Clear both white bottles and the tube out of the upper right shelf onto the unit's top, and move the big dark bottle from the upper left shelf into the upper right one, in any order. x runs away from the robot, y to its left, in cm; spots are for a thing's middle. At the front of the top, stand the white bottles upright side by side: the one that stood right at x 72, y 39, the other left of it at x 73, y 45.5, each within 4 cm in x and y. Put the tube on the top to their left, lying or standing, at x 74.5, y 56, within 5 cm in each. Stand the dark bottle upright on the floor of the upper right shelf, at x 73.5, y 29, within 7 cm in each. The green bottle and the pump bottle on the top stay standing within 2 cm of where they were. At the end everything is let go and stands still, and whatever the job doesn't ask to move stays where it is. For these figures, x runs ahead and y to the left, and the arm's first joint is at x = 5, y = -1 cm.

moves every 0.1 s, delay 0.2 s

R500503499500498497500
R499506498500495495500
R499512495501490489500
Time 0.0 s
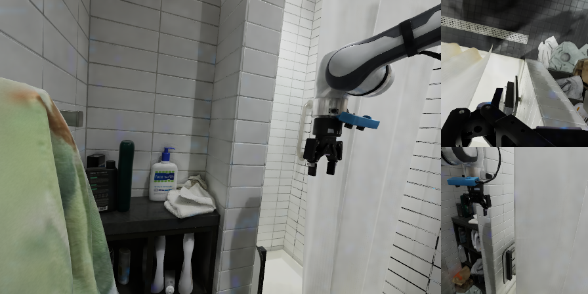C507 R575532402501600496415499448089e638447304

R499516494501486485500
R499520493501483481500
R499521492501481479500
R499522493501481478500
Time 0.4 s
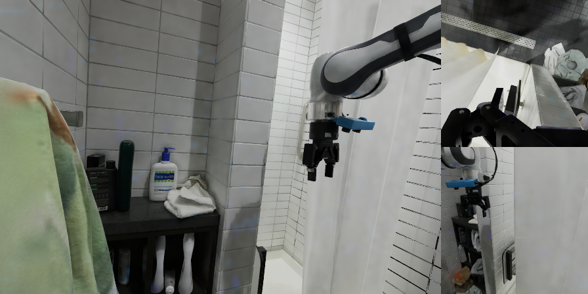C507 R575536401510599498420507441089e637446306

R498521493501480478500
R497521494501480479500
R496520495501480479500
R495520495501480479500
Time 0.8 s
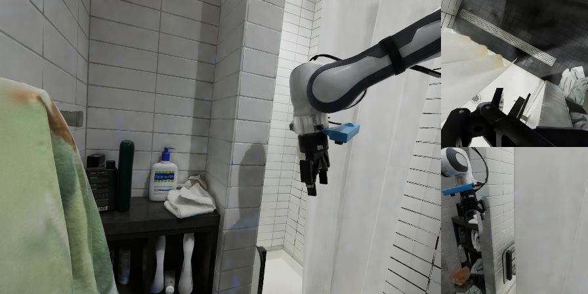C507 R573543398529595504435523427089e632444310

R494519496501480479500
R492519497502480479500
R490519497502480479500
R487518498502480480500
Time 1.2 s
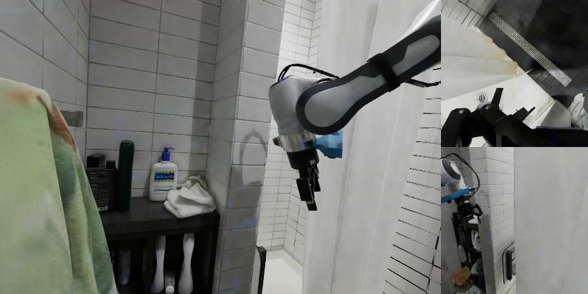C507 R571550396545588514457535417089e625442315

R484518499503481480500
R481517500504481481500
R478517501504481481500
R475517501504480481500
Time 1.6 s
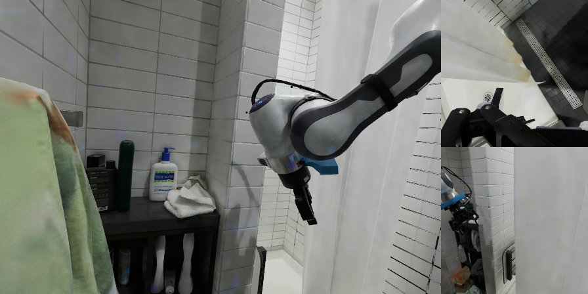C507 R568557394557578528484543411089e618441321

R474517501504480481500
R471518502504480482500
R470519502505480483500
R468519502505480483500
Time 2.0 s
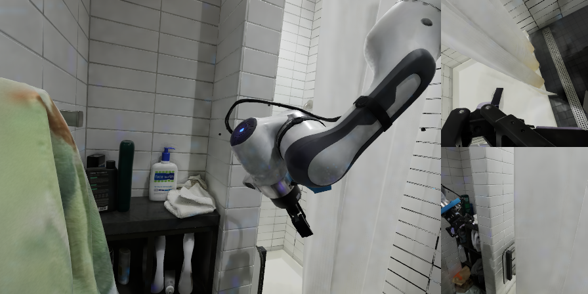C507 R563563393561566544513546412089e608442329

R467519501505480484500
R464520501505480484500
R463520501505479485500
R461520501506479485500
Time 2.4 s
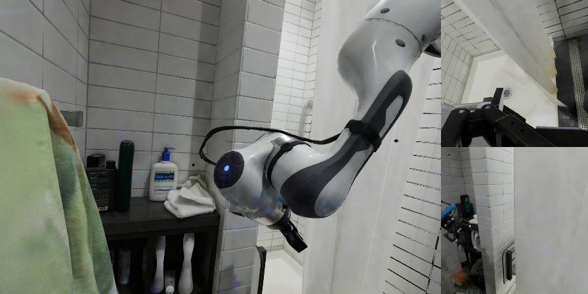C507 R555569392559554560540545420089e597446337

R460520501506479486500
R458521500506479486500
R457521500506478487500
R455521500505478487500
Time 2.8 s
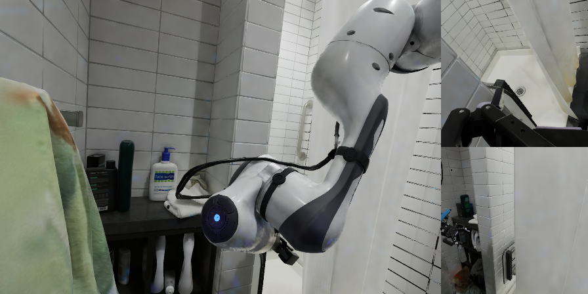C507 R545575391551543575563540434089e585451343

R455520500505477486500
R453519501505477486500
R452519501505477487500
R451520501505477487500
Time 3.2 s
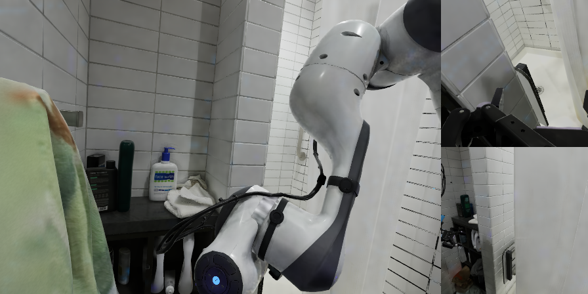C507 R533582390535534587582534453089e574459346

R451520501506477487500
R464513502505484491500
R463513502505484492500
R459512502505483491500
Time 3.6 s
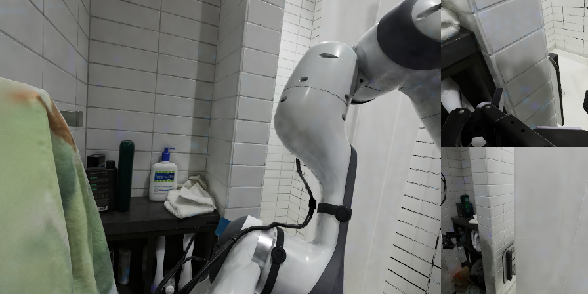C507 R520589389517528595594524476089e566466346

R465508502504486493500
R462510501504484493500
R458512500504482493500
R462511501504484494500
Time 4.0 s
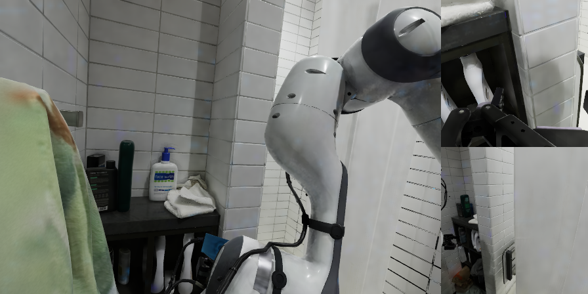C507 R511594388503525597598518492089e561471346

R460514500503484493500
R457516499503483493500
R460515499502484494500
R462514499502485495500
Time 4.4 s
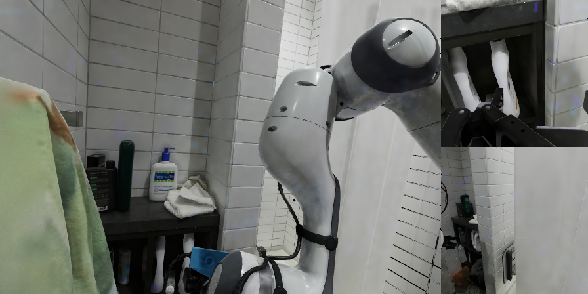C507 R501597387488521597599511510089e558475346

R466513500501487495500
R469511500501488495500
R472509500501490496500
R476507500501491497500
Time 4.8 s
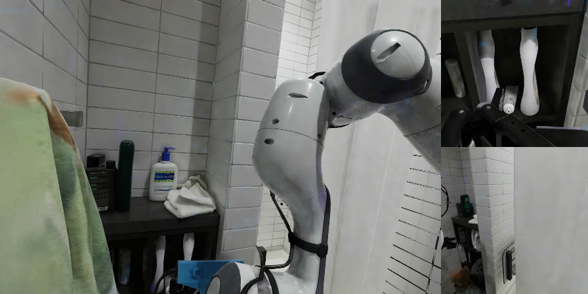C507 R492602386475521595597506525089e555479345

R479506500501492498500
R481505500501493498500
R483504500501494498500
R483504500501495498500
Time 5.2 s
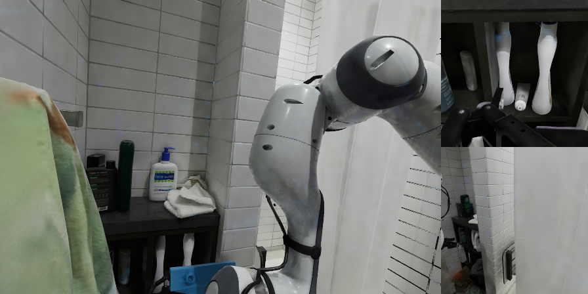C507 R486604386468521592595503533089e554481346

R483504500500495498500
R485503500500495498500
R488502501500496499500
R491501502
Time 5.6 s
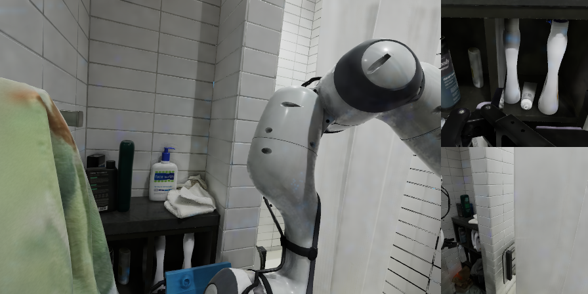C507 R484605385464521591593501537089e553482345

R492500502
R493500501
R493500501
R494499501
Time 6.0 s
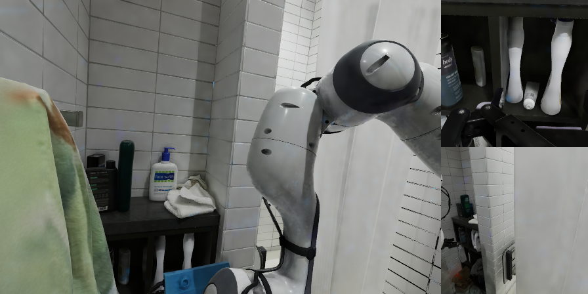C507 R483606385463521590592500538089e553482346

R496500501
R498500500
hold
hold
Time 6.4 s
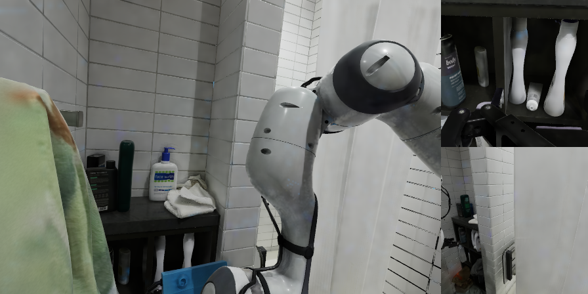C507 R481605385462521590592500539089e553482345

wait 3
R502504510502503501469
R503509519504506501469
R505516531507509502472
R506521538509512502481
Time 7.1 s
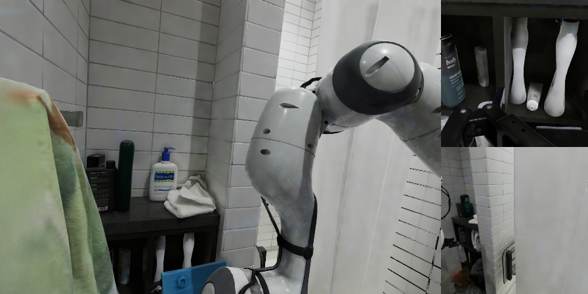C507 R481606386462521590592500539082e552483346

R507522537510513503490
R507523535510514503500
R507520531509514504500
R507517526508513504500
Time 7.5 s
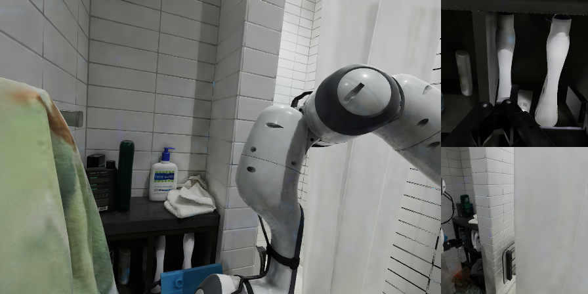C507 R481611397469514594595498532058e549491348

R506513522507511504500
R506510517506509503500
R507507514505508503500
R507504511505508503500
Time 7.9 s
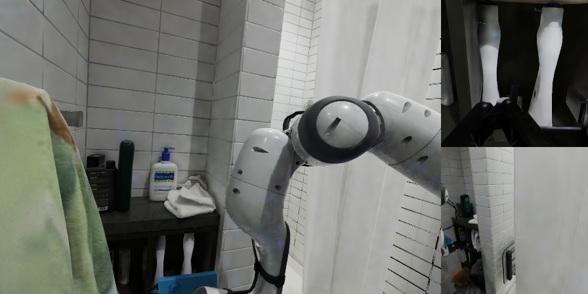C507 R482617406477507597597498523058e546501349

R507503509504508503500
R507502508504507502500
R507502507504507502500
R508502507504507502500
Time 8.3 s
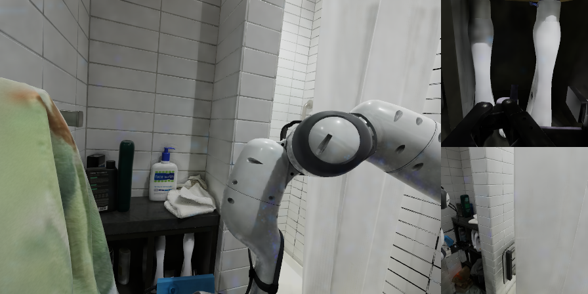C507 R482619410481504598598499519058e545507349

R508501506504506502500
R507500503503505501500
R507499501502505501500
R507497499502504501500
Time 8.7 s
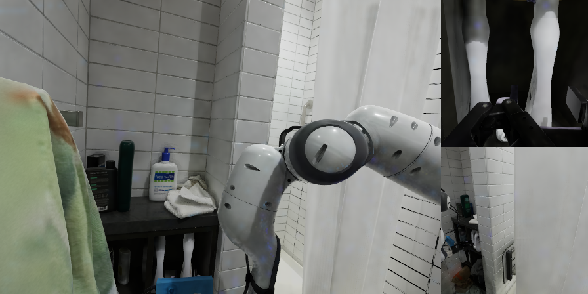C507 R482620412483502599599499517058e544510350

R507496498502504501500
R507496498502504501500
R508496498502504501500
R506497498501503501500
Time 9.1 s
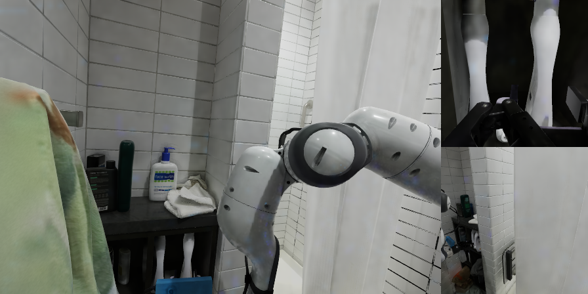C507 R482620412484502599599499516058e544511350

R504499499
R502500500
hold
hold
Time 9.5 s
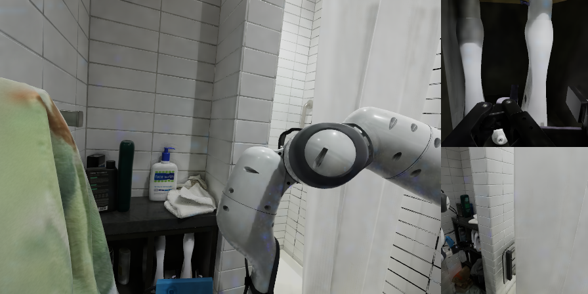C507 R484620412487500599599499513058e544511349

hold
R500501509
R499501517
R498501527
R497502534
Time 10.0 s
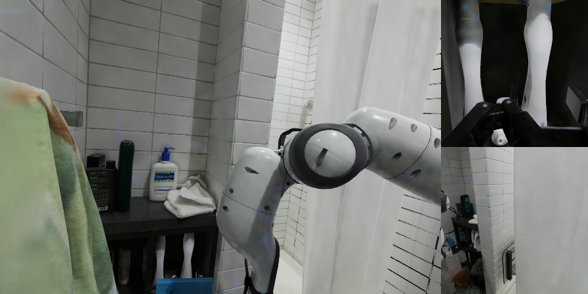C507 R484619412487500599599500513058e544511349

R495504538
R492505539
R491506537498497499500
R490506535498497498500
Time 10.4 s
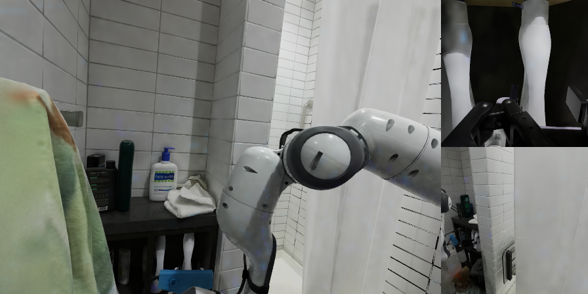C507 R484618421490498599599501510058e544512351

R491506524498497497500
R491506514498497497500
R491505506498497497500
R491505503498496497500
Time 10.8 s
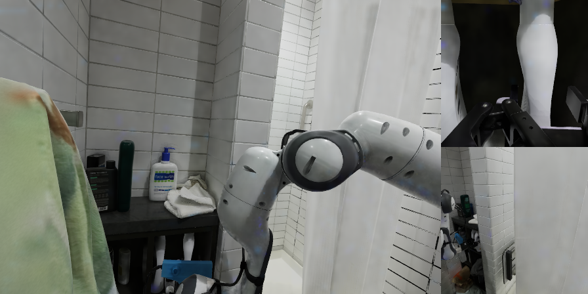C507 R483619430490498600600502510058e545513355

R492504502498496497460
R492504502498496497460
R494503503499497498460
R497502504499498498460
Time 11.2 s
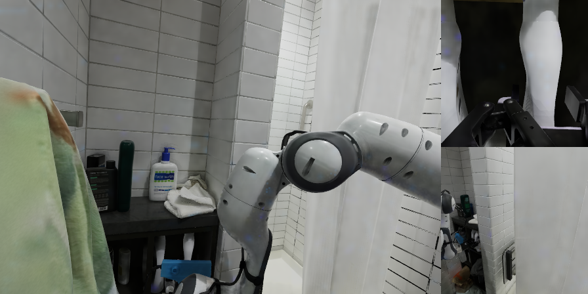C507 R482619430489499599599501511051e545513355

R499501504499499499463
R501500502500500500472
R501500501500500500479
R501500499500500500480
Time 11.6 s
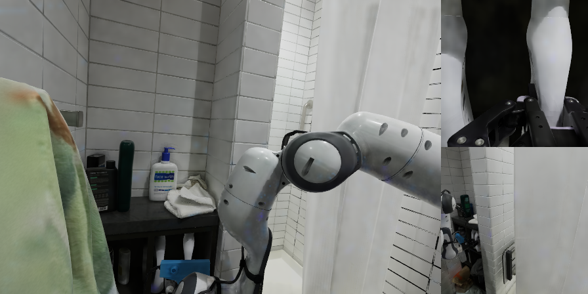C507 R481620431487500599599500513021e545513355

R501500499500500500480
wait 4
R501497496
R501494493
R504494480500498500490
R507495468500497500490
R510495454500495500490
R513496444500494501490
R514496448500494501490
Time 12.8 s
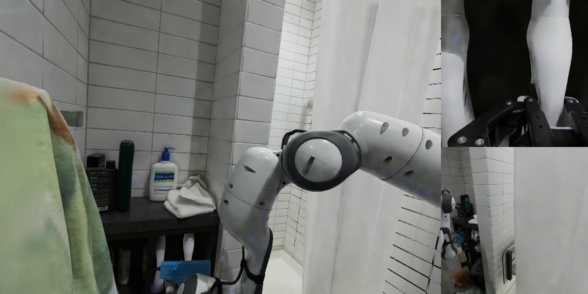C507 R481620428486500599599499514021e545513354

R517496448500496501490
R520495449
R521495451499499501490
R516479451499498501490
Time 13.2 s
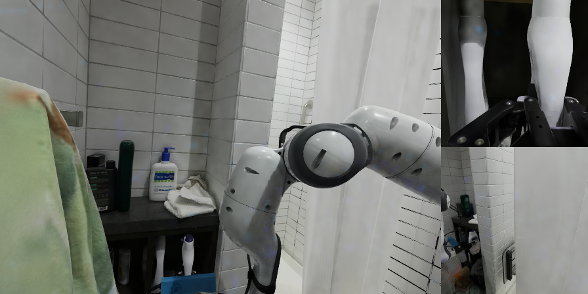C507 R483620414479499598598498521021e544510349

R512462453499497502490
R503435466501496503490
R496415479502496503490
R499426491502498503490
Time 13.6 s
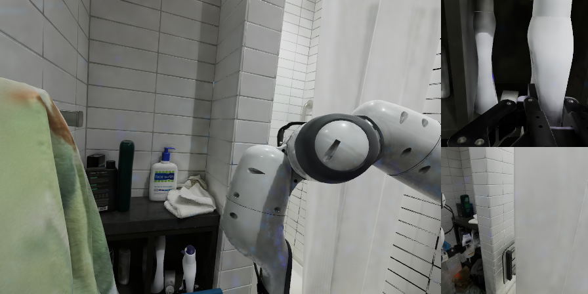C507 R485620401475502597597498525021e544506344

R499424496502497501490
R498425496501496500490
R495421494500495500490
R491415493500494500490
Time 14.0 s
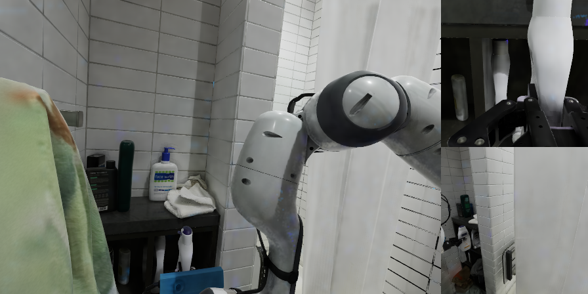C507 R481602397471500596596500529021e548491341

R489411493500492500490
R489410492501492500490
R490411493501491500490
R491413494501492499490
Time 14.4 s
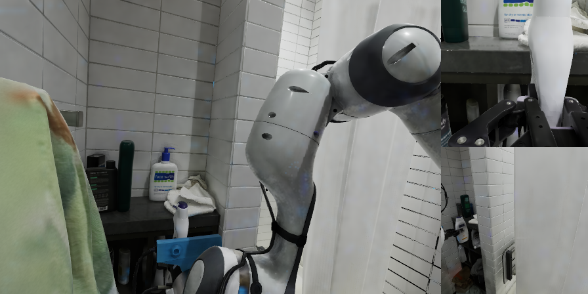C507 R476582396466500594594500534021e556476340

R491415495500492499490
R492416495500492500490
R494427495501493500490
R497437495501494500490
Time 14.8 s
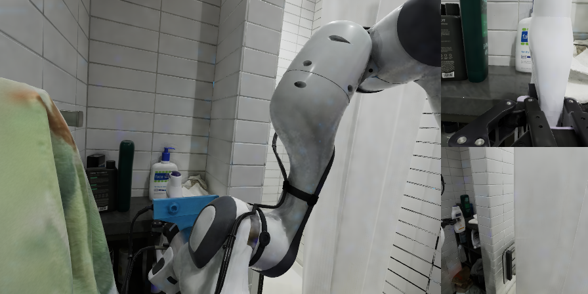C507 R470560394459501591591500541021e568462337

R502458495501496500490
R505474496
R506485497
R505490498
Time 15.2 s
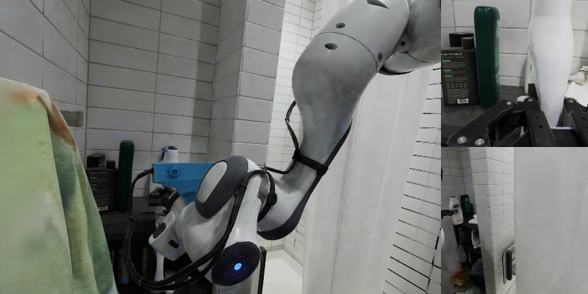C507 R467545393454501589589500546021e577455336

R504490499
R503489499
R503489500
R502492500
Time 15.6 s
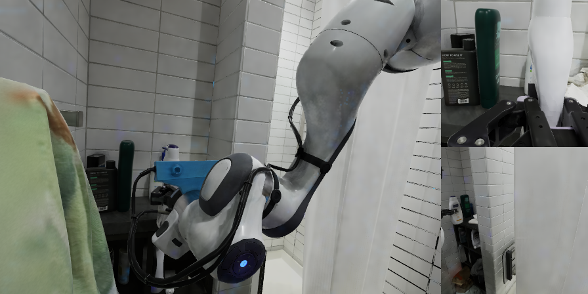C507 R468544392453501588588499547021e579454335

R501496500
hold
R499503500
R499503500
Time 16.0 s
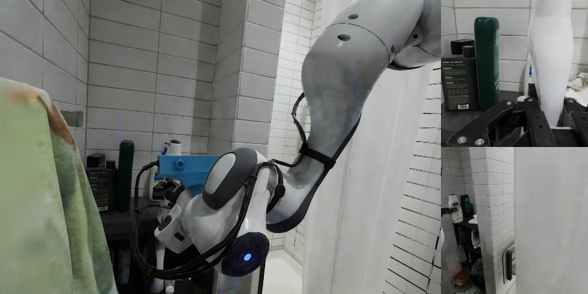C507 R469541392453500588588500547021e581452335

R498503500
R498502500
R498502500
R493503511
R487503522
R481504535
R476505545500502500490
R472507549
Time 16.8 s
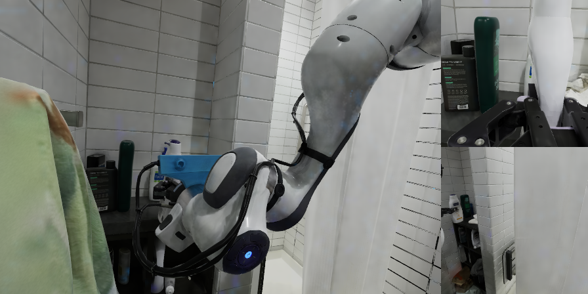C507 R468541394453500588588500547021e581453336

R476508537
R474509535
R474509534
R473507536
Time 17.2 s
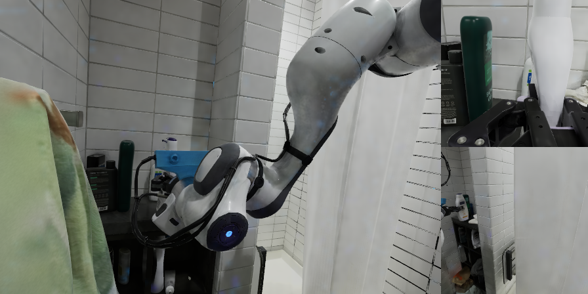C507 R463541407454500589589499546021e577455340

R476507533
R478509529
R480511524500501501490
R482513519
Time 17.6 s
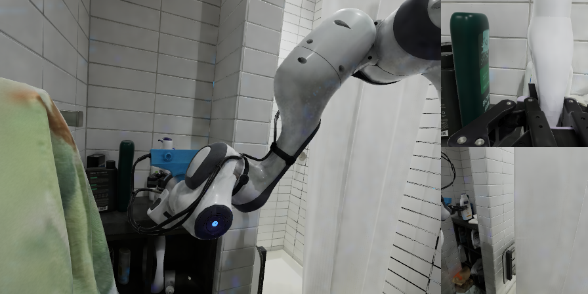C507 R458542416454500589589499546021e574459344

R484512516
R487513512
R489513508
R491514506
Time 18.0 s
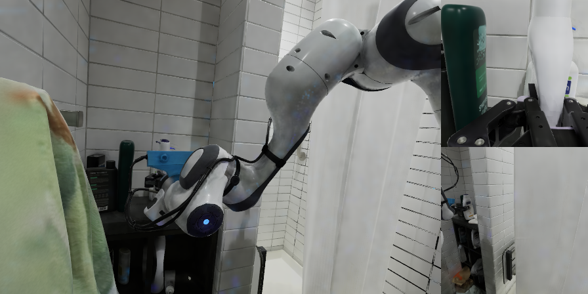C507 R455544421455500589589500545021e571462346

R492514504
R492514504
R493511504
R493508504
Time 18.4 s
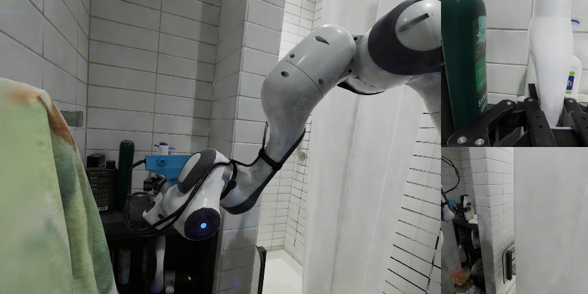C507 R454547421454501589589499546021e569463347

R494505504
R494505504
R495505503
R495504503
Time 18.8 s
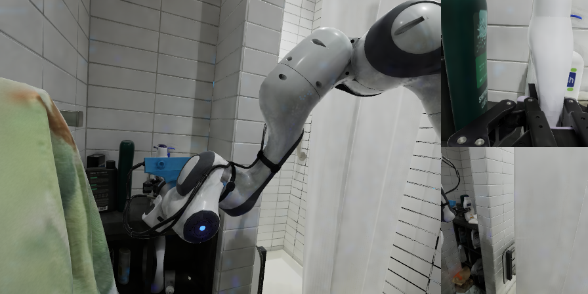C507 R454548422454501589589498546021e568464348

R495504502
R496504501
R498504499
R499505498
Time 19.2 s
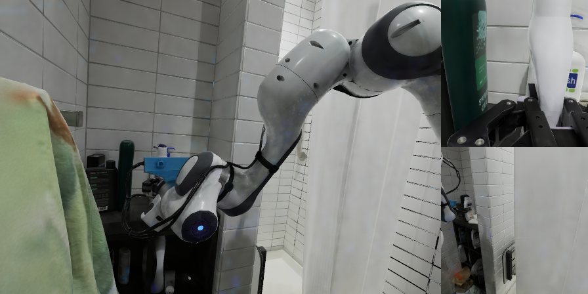C507 R453548423455500589589500545021e567465348

R501505497
R501505498
R501505498
R501505498
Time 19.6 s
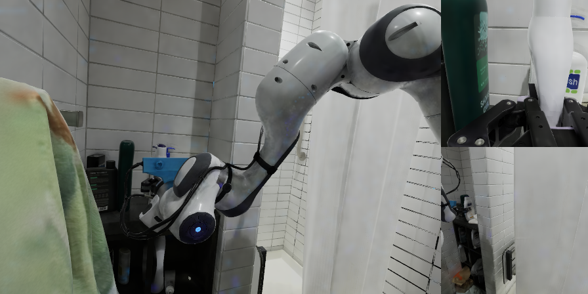C507 R452548423455499589589500545021e567466348

R501505498
R501502498499500499526
R501499498499500499526
R502499498499500499526
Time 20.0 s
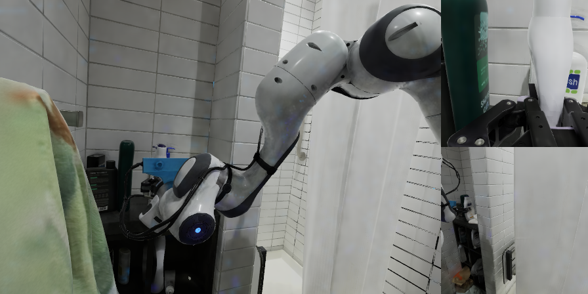C507 R452548423455499589589500545021e566466348

R502497499499501499517
R507494491499501500509
R512492482
R519492469
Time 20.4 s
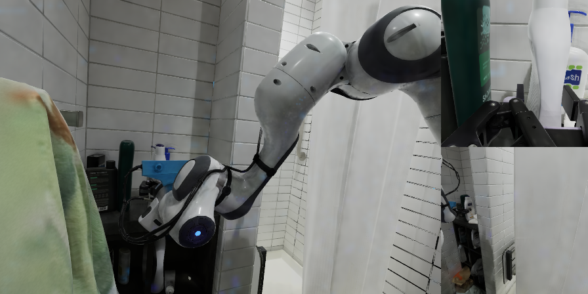C507 R452550422454500589589500546046e566466347

R526490460
R530487457
R534492458498502499500
R537498460496503498500
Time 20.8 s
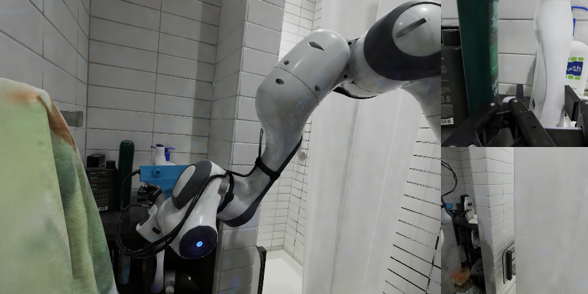C507 R453552414453500588588500547047e566465345

R537503465495503497500
R533513476493504496500
R529522487491504496500
R525528495489505496500
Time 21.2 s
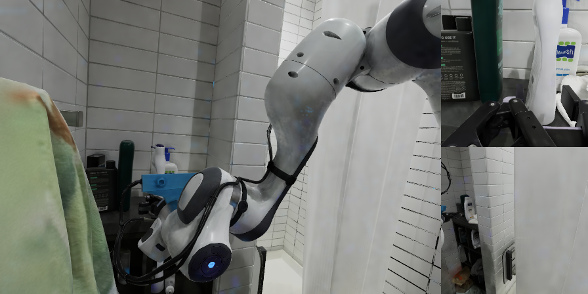C507 R459556402454505589589500546047e568463341

R521535500487505495500
R517540502486505494500
R514543504485504494500
R512545505485504495500
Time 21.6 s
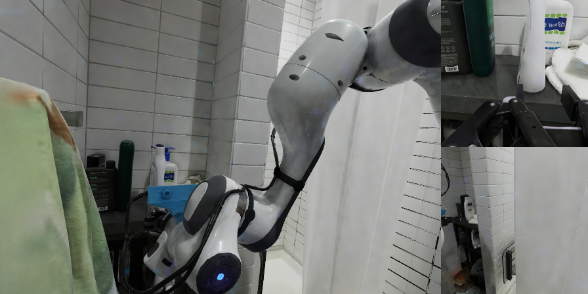C507 R465566399457514589590501543047e568463341

R509546506485504495500
R507545506485505495500
R506546505484505495500
R505546505484505495500
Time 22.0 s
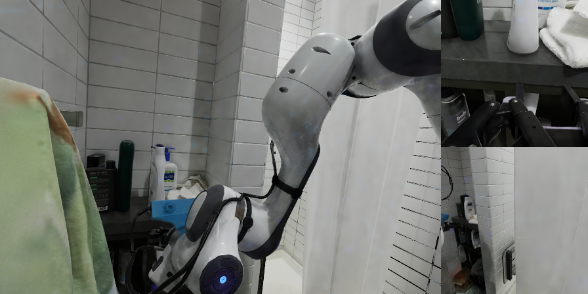C507 R469581400460528587591501541047e565466344

R505545504484504495500
R504545504485504494500
R504545504485504494500
R503545503485504494500
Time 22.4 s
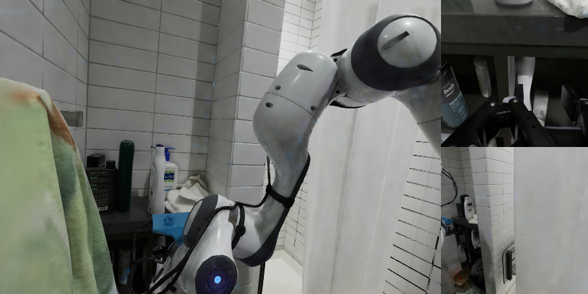C507 R471596401465541584593502538047e562471348

R503545503484503493500
R502545503484503493500
R502544503484503493500
R500543506486503494500
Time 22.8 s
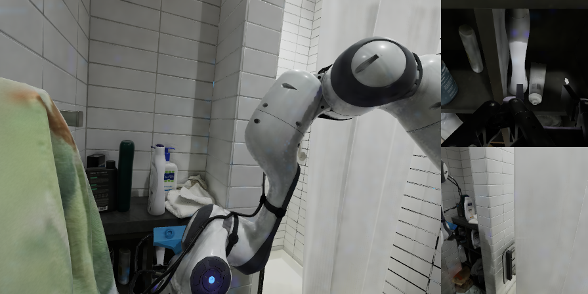C507 R474611401470553579594502534047e558477352

R497539508487502495500
R495534508489501496500
R494528508490501496500
R494517506492500497500
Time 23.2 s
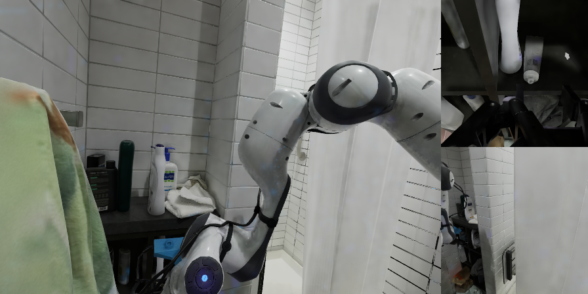C507 R476625403476563573595501531047e555485357

R492511507494500498500
R492507507495500498500
R492505508496499498500
R492504507496499498500
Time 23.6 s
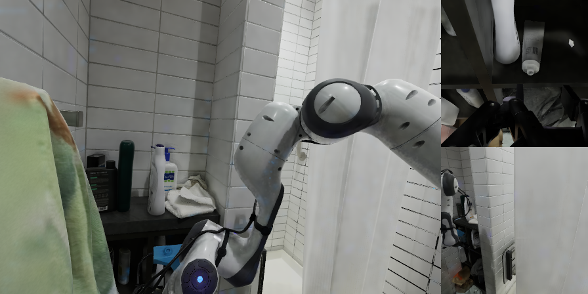C507 R476632405478567570595500530047e554491361

R493503508496499498500
R493502508496499499500
R494502508496499499500
R494501507496499499500
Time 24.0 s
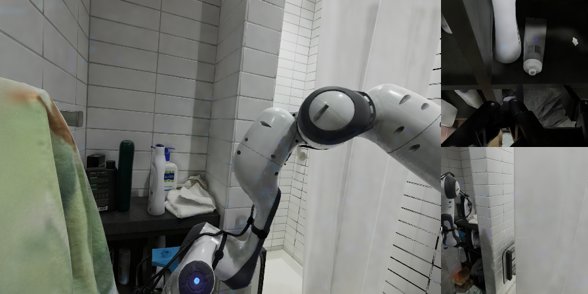C507 R475635407478568570595500530047e553494362

R495498506496499499500
R495496504497499499500
R495494503497499499500
R495493502497498498500
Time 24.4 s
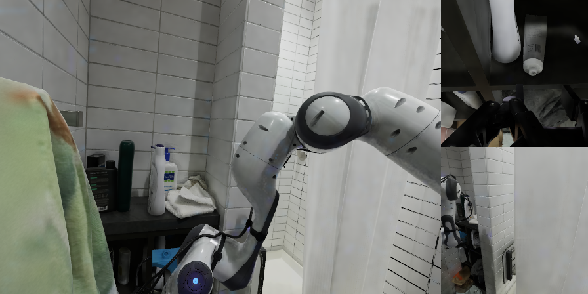C507 R474638408479569569596500529047e553496363

R495493502497498498500
R497493502
R499494502
R500495499
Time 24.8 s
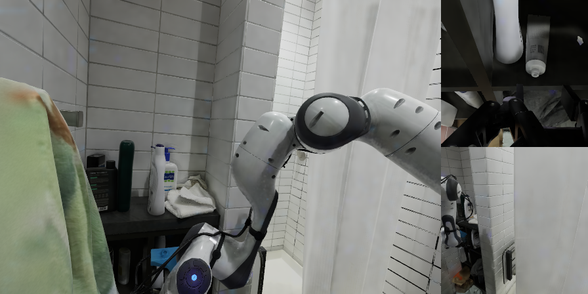C507 R473637409478570568595500530047e553496364

R501495498
R501496497
R502496498
R503497498
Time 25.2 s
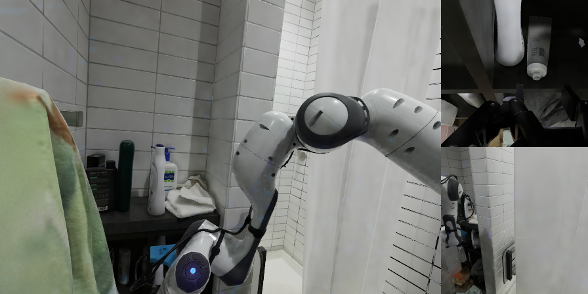C507 R473637409479571567595500531047e554496365

R504498499
R504499499
R503499500
hold
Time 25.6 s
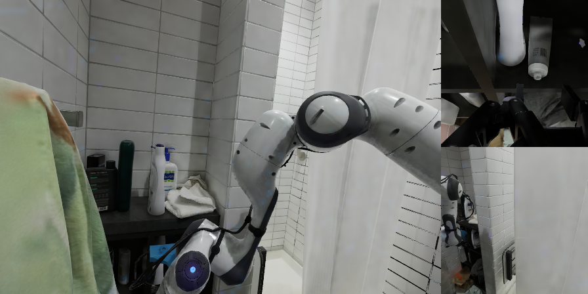C507 R473636409478571567595500531047e554495365

hold
hold
hold
hold
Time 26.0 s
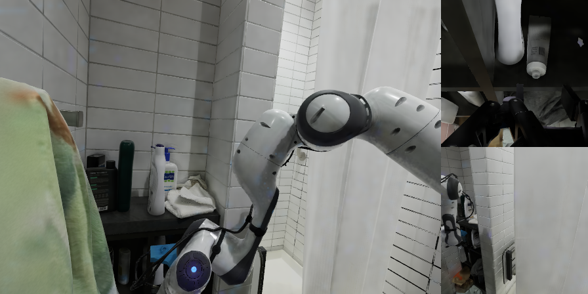C507 R473636408479571567595499531047e554495365

R498507509
R496514516
R493521524
R488526527
R486529524
R486528522
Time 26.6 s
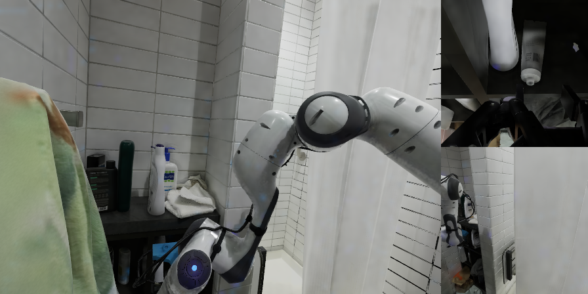C507 R474636413480570568595499530047e554496365

R487525519
R487521515
R490516513
R492514511
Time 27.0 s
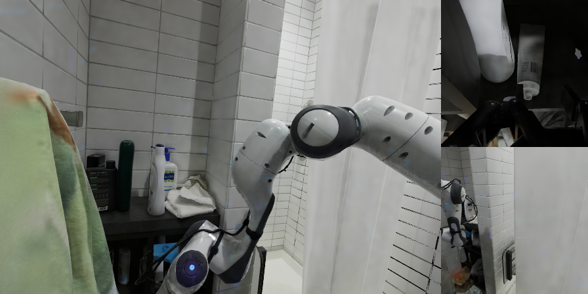C507 R473641419481571568596499529047e554501368

R493512510
R493512510500497501500
R492512511500497501500
R491512511500497501500
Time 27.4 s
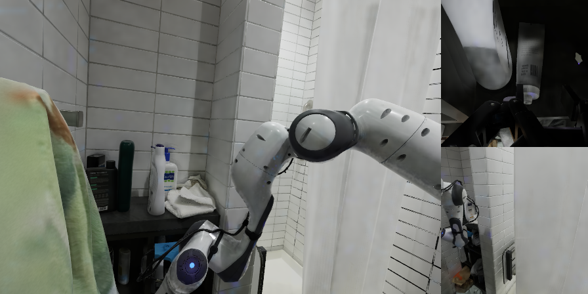C507 R473642422481571568596499528047e554503369

R490512509499497501500
R490512506499496501500
R491512504499496501460
R491512503500496500460
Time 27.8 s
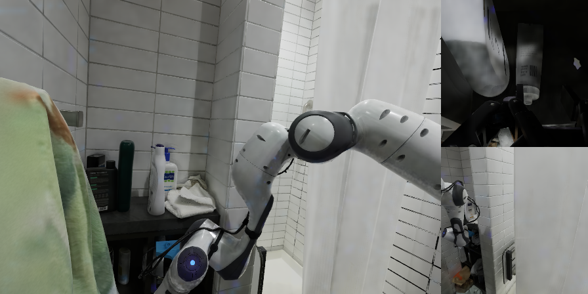C507 R473642424481571568596499528047e554503370

R492512502500497500460
R492513502500497500466
R493512502500497500475
R496511501500498500484
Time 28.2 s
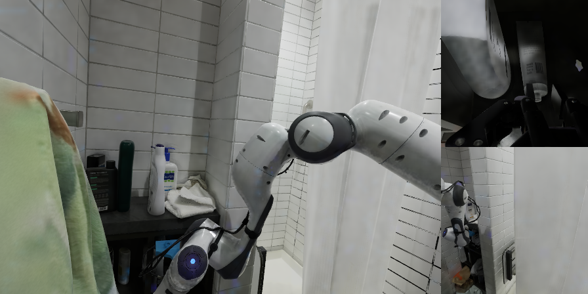C507 R473642424480571568596499529021e554504370

R498508500500499500493
R498502501
R497496501
R498493501
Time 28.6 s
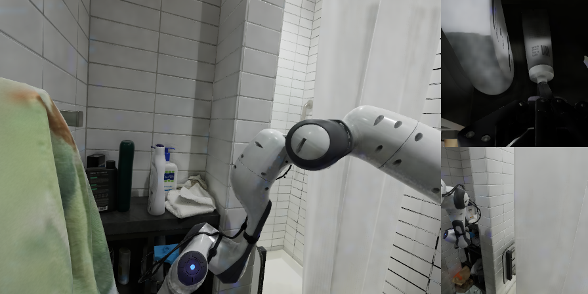C507 R472646424479571567595499531001e553507371

R499493500
R501495499
R502495499
R502495499
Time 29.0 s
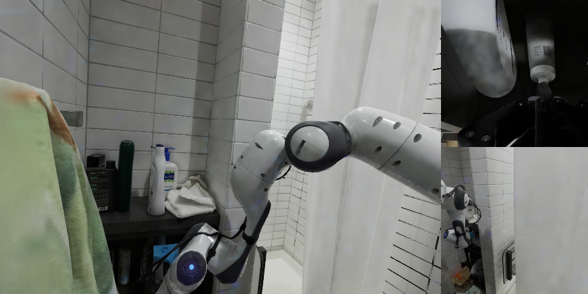C507 R471646425478571567595500531001e553508371

R502495499
R502495499
R502495499
R502495499
R502495499
R502495499
R502496499
R502497499
R502498499
R502500499
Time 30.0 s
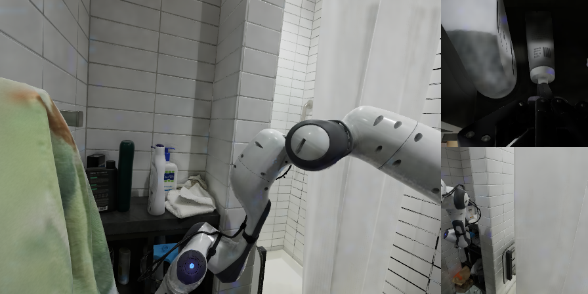C507 R471645425478571567595500531001e553507371

R502502499
R502503499
R502503499
R501502500
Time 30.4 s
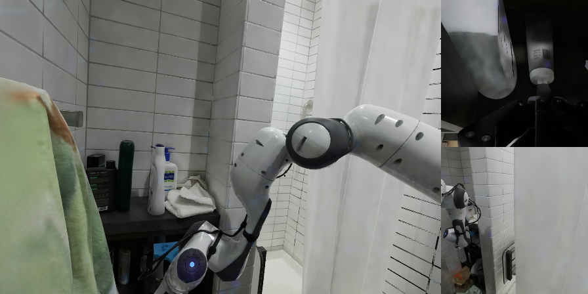C507 R471644425478571567595500531001e554506370

hold
hold
hold
R500498501503498501540
R500495500506496502540
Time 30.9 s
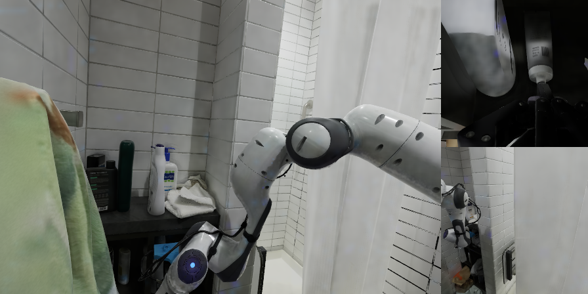C507 R471644424479571567595499531001e554506370

R501489500511493505538
R502484499516491507530
R500481504520489509521
R497480507522488511513
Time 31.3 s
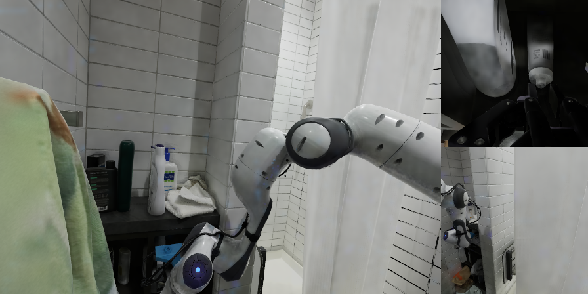C507 R471644425473567570593499536025e553506370

R494481511521487512500
R493483513521487512500
R491490515516489510500
R490498515512491509500
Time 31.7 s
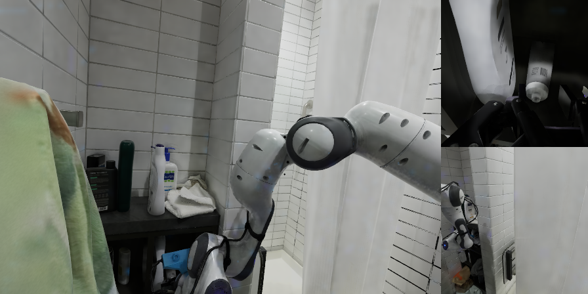C507 R471640429458548577588499548042e551505366

R489503511508494507500
R489509508505496505500
R488512505504497504500
R487513503503498504500
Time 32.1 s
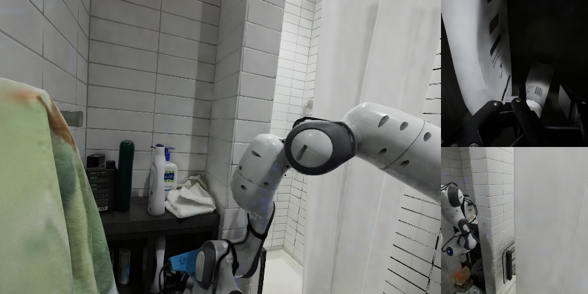C507 R471638433449537578583498555042e550507365

R487511502502498504500
R488512501502499504500
R489512501502499503500e492520491
R490513501502499503500e492521490
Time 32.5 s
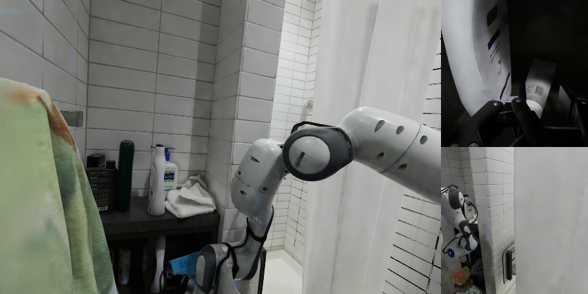C507 R470640434448535578583498556042e550510365

R490513500502499503500
R490512499501500503500
R491509500
R492507501
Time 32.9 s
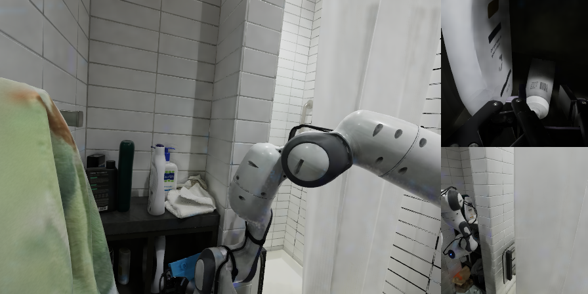C507 R470642434447534577582498557042e549512364

R493505501
R493505501
R493505500
R494505500
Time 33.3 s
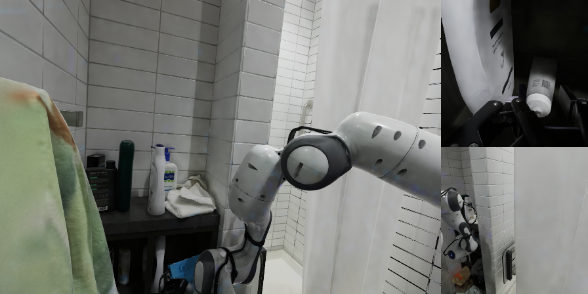C507 R469643434446534577582498557042e549513364

R496504500
R498502500
hold
R500499502
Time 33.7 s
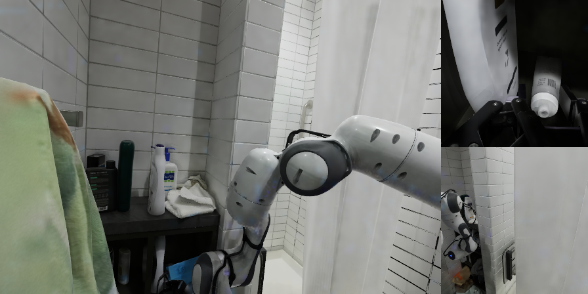C507 R468644434446533577582500557042e548515363

R501498501
R501498501
hold
hold
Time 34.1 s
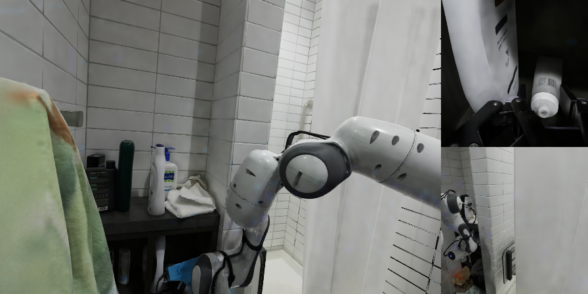C507 R467644434446533578582500557042e548516363

hold
R501499499500500500460
R501499499500500500460
R501499499500500500461
R501500499500500500470
R501500499500500500471
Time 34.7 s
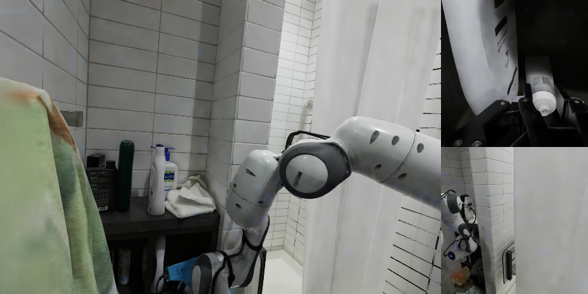C507 R467644434446532578582500557030e548516363

R501500499500500500471
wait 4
R504497494499502500490
R508495490499503500490
R512495485499510500490
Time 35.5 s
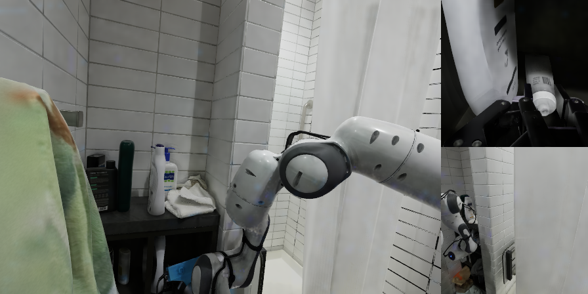C507 R468644434446532578582500557030e548516362

R515495482499515499490
R514495478500517498490
R512496478500515497490
R510496481500513497490
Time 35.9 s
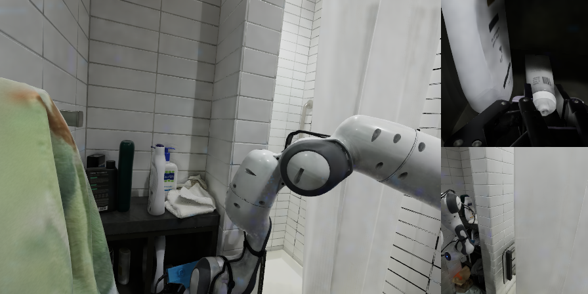C507 R471644431454532583588502548030e547515361

R509496487500510498490
R508497491500507498490
R507498494500506498490
R506499494500506498490
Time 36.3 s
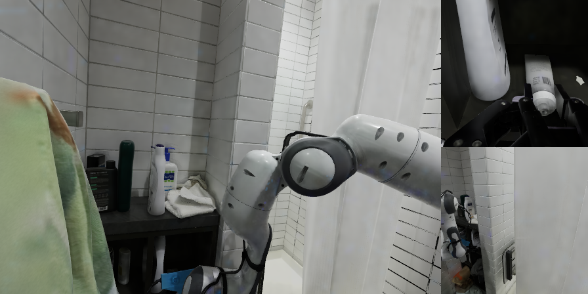C507 R474644425466532588594502535030e546515358

R504499494500505497490
R502499495500503497515
R500499497500501498515
R500499499500500498515
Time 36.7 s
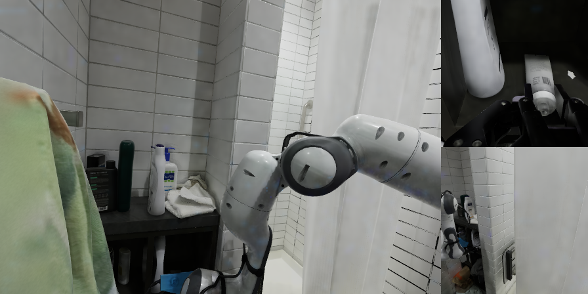C507 R476644424471532590595502530030e546515357

R500499499500500498509
hold
hold
R498499500
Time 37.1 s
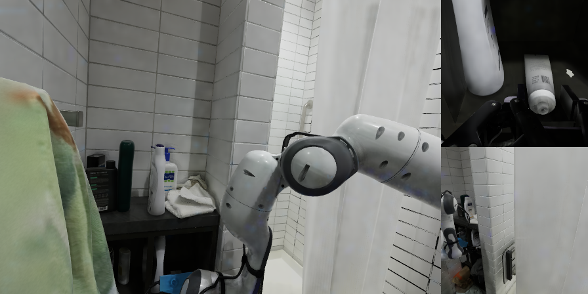C507 R476644423472533590596501529045e546515357

R498498500
R498498500
R498498500
hold
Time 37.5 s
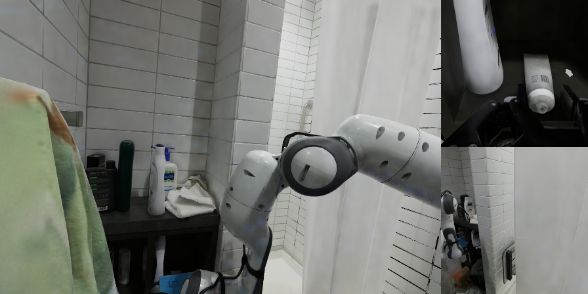C507 R476644423473533590596500529045e546515357

R499500501497500499500
R500501501494500499500
R500502501487500497500
R501503502482500496500
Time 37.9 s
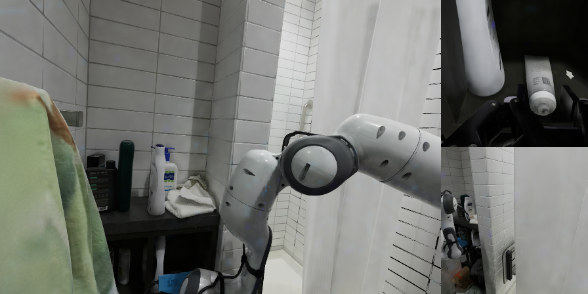C507 R476643423473533590596499529045e546514357

R503502505478500494500
R504501505475501493500
R506501504475501493500
R505501501475500494500
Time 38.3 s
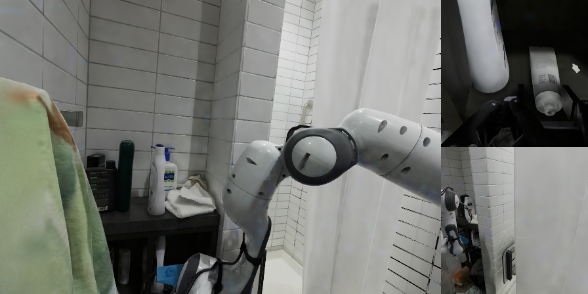C507 R474644423474547584596499529045e548510361

R504502500479500495500
R504503498483500496500
R503504498489500498500
R501505497493499499500
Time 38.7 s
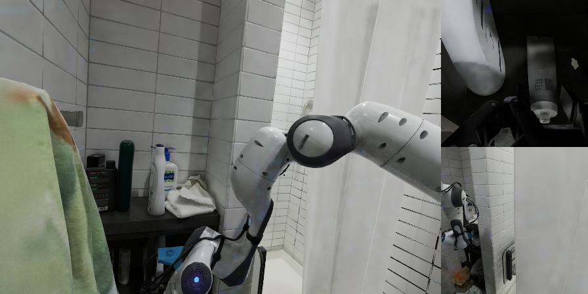C507 R475644424479566572596499528045e553505368

R501505497496499500500
R501505498
R501505499
R502505499
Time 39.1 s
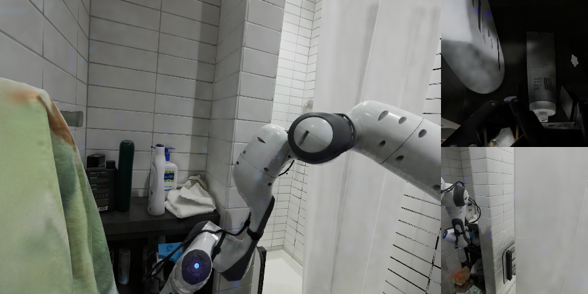C507 R475644424480571568596499529045e554504371

R502504500
R502504501
R502504501
R501503500
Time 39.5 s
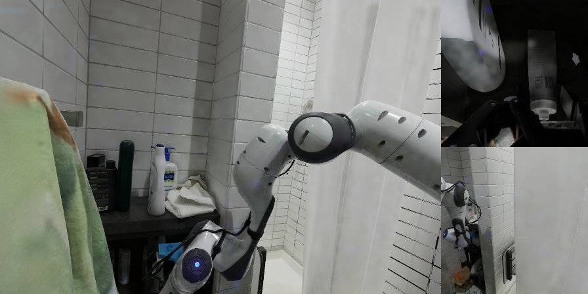C507 R475644424480572567596500529045e555504371

R500503499
R499502498
R499501499
hold
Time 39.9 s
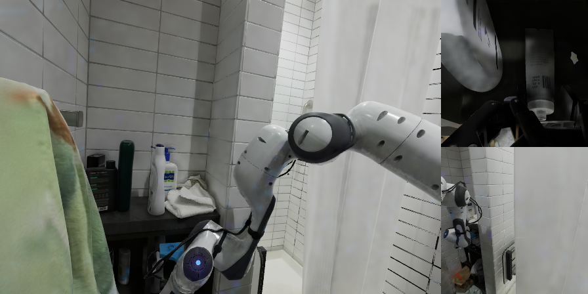C507 R476644424480572566596500529045e555504372

R499500501
R499499502
R499499502
R499499502
R499499502
R499499502
R499499501
R499500501
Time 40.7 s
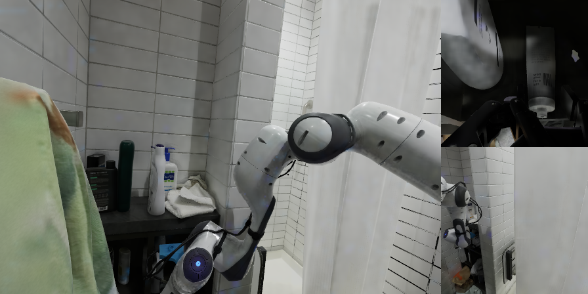C507 R476645423480572566596500529045e555504372

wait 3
R499500504
R498500506
R498501506
R499502504
R500502501500500500460
R500502500500500500460
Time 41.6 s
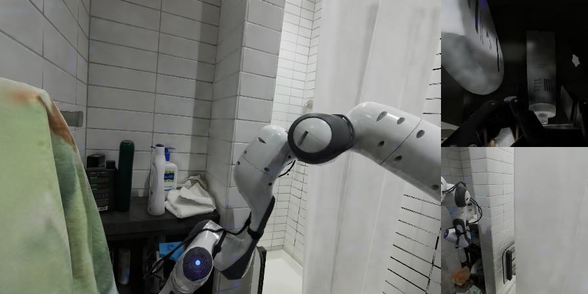C507 R475644425480572567596500529045e555504372

R500502500500500500460
R500502500500500500468
R500502500500500500470
R500502500500500500470
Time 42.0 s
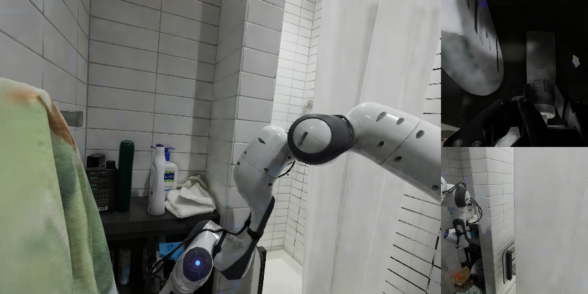C507 R475644425480572567596500529031e555504372

R500502500500500500470
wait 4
R502493494
R504485489
R508484475499499499490
R512482461
R515481453500498500490
R519479448
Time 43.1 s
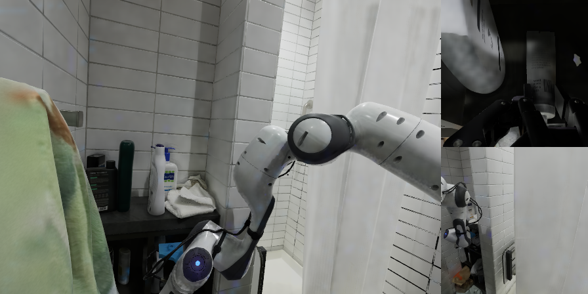C507 R475644423479572566595500530030e555504371

R521477447501498500490
R523474448
R519474463
R518462461503495499490
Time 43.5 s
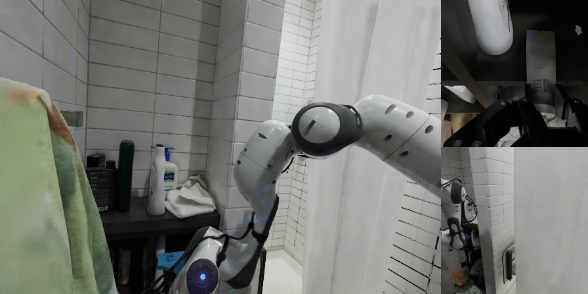C507 R478644409478573565595500532030e554499367

R517451456503491499490
R512433457504484497490
R508418460505480496490
R508429474505484497490
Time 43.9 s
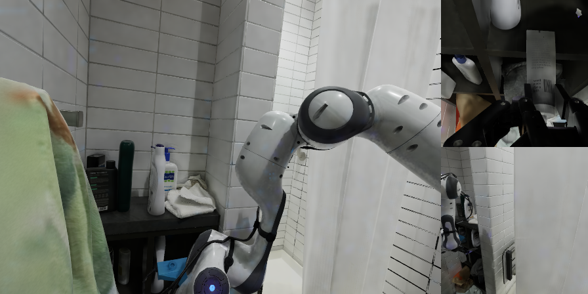C507 R480640397475573563592499538030e555492363

R506426479505482496490
R504427481504480495490
R498424481505476493490
R493421483506475493490
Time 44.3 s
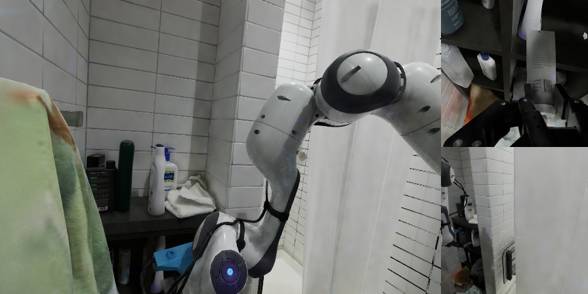C507 R478623389466571561584494554030e560478357

R488421487508474493490
R485423490509474494490
R482427494509474494490
R480431497510474494490
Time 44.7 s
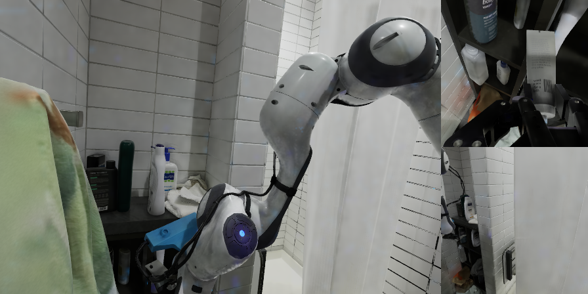C507 R472604385455570556568486572030e567467353

R477433499510474494490
R473434500510474494490
R469437502510474494490
R466440504510474495490
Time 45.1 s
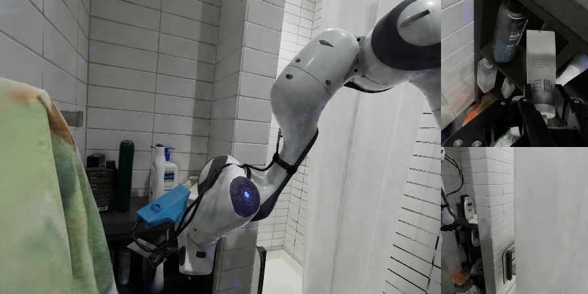C507 R463587384445567550547475585030e573461350

R464451508510476497490
R463460512509478498490
R468472512508482498490
R465484516507483499490
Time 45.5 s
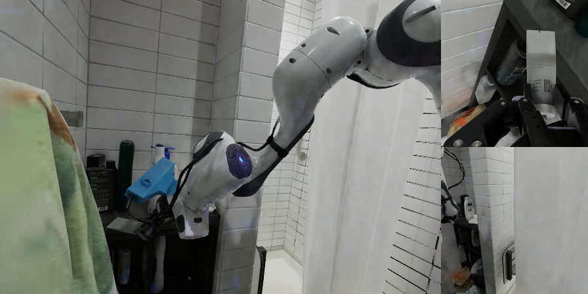C507 R452571385436564542524464590030e575459350

R461494519507483500490
R457498522506483500490
R457501523505484501490
R459502521504486501490
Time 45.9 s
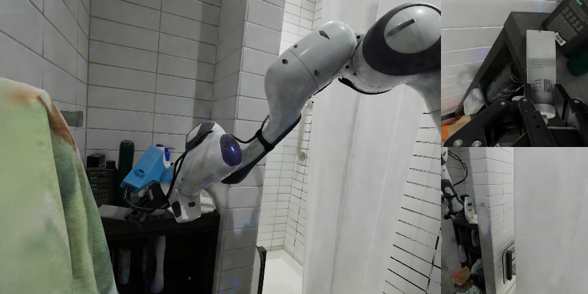C507 R443566391430561538509455589030e572463353

R463501517504487502490
R470499511503490502490
R476501507501492501490
R481501503500493501490
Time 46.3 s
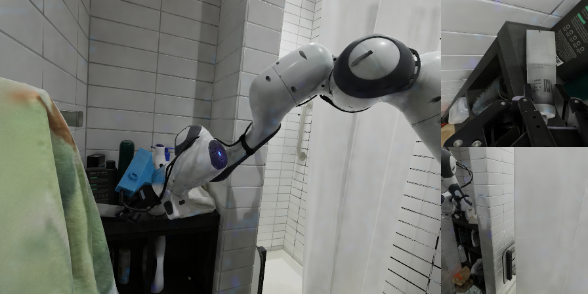C507 R433568398426558533499450586030e566472360

R485501501500494501490
R489499500500495501490
R493499499499496501490
R495499498499497500490
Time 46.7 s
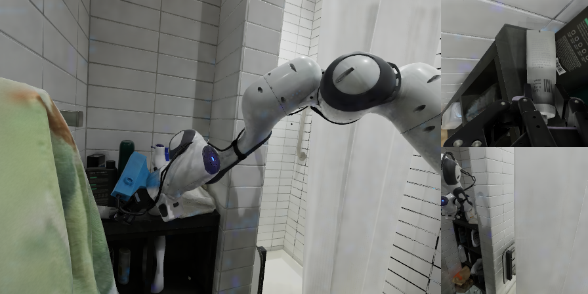C507 R428571400424557531496448585030e563478364

R497500498
R497500497
R498502497
R499502497
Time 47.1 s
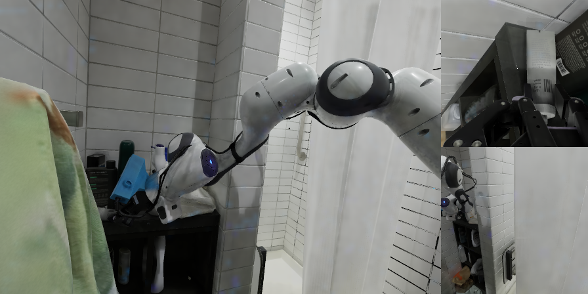C507 R427573401423557530495448585030e562480365

R499502498
R500502498
R500502498
R500502498
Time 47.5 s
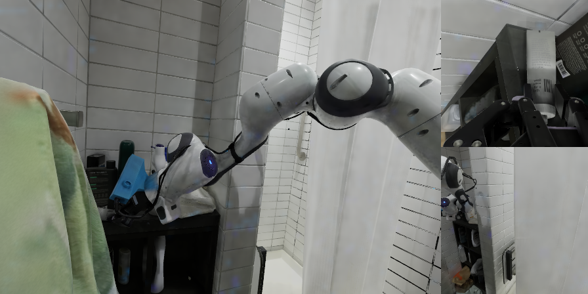C507 R426573401423556530494448585030e562481365

R500502498
R501502498
R501502498
R500501500501495499490
R500500501504491498490
R500500501503492498490
R500500501502495499490
R501500503501497499516
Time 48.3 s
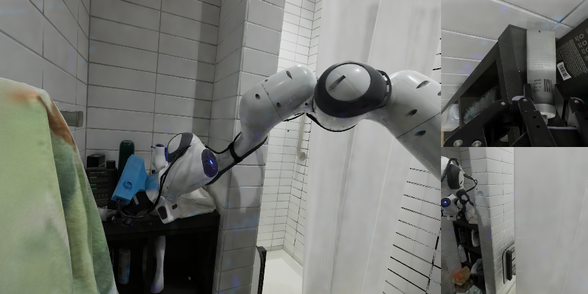C507 R426573400422556527490446584030e562482367

R501499504501499499516
R501498505501499499516
R501498505500499499510
R501499502
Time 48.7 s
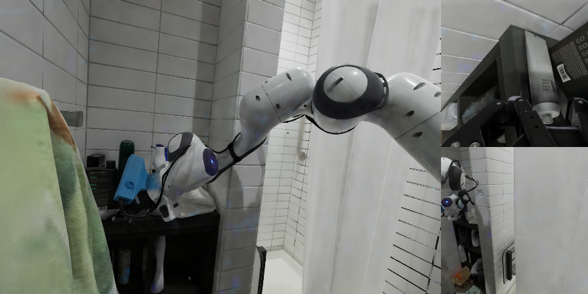C507 R426572401421556526488445583041e562483368

R501499502
R501499502
R502499501
R502499501
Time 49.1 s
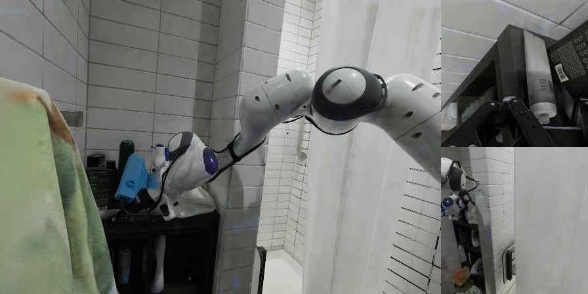C507 R426572402421556525487446583047e562483368

R502499501
R502499501
R502499501
hold
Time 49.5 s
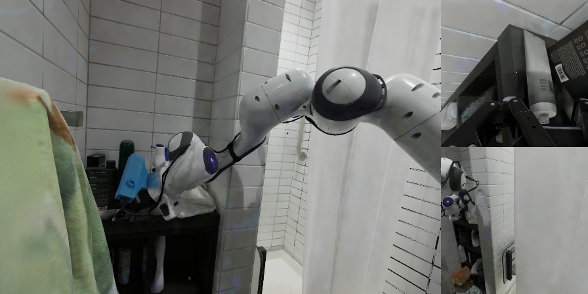C507 R426572402421557525487446583047e562483368

hold
hold
hold
R504490494
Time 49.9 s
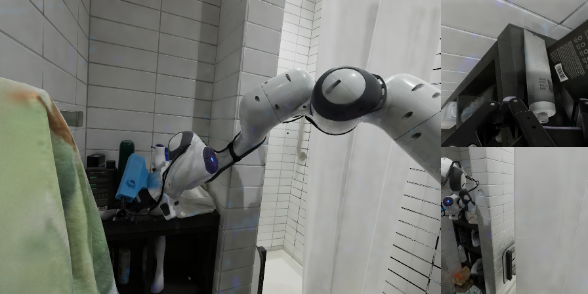C507 R426572402421557525487446583047e562483368

R507481488
R517477481497507500500
R526474472493513501500
R533479468491518501500
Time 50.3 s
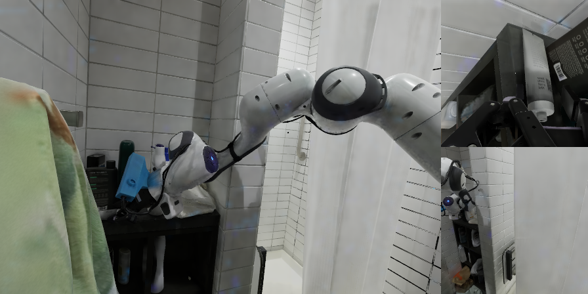C507 R426571402422557525487446583047e563482367

R538484470489522502500
R542490474489525502500
R544494477488527502500
R546497479488527502500
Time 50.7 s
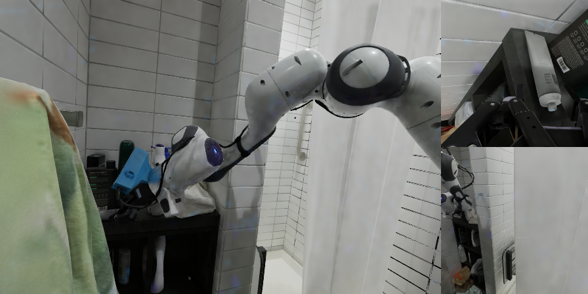C507 R432568396426560530500455589047e565473360

R546499479488527503500e528464475
R547502480490527505500e527468479
R548505481490526506500
R547510483492526509532
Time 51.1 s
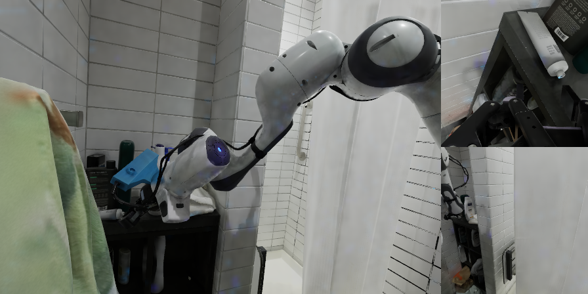C507 R441570392434564539523467592047e569466353

R546512485494525512532
R543517490497524515529
R540519492500522518521
R536522495503520520512
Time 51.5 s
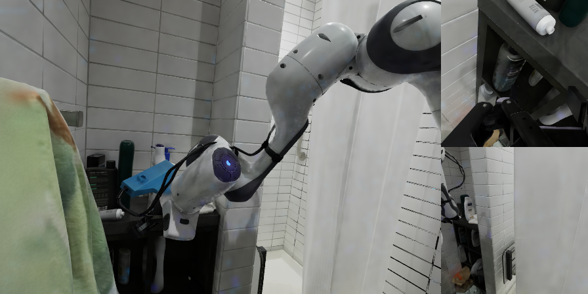C507 R453576390442564550548478585062e572461350

R532523497505518522500
R519514494504512517500
R514517495505509518500
R511520498507508520500
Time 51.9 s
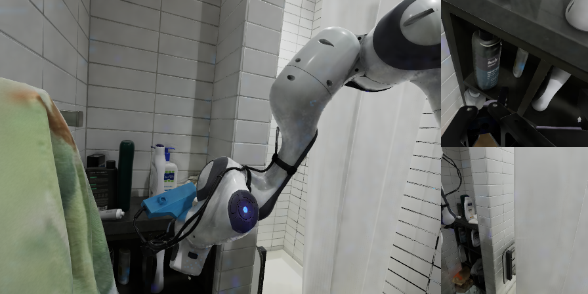C507 R465586392445555563568485572079e572461348

R508518498507505518500
R507526498508503519500
R505529499510501520500
R501525499509500519500
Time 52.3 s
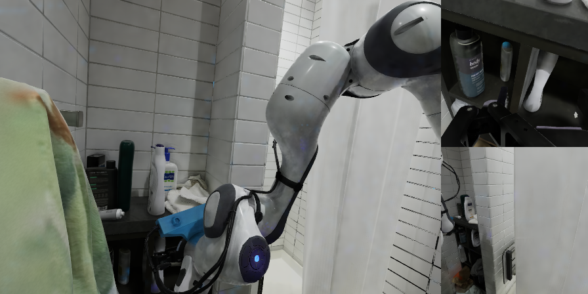C507 R471594395446543572577491563079e567466348

R500530500511497519500
R497531502513495519500
R493525500511494517500
R487527502510493516500
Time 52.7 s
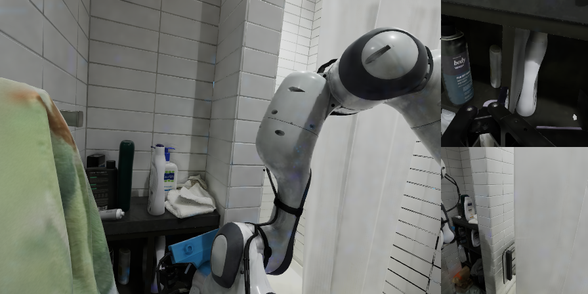C507 R475603399444527578580494560079e559475350

R482525504509492515500
R479521505508492514500
R479519504507492513500
R480512498505493511500
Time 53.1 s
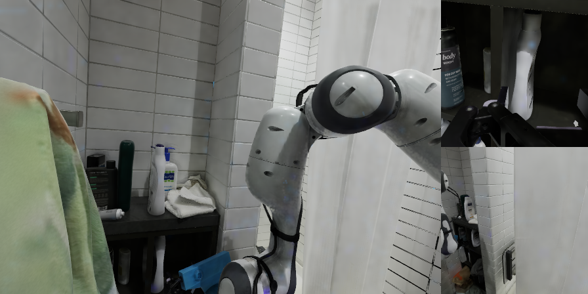C507 R477613404440512579579495561079e551488351

R479508496503493509500e488525491
R478504494501494508500e490518489
R477500493500494508500
R479500492499494508500
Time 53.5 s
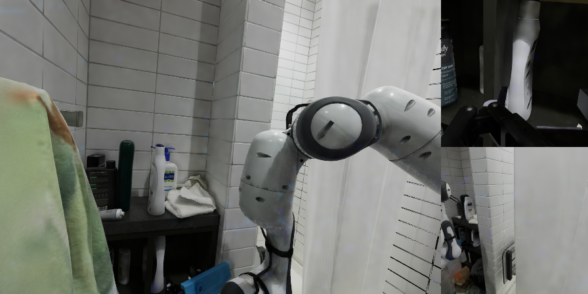C507 R476619408438505578578494562079e547498352

R481502493499495507500
R483503494498495507500
R483503494498495506500
R483502492498495506500e495509490
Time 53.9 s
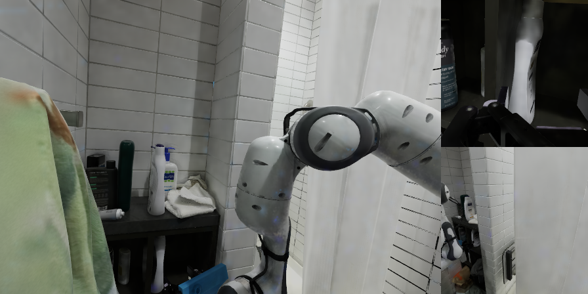C507 R474620410437502578577495563079e546502350

R484500490498495506500e495506490
R484499488498494506500
R485499486497495505500
R487499486497496505500
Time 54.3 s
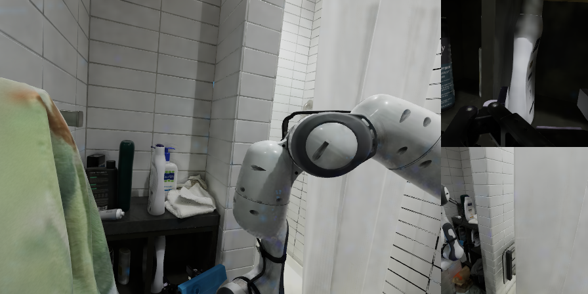C507 R473621412437501577577495563079e545504350

R488498487496496505500
R489498489497496504500
R492499492498497503500
R496500496
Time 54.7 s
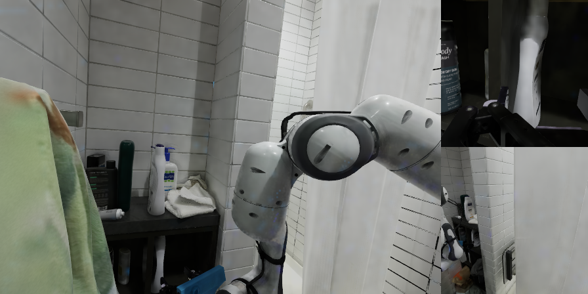C507 R471621410435500576576498565079e545504348

hold
hold
hold
R501500502
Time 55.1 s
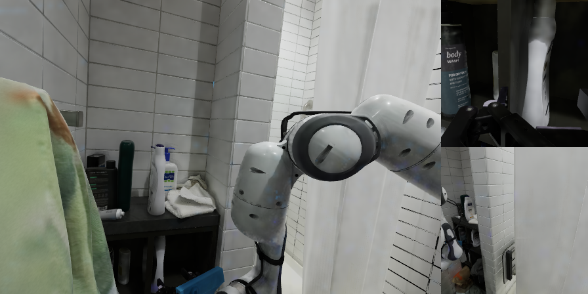C507 R470621408433500575575500567079e545504347

R502500502
R501500502
R501500502
hold
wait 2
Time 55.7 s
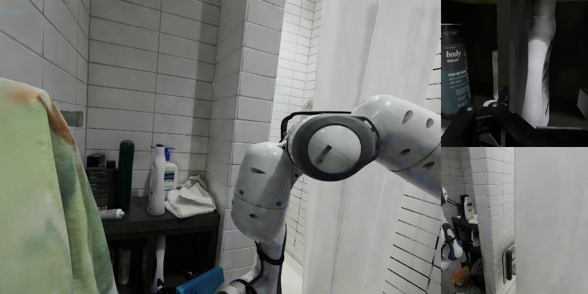C507 R470621408433500574574500567079e545505348

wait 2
R495499508
R490499517
R485499527
R482501534
R482502533e498511502
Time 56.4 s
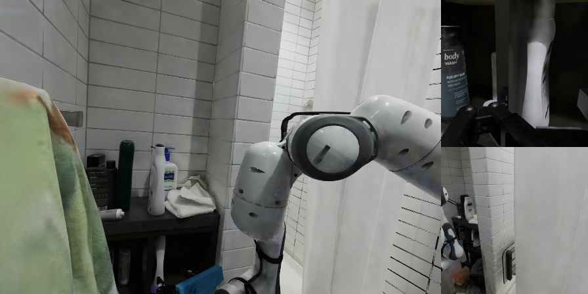C507 R468620410433500574574501567079e545505349

R483503529e497512499
R485503521
R486503515
R488503512
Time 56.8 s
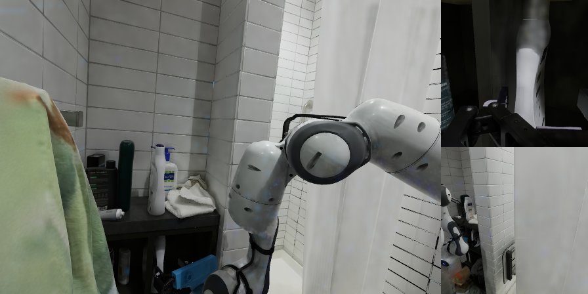C507 R464620420434500575575501566079e545507352

R489503512
R490503513e495510491
R491502514e495510491
R492501510
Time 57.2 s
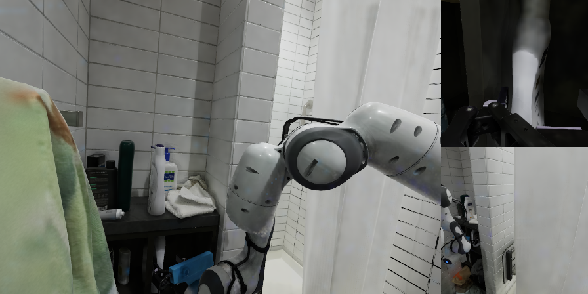C507 R462620425434500575575501566079e545509352

R492501503
R494501499
R495501497
R496500497
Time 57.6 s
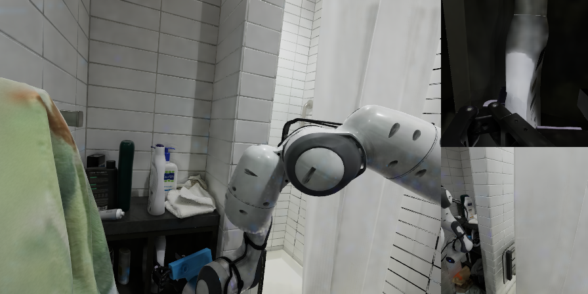C507 R461621428434500575575500566079e545510352

R499499498
R503499499
R507499501500502500500
R511500502e497498489
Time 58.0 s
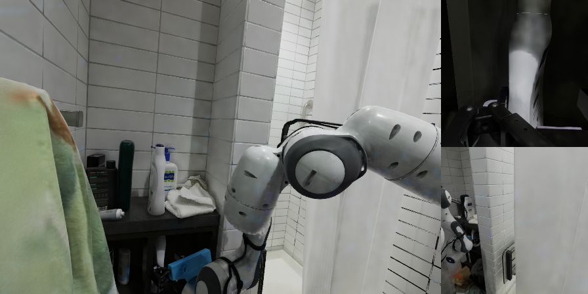C507 R460621428433500574574500567079e544511351

R513499502500503500500e497497489
R514499500
R512499499
R511498499
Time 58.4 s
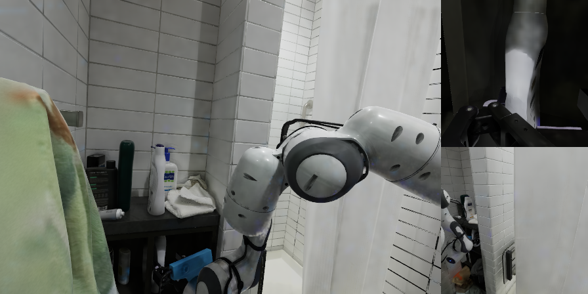C507 R461621429433500575575500567079e544511350

R510498500
R509497500
R508497500
R508497500
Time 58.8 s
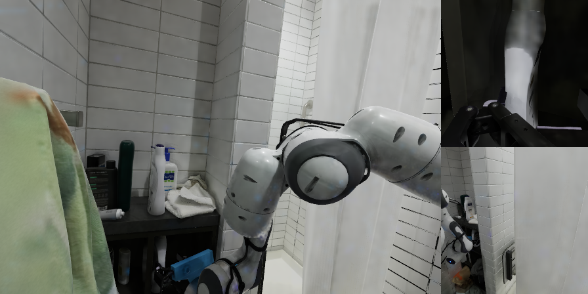C507 R462621429433500575575500567079e544511349

R507497500
R505496499
R503495499
R501495499
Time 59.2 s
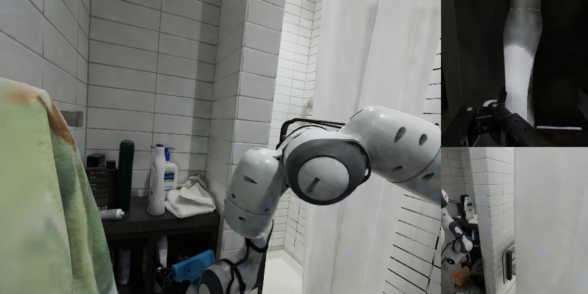C507 R464622429434500575575500566079e543511348

R500495500
R500495500
R500496500
hold
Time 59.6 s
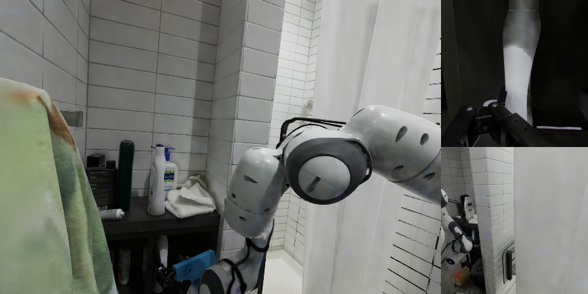C507 R464621429435500576576500565079e543511348

hold
hold
hold
hold
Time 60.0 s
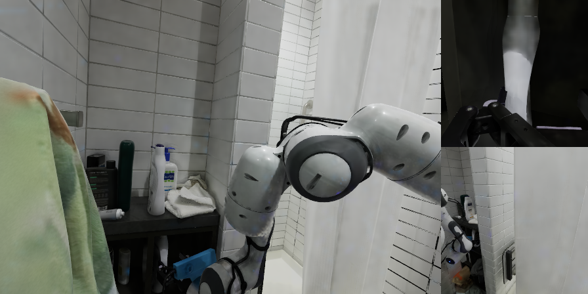C507 R465620429435500576576500565079e544510348

R499502499
R499502499
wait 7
R493499500500498500494
R486497498500496500494
R486497498500496500500
R488497499500497500500
R491499500
R493500500
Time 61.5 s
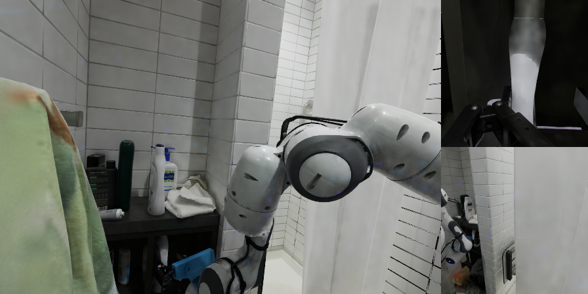C507 R463620428434499575575500566073e544510348

R493501500499498499460
R494501499499498499460
R495501500499498499460
R496502501499499499460
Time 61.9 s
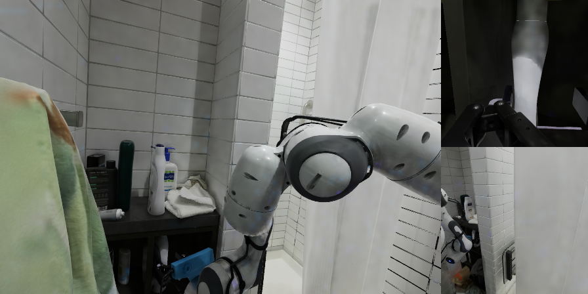C507 R462619428433499574574500567066e544510348

R498502502499500499460
R500502502499500499460
R501501503500500499466
R502500503500500500476
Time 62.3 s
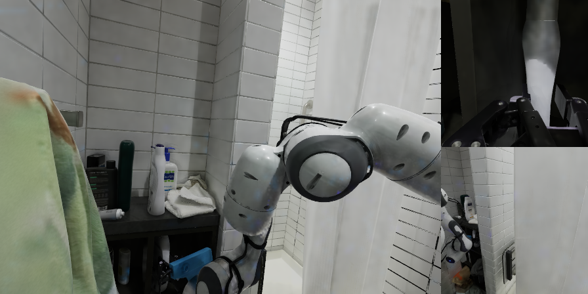C507 R461619427432500573573500568029e544510348

R502501502500500500484
R502501501500500500486
R501501501500500500486
R501501500500500500486
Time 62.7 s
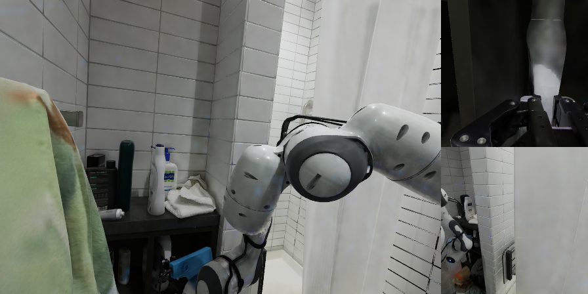C507 R461620428432500573573500568015e544510348

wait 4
R503497498
R505494496
R514495485500502500490e498489485
R522495474e498485480
R531495463500504500490
R537495455500505500490
R535495456500505500490
R536495455500505500490
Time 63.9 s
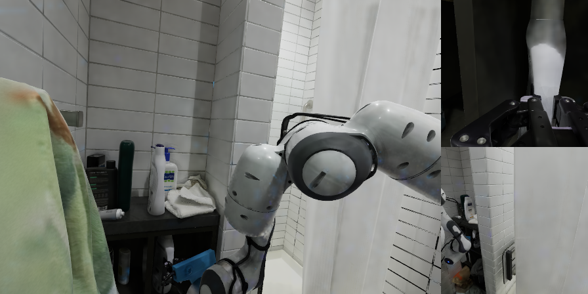C507 R465620424433500574574500567015e543508345

R537495455500505500490
R535495460500505500490
R536495458500504500490
R536494457500504500490
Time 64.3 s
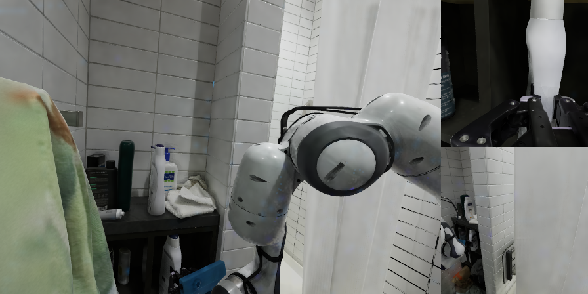C507 R473620413436500577577499564015e543505339

R534493459500504501490
R530485457500503501490
R526475456501503501490
R521468459501503501490
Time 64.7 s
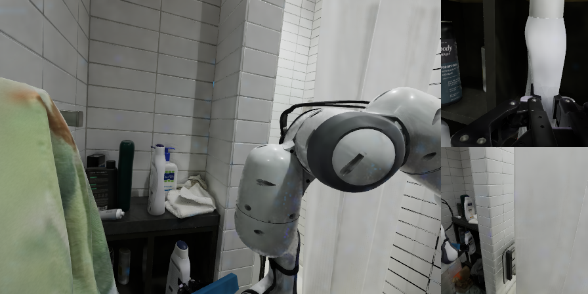C507 R481621403438501578578499562015e543502335

R507443469503503502490
R494423479504504503490
R493428489504504503490
R489422493504505501490
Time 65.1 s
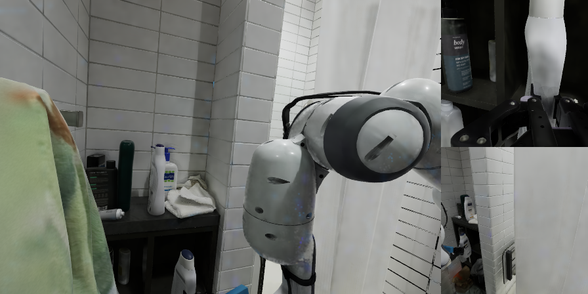C507 R486619392438504578579500562015e544497330

R489421492503505500490
R486416490503506499490
R484411488502506499490
R490429489502505499490
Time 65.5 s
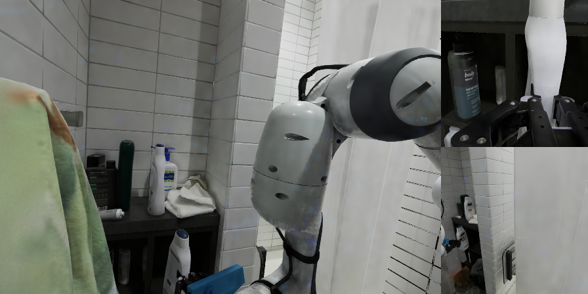C507 R480602390440501580580501560015e550485329

R491429489502504499490
R491428489502504499490
R488422488502505499490
R485415487502505499490
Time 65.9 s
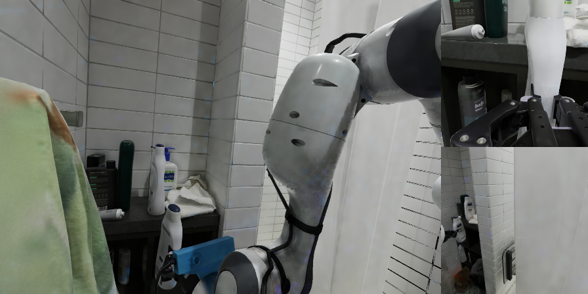C507 R474584388442501582582501558015e558472329

R483412486502505499490
R482411485502505500490
R475417492501507500490
R468424498501509500490
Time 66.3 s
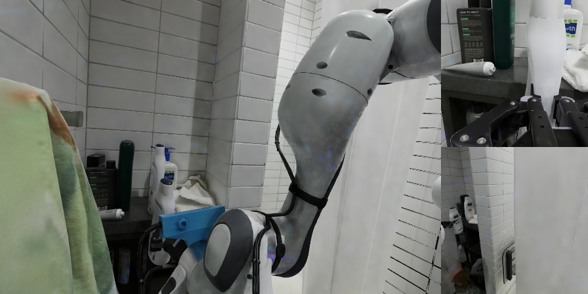C507 R468565385445501583583501555015e567462328

R471445504501509499490
R476465505501508499490
R483483506501506499490
R488492506501506499490
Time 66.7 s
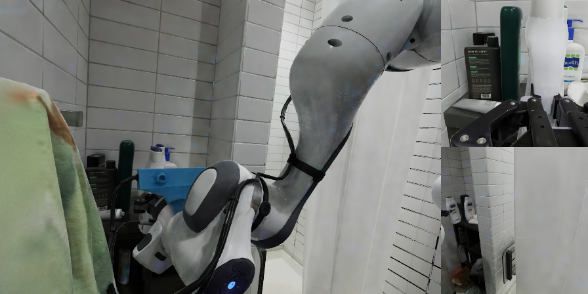C507 R460546385450500586586501550015e574457328

R489495507501505499490
R488495507501505499490
R488493506501505499490
R488492506501505499490
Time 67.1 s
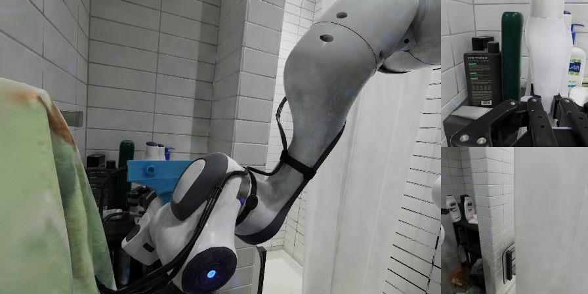C507 R457544386452500588588501548015e572458328

R490491504501505499490
R492492502501504499490
R495492501501503499490
R496492500501503499490
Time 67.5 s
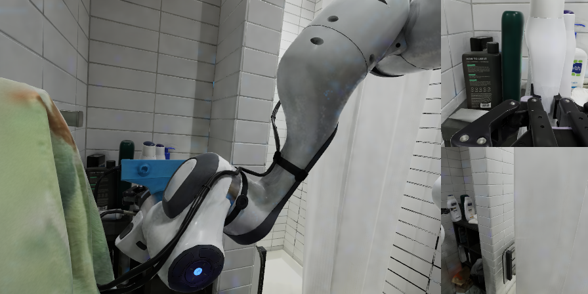C507 R454544388454500589589501546015e570459329

R497492500501503499490
R497492500501503499490
R497492499
R498494498
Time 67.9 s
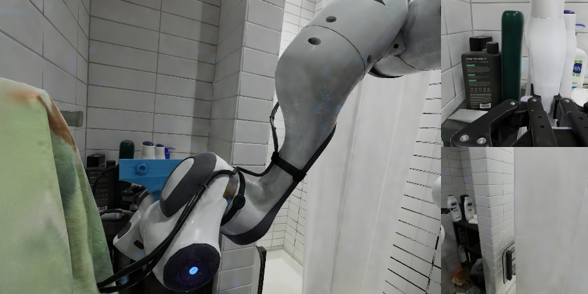C507 R454544388455501589589500545015e570460329

R499497498
R500499497
R501500497
R501500498
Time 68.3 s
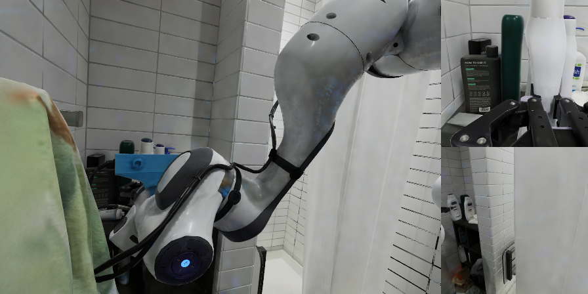C507 R453542389457501590590500543015e570460329

hold
R501498500
R501498501
hold
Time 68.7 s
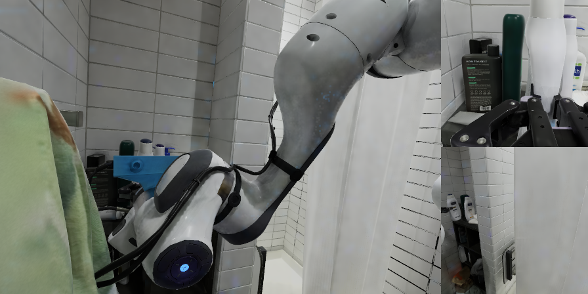C507 R453542388457500590590499543015e569460328

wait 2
R495500509500501501490
R490501517500502501490
R484502527500503500490
R480504535499504500490
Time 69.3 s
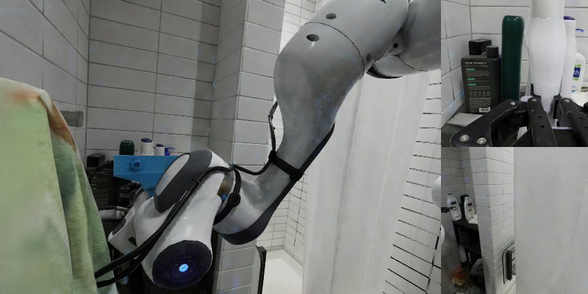C507 R453542388457500590590499543015e569461328

R479507539499503499490
R479509540
R480510538
R481510533
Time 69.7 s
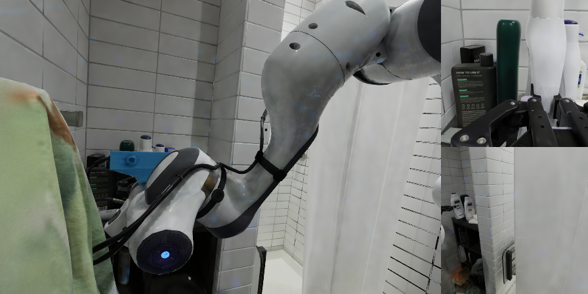C507 R449541397461498592592500539015e566464330

R482508527498498499490
R483510519499497499490
R485512514499496499490
R487513510499496498490
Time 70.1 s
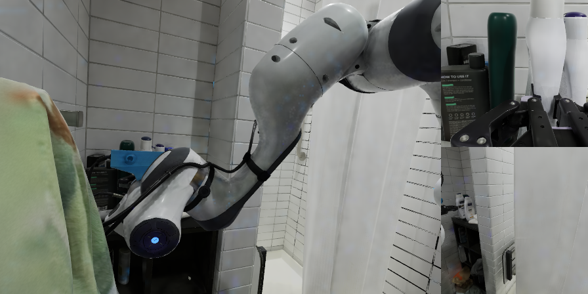C507 R446543406464499593593501536015e562467333

R489512507499496498490
R490511506499496499490
R491511505500496499490
R492512504500496499490
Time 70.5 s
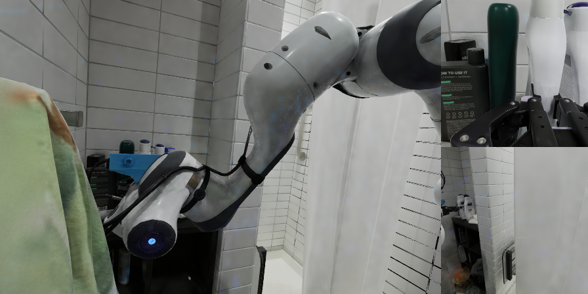C507 R445545408464499593593500536015e560469334

R492513504499496499490
R493511504499497500490
R494508504499497500490
R494506504499497501490
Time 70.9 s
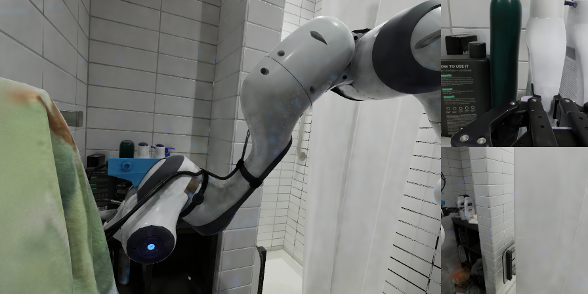C507 R444547408463499593593499537015e559471334

R495505504499497501490
R495505504499497501490
R495505504499497501490
R495505504499497500490
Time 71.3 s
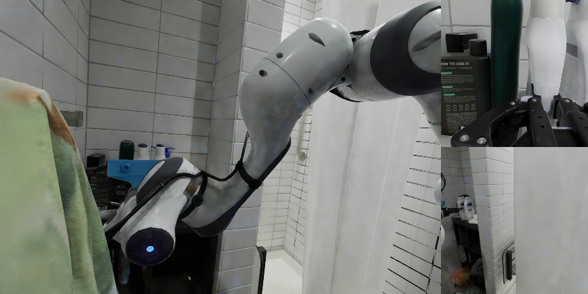C507 R444548408463499593593499537015e559471334

R496505503
R498505501
R499505500
R500505498
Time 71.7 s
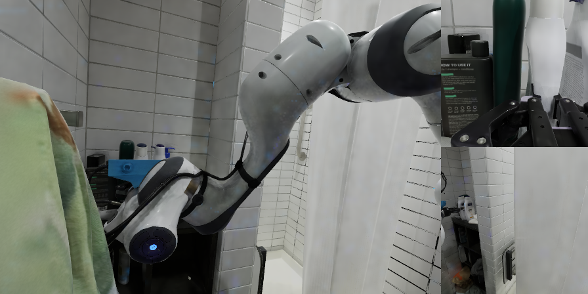C507 R442548409461499592592499539015e559471335

R500505498
R500505498
R500503498499500500528
R500502498499500500528
R500502498499500500527
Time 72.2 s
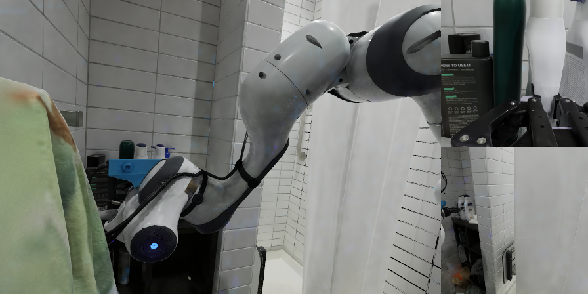C507 R442548410461499592592499539015e559471335

R501500499499500500519
R505498489500499500510
R509497479500498500500
R515498466500496500500
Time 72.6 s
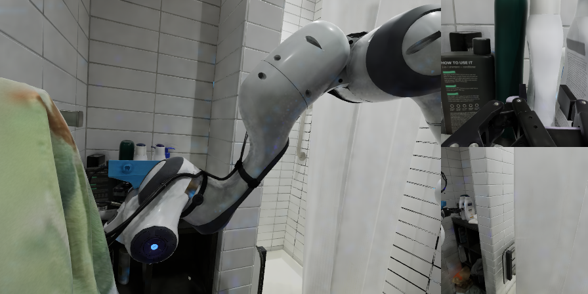C507 R442549409460500592592500540042e559471335

R522497456500494499500
R527493453501494499500
R524502458500494499540
R519513466499493498540
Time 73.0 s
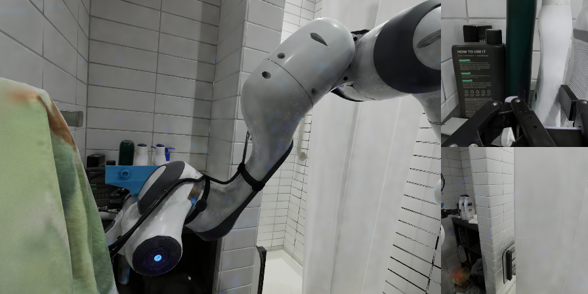C507 R442552401456502590590500544043e559470333

R514522475498494498540
R508531485497494497533
R501537491496495496524
R496542495495495496516
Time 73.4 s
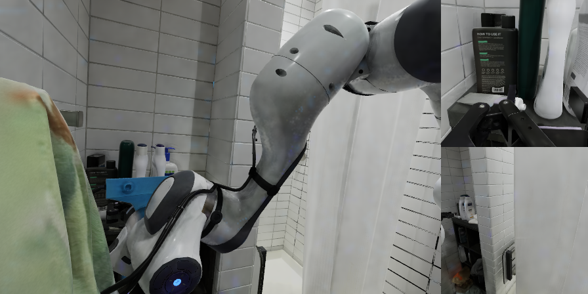C507 R445557391449505586586500551067e561468331

R492545499495495496507
R488547501495495496500
R485547502495495496500
R484547502495495496500
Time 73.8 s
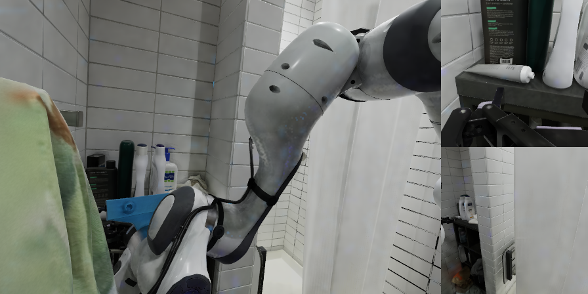C507 R444570388445512582583499556087e558472332

R483547501495495496500
R482547500494495496500
R482547500494496496500
R482547500494495496500
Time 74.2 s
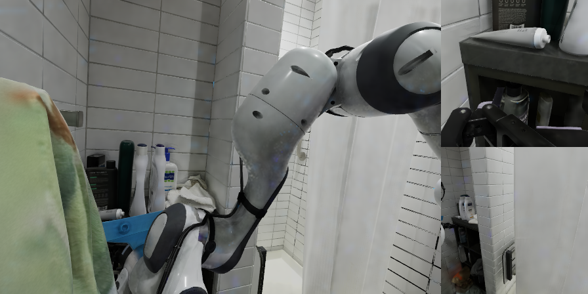C507 R440585388441520578580499560087e553479334

R481547500495495497500
R480547503495497497500
R481543506496499497500
R481538507497500498500
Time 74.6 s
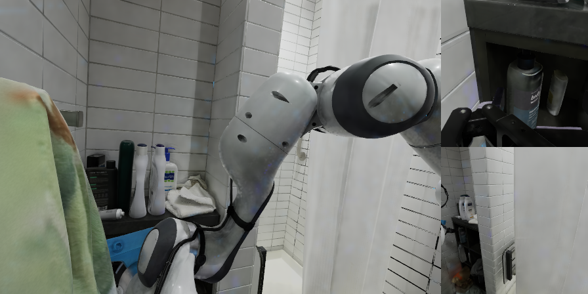C507 R436599387438527574577499564087e549488336

R482532506498500498500
R486522504
R488516505500501498500
R489512506
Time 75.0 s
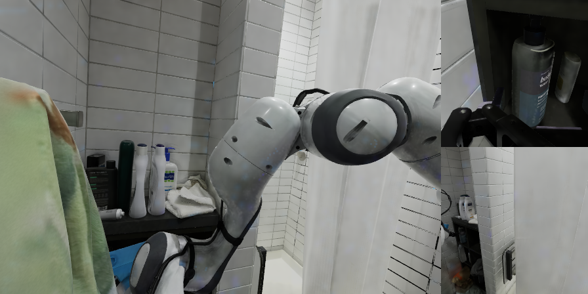C507 R432610389438531572576501565087e545497339

R490510507500502498500
R492509507500503497500
R494509507500503497500
R495509506500504497500
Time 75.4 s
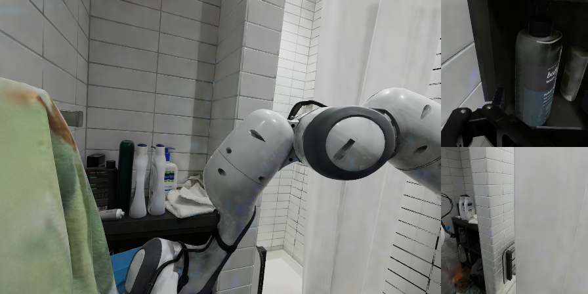C507 R429614390438531572577502564087e544502340

R495509506500504497500
R495508505500503497500
R496506503501503497500
R498504502501502497500
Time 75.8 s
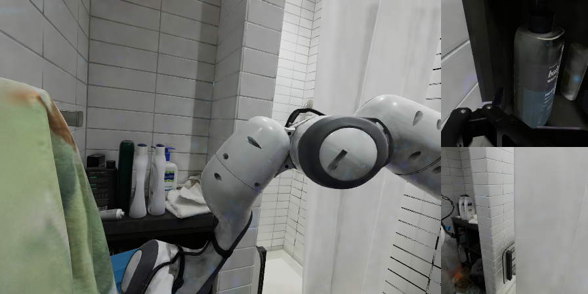C507 R428616392440532574578502563087e543506341

R499502501501502497500
R500501500501501497500
R501500500501502497500
hold
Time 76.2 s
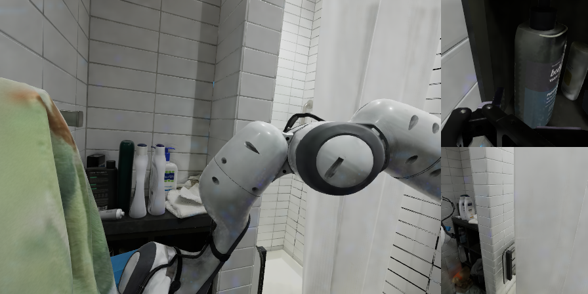C507 R427617393441532574578502562087e543508341

hold
hold
hold
hold
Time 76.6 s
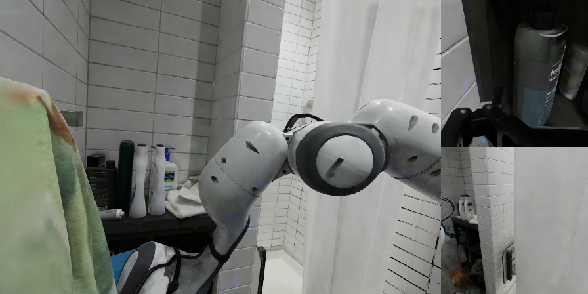C507 R427617393442533575579500561087e543508341

hold
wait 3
R495499507501500502500
R491499514
R486500521503500503500
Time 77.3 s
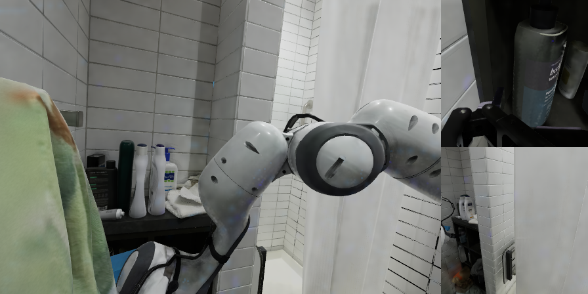C507 R427617393443533575579499561087e542509341

R483500525504499503500
R485502519503499502500
R484502517503498502500
R484501514503497502500
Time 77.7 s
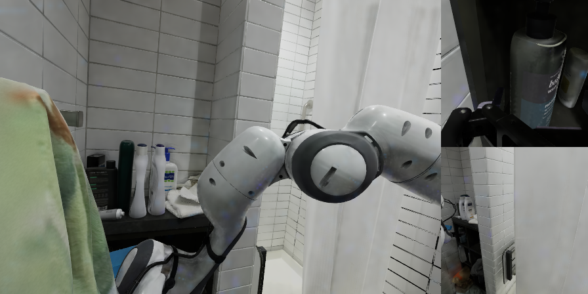C507 R424617398443530577580500559087e542512343

R483501513503497502500
R485500510503497501500
R486501508502496501500
R487501506502496501500
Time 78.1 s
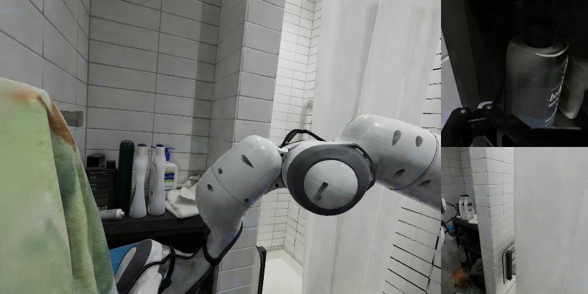C507 R422617403444528578581500558087e542517345

R487501506502496501500
R487500506502496501500
R487500506501496501500
R488501504501496501500
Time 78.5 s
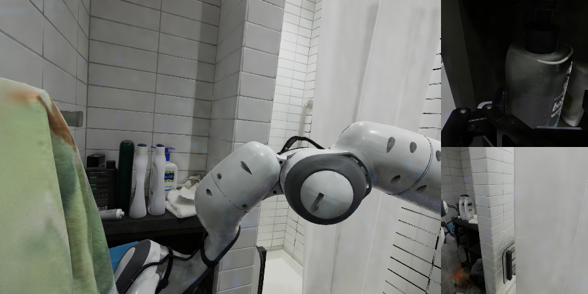C507 R420617406444526579581500558087e542521345

R490501502501495500500
R492501499501495500500
R493501498501495500500
R493500497500496500500
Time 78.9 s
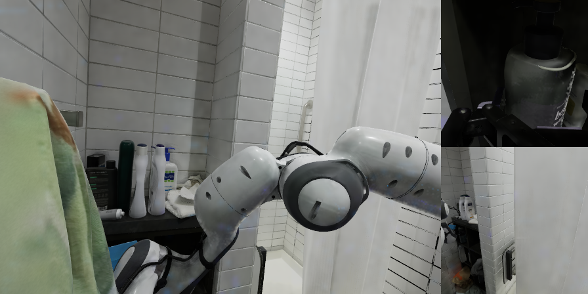C507 R418617408444524579581500558087e542523346

R493500497500496500500
R495499498500497500500
R497499499
hold
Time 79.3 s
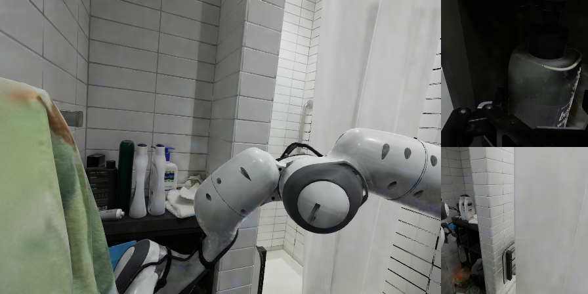C507 R417617407442524578580500560087e542524346

hold
hold
hold
R500500499500500501460
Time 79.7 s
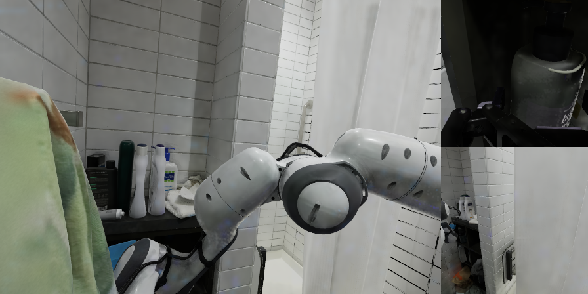C507 R416617407441524577579499561087e542524346

R500500499500500501460
R500500499500500501460
R500500499500500500460
R500500499500500500460
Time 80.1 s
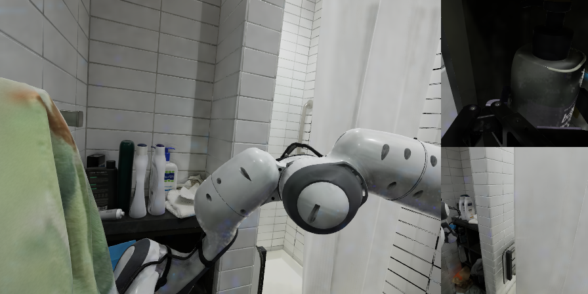C507 R416617407441524577579500561071e542524346

R500500499500500500460
R500500499500500500460
hold
hold
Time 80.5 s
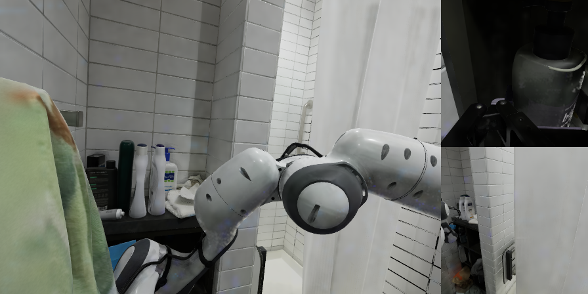C507 R416617407441524577579500561066e542524346

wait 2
R500497500
R500493500
R503494496
R506494492500499500490
R514494482500498500490
R522495474500497500490
R532495465500496499490
R540496459500496499490
R540496464499497498490
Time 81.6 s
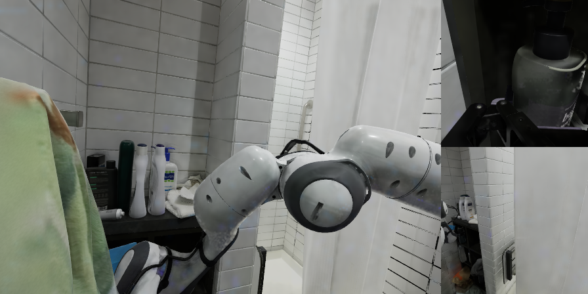C507 R417617403438523575577500564066e542521344

R547496468
R553495472
R551495478
R557493487500504498490
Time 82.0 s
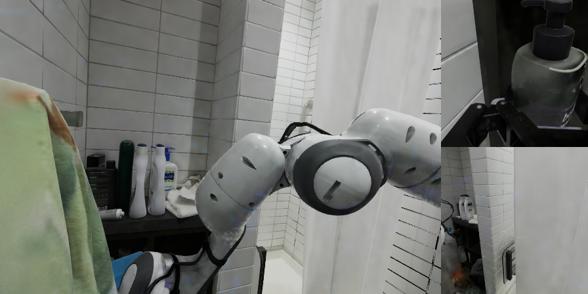C507 R424617393435523572575501567066e542513339

R560489496501506499490
R561479503502507500490
R546474505502506500490
R546470507503507501490
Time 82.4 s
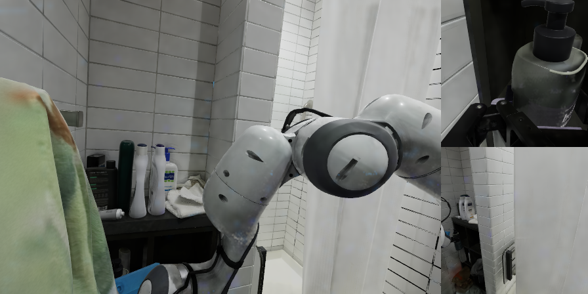C507 R438622389437526573576501565066e542506337

R548468508505509502490
R555469509506511503490
R547472506505509502490
R548473505509510503490
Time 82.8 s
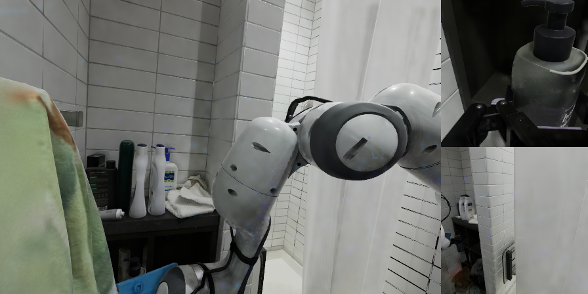C507 R449621392441525577579501561066e544500336

R550471506512512505490
R551471506514512506490
R554473505517513508490
R555474506520514509490
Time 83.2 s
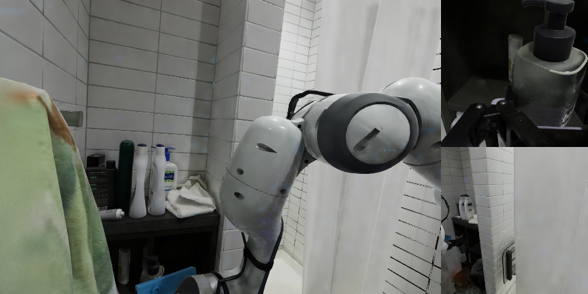C507 R461619394448519583585500553066e544498334

R543478505517511507490
R540481510518511507490
R540481517520512507490
R528481531517511506490
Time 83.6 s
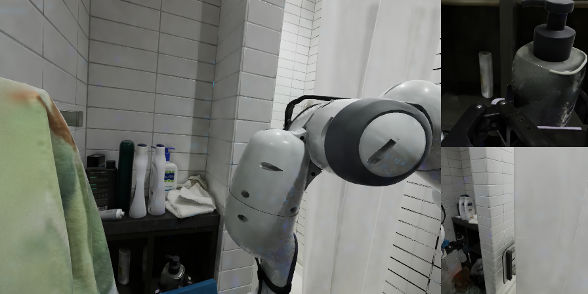C507 R474616396456503590590500544066e543501329

R514484541513509504490
R503486538509506503490
R496485542507505503490
R491487544505504502490
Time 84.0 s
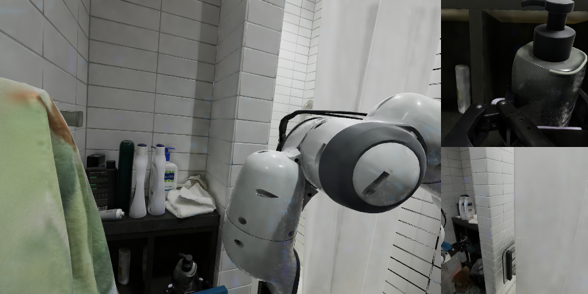C507 R481615403462490592593500538066e542507329

R491490537503503501490
R491495535502503500490
R492498531502503499490
R495505522502502498490
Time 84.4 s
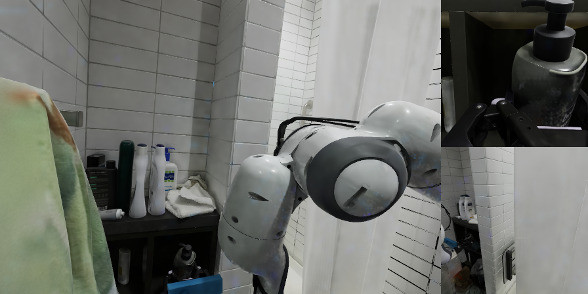C507 R479614414465486593593501536066e541511332

R496510515503502498490
R497509513499502496490
R496505514496502495490
R496504518489502493490
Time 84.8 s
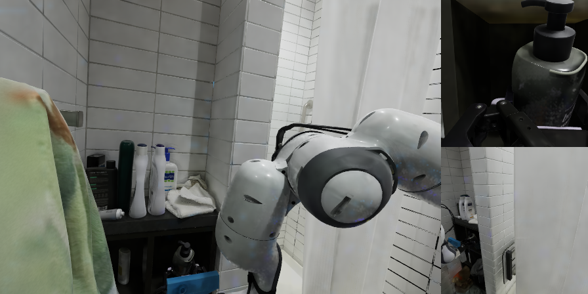C507 R477616420465486593594502535066e541514335

R496504523484502492490
R497504525479502491490
R500505524478502490490
R504506518481501491490
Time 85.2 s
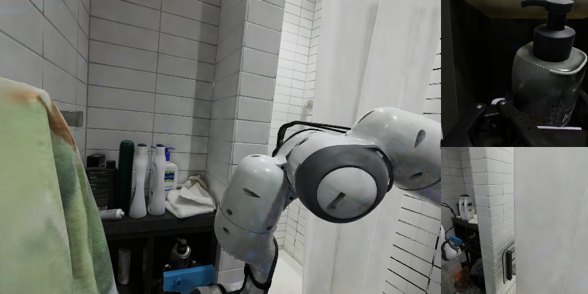C507 R474616424465492593594502535066e542512338

R507506512484501492490
R509507507486501492490
R509507505487501492490
R509507504488501492490
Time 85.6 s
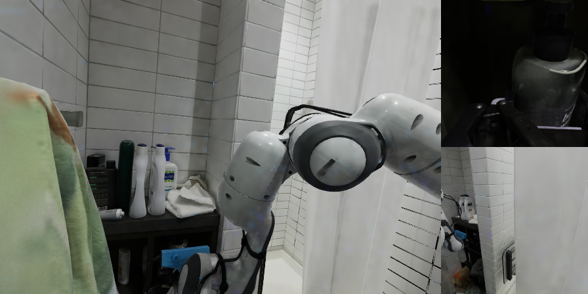C507 R471616430465509593594503535066e544504344

R509507504488501492490
R509507504487501492490
R509507501490501493490
R509506499492501494490
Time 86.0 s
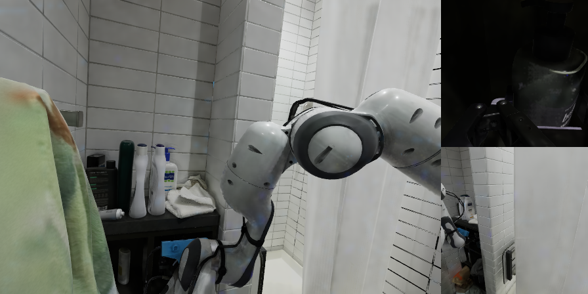C507 R470617433466518592594503534066e545501347

R509505497495500494490
R508505495496500495490
R508505495497500495490
R509505495497500495490
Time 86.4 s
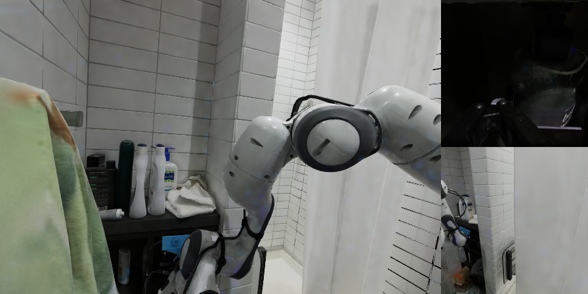C507 R470617434466524591594503534066e546499349

R509505496497500496490
R509504496497501497490
R509504496497501497490
R508504497498500498490
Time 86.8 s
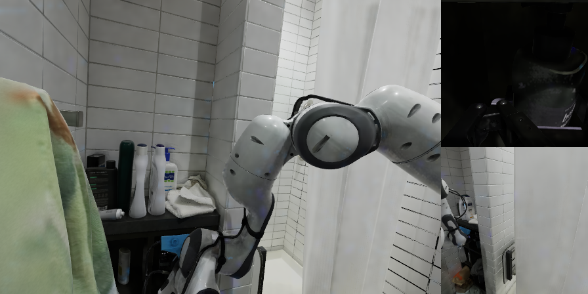C507 R470617434467525591594501534066e547498350

R507504497
R506504497
R506504498
R505504498
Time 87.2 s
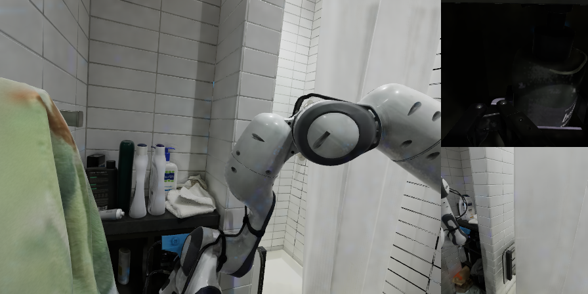C507 R471617434467527591594500534066e547497351

R504503499
R504503499
R504501499499501499520
R504498499499501499520
R504498499499501499520
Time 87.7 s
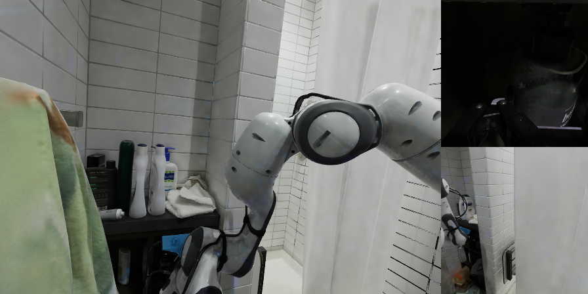C507 R471617433467527590594500534066e548497351

R503495501500501500513
R502491494501501501505
R503489486
R507488473
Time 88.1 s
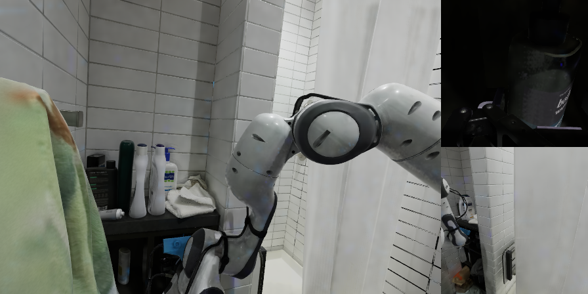C507 R473620432467530590594499534086e548497351

R511486464503501502500
R511483466504502503500
R512482467505502503500
R512481471505503504500
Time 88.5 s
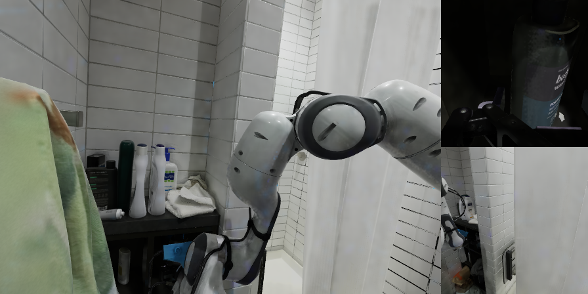C507 R475622424467532588593498536086e548495349

R511481476505503504500
R510481481505503504500
R508481487505503504500
R507481491505503504500
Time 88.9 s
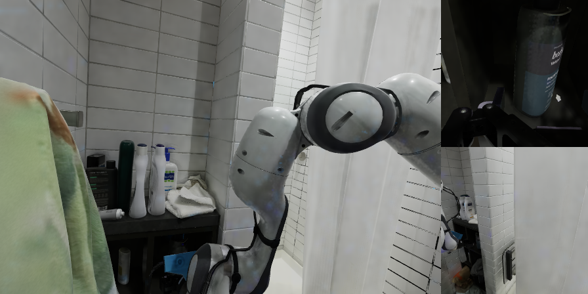C507 R478622414466532588593498536086e548492345

R505482494505503504500
R504482495504503505500
R503483495504503505500
R503483495505503505500
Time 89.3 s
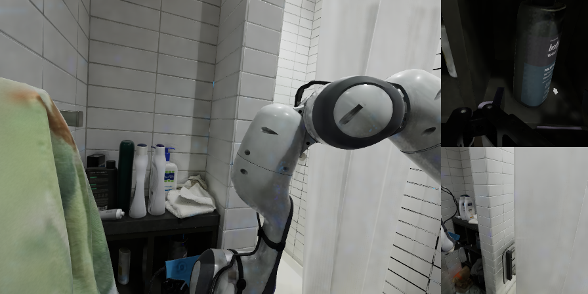C507 R481622409466532588593497537086e548491343

R503482495505504504500
R502483497505504504500
R501483500505503504500
R500482503505503504500
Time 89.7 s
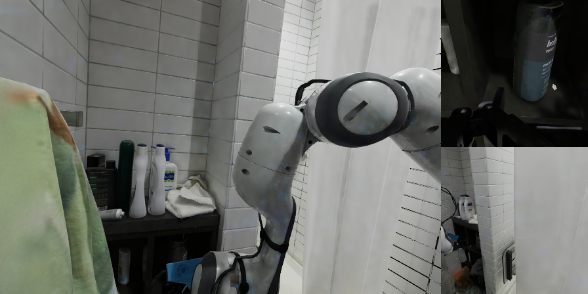C507 R482622406466532588593497536086e548490342

R500483505505503504500
R500483506505503504500
R499483505505503504500
R499486504504502504500
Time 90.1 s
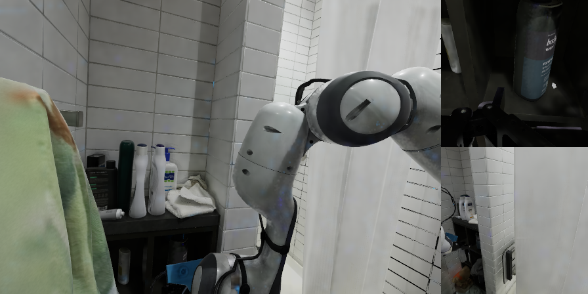C507 R482621406467532589593497536086e548490341

R499490502502501503500
R500495501
R501498501
hold
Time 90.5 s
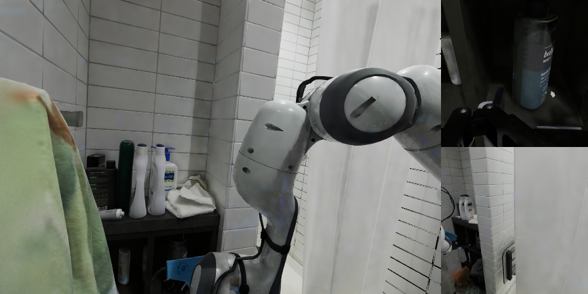C507 R482618407467528590594500534086e548489340

hold
hold
hold
hold
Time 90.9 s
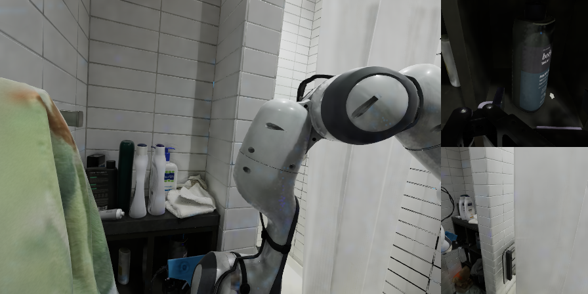C507 R482617407468528590594500534086e548489339

hold
hold
hold
hold
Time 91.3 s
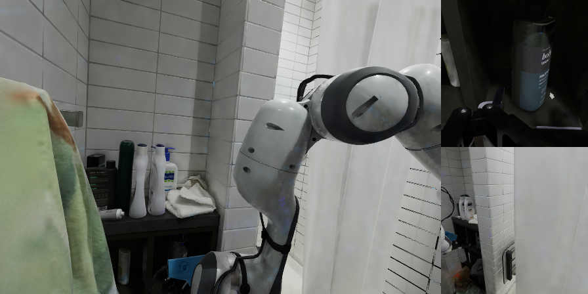C507 R482617407468528590594500534086e548489339

hold
hold
hold
hold
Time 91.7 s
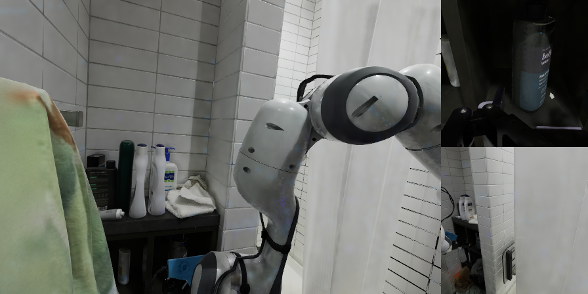C507 R482617407468528590594500534086e548489339

hold
hold
hold
hold
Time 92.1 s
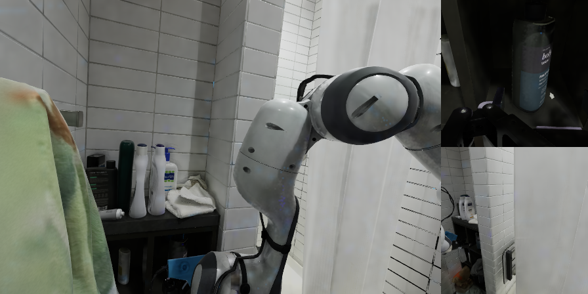C507 R482617407468528590594500534086e548489339

done
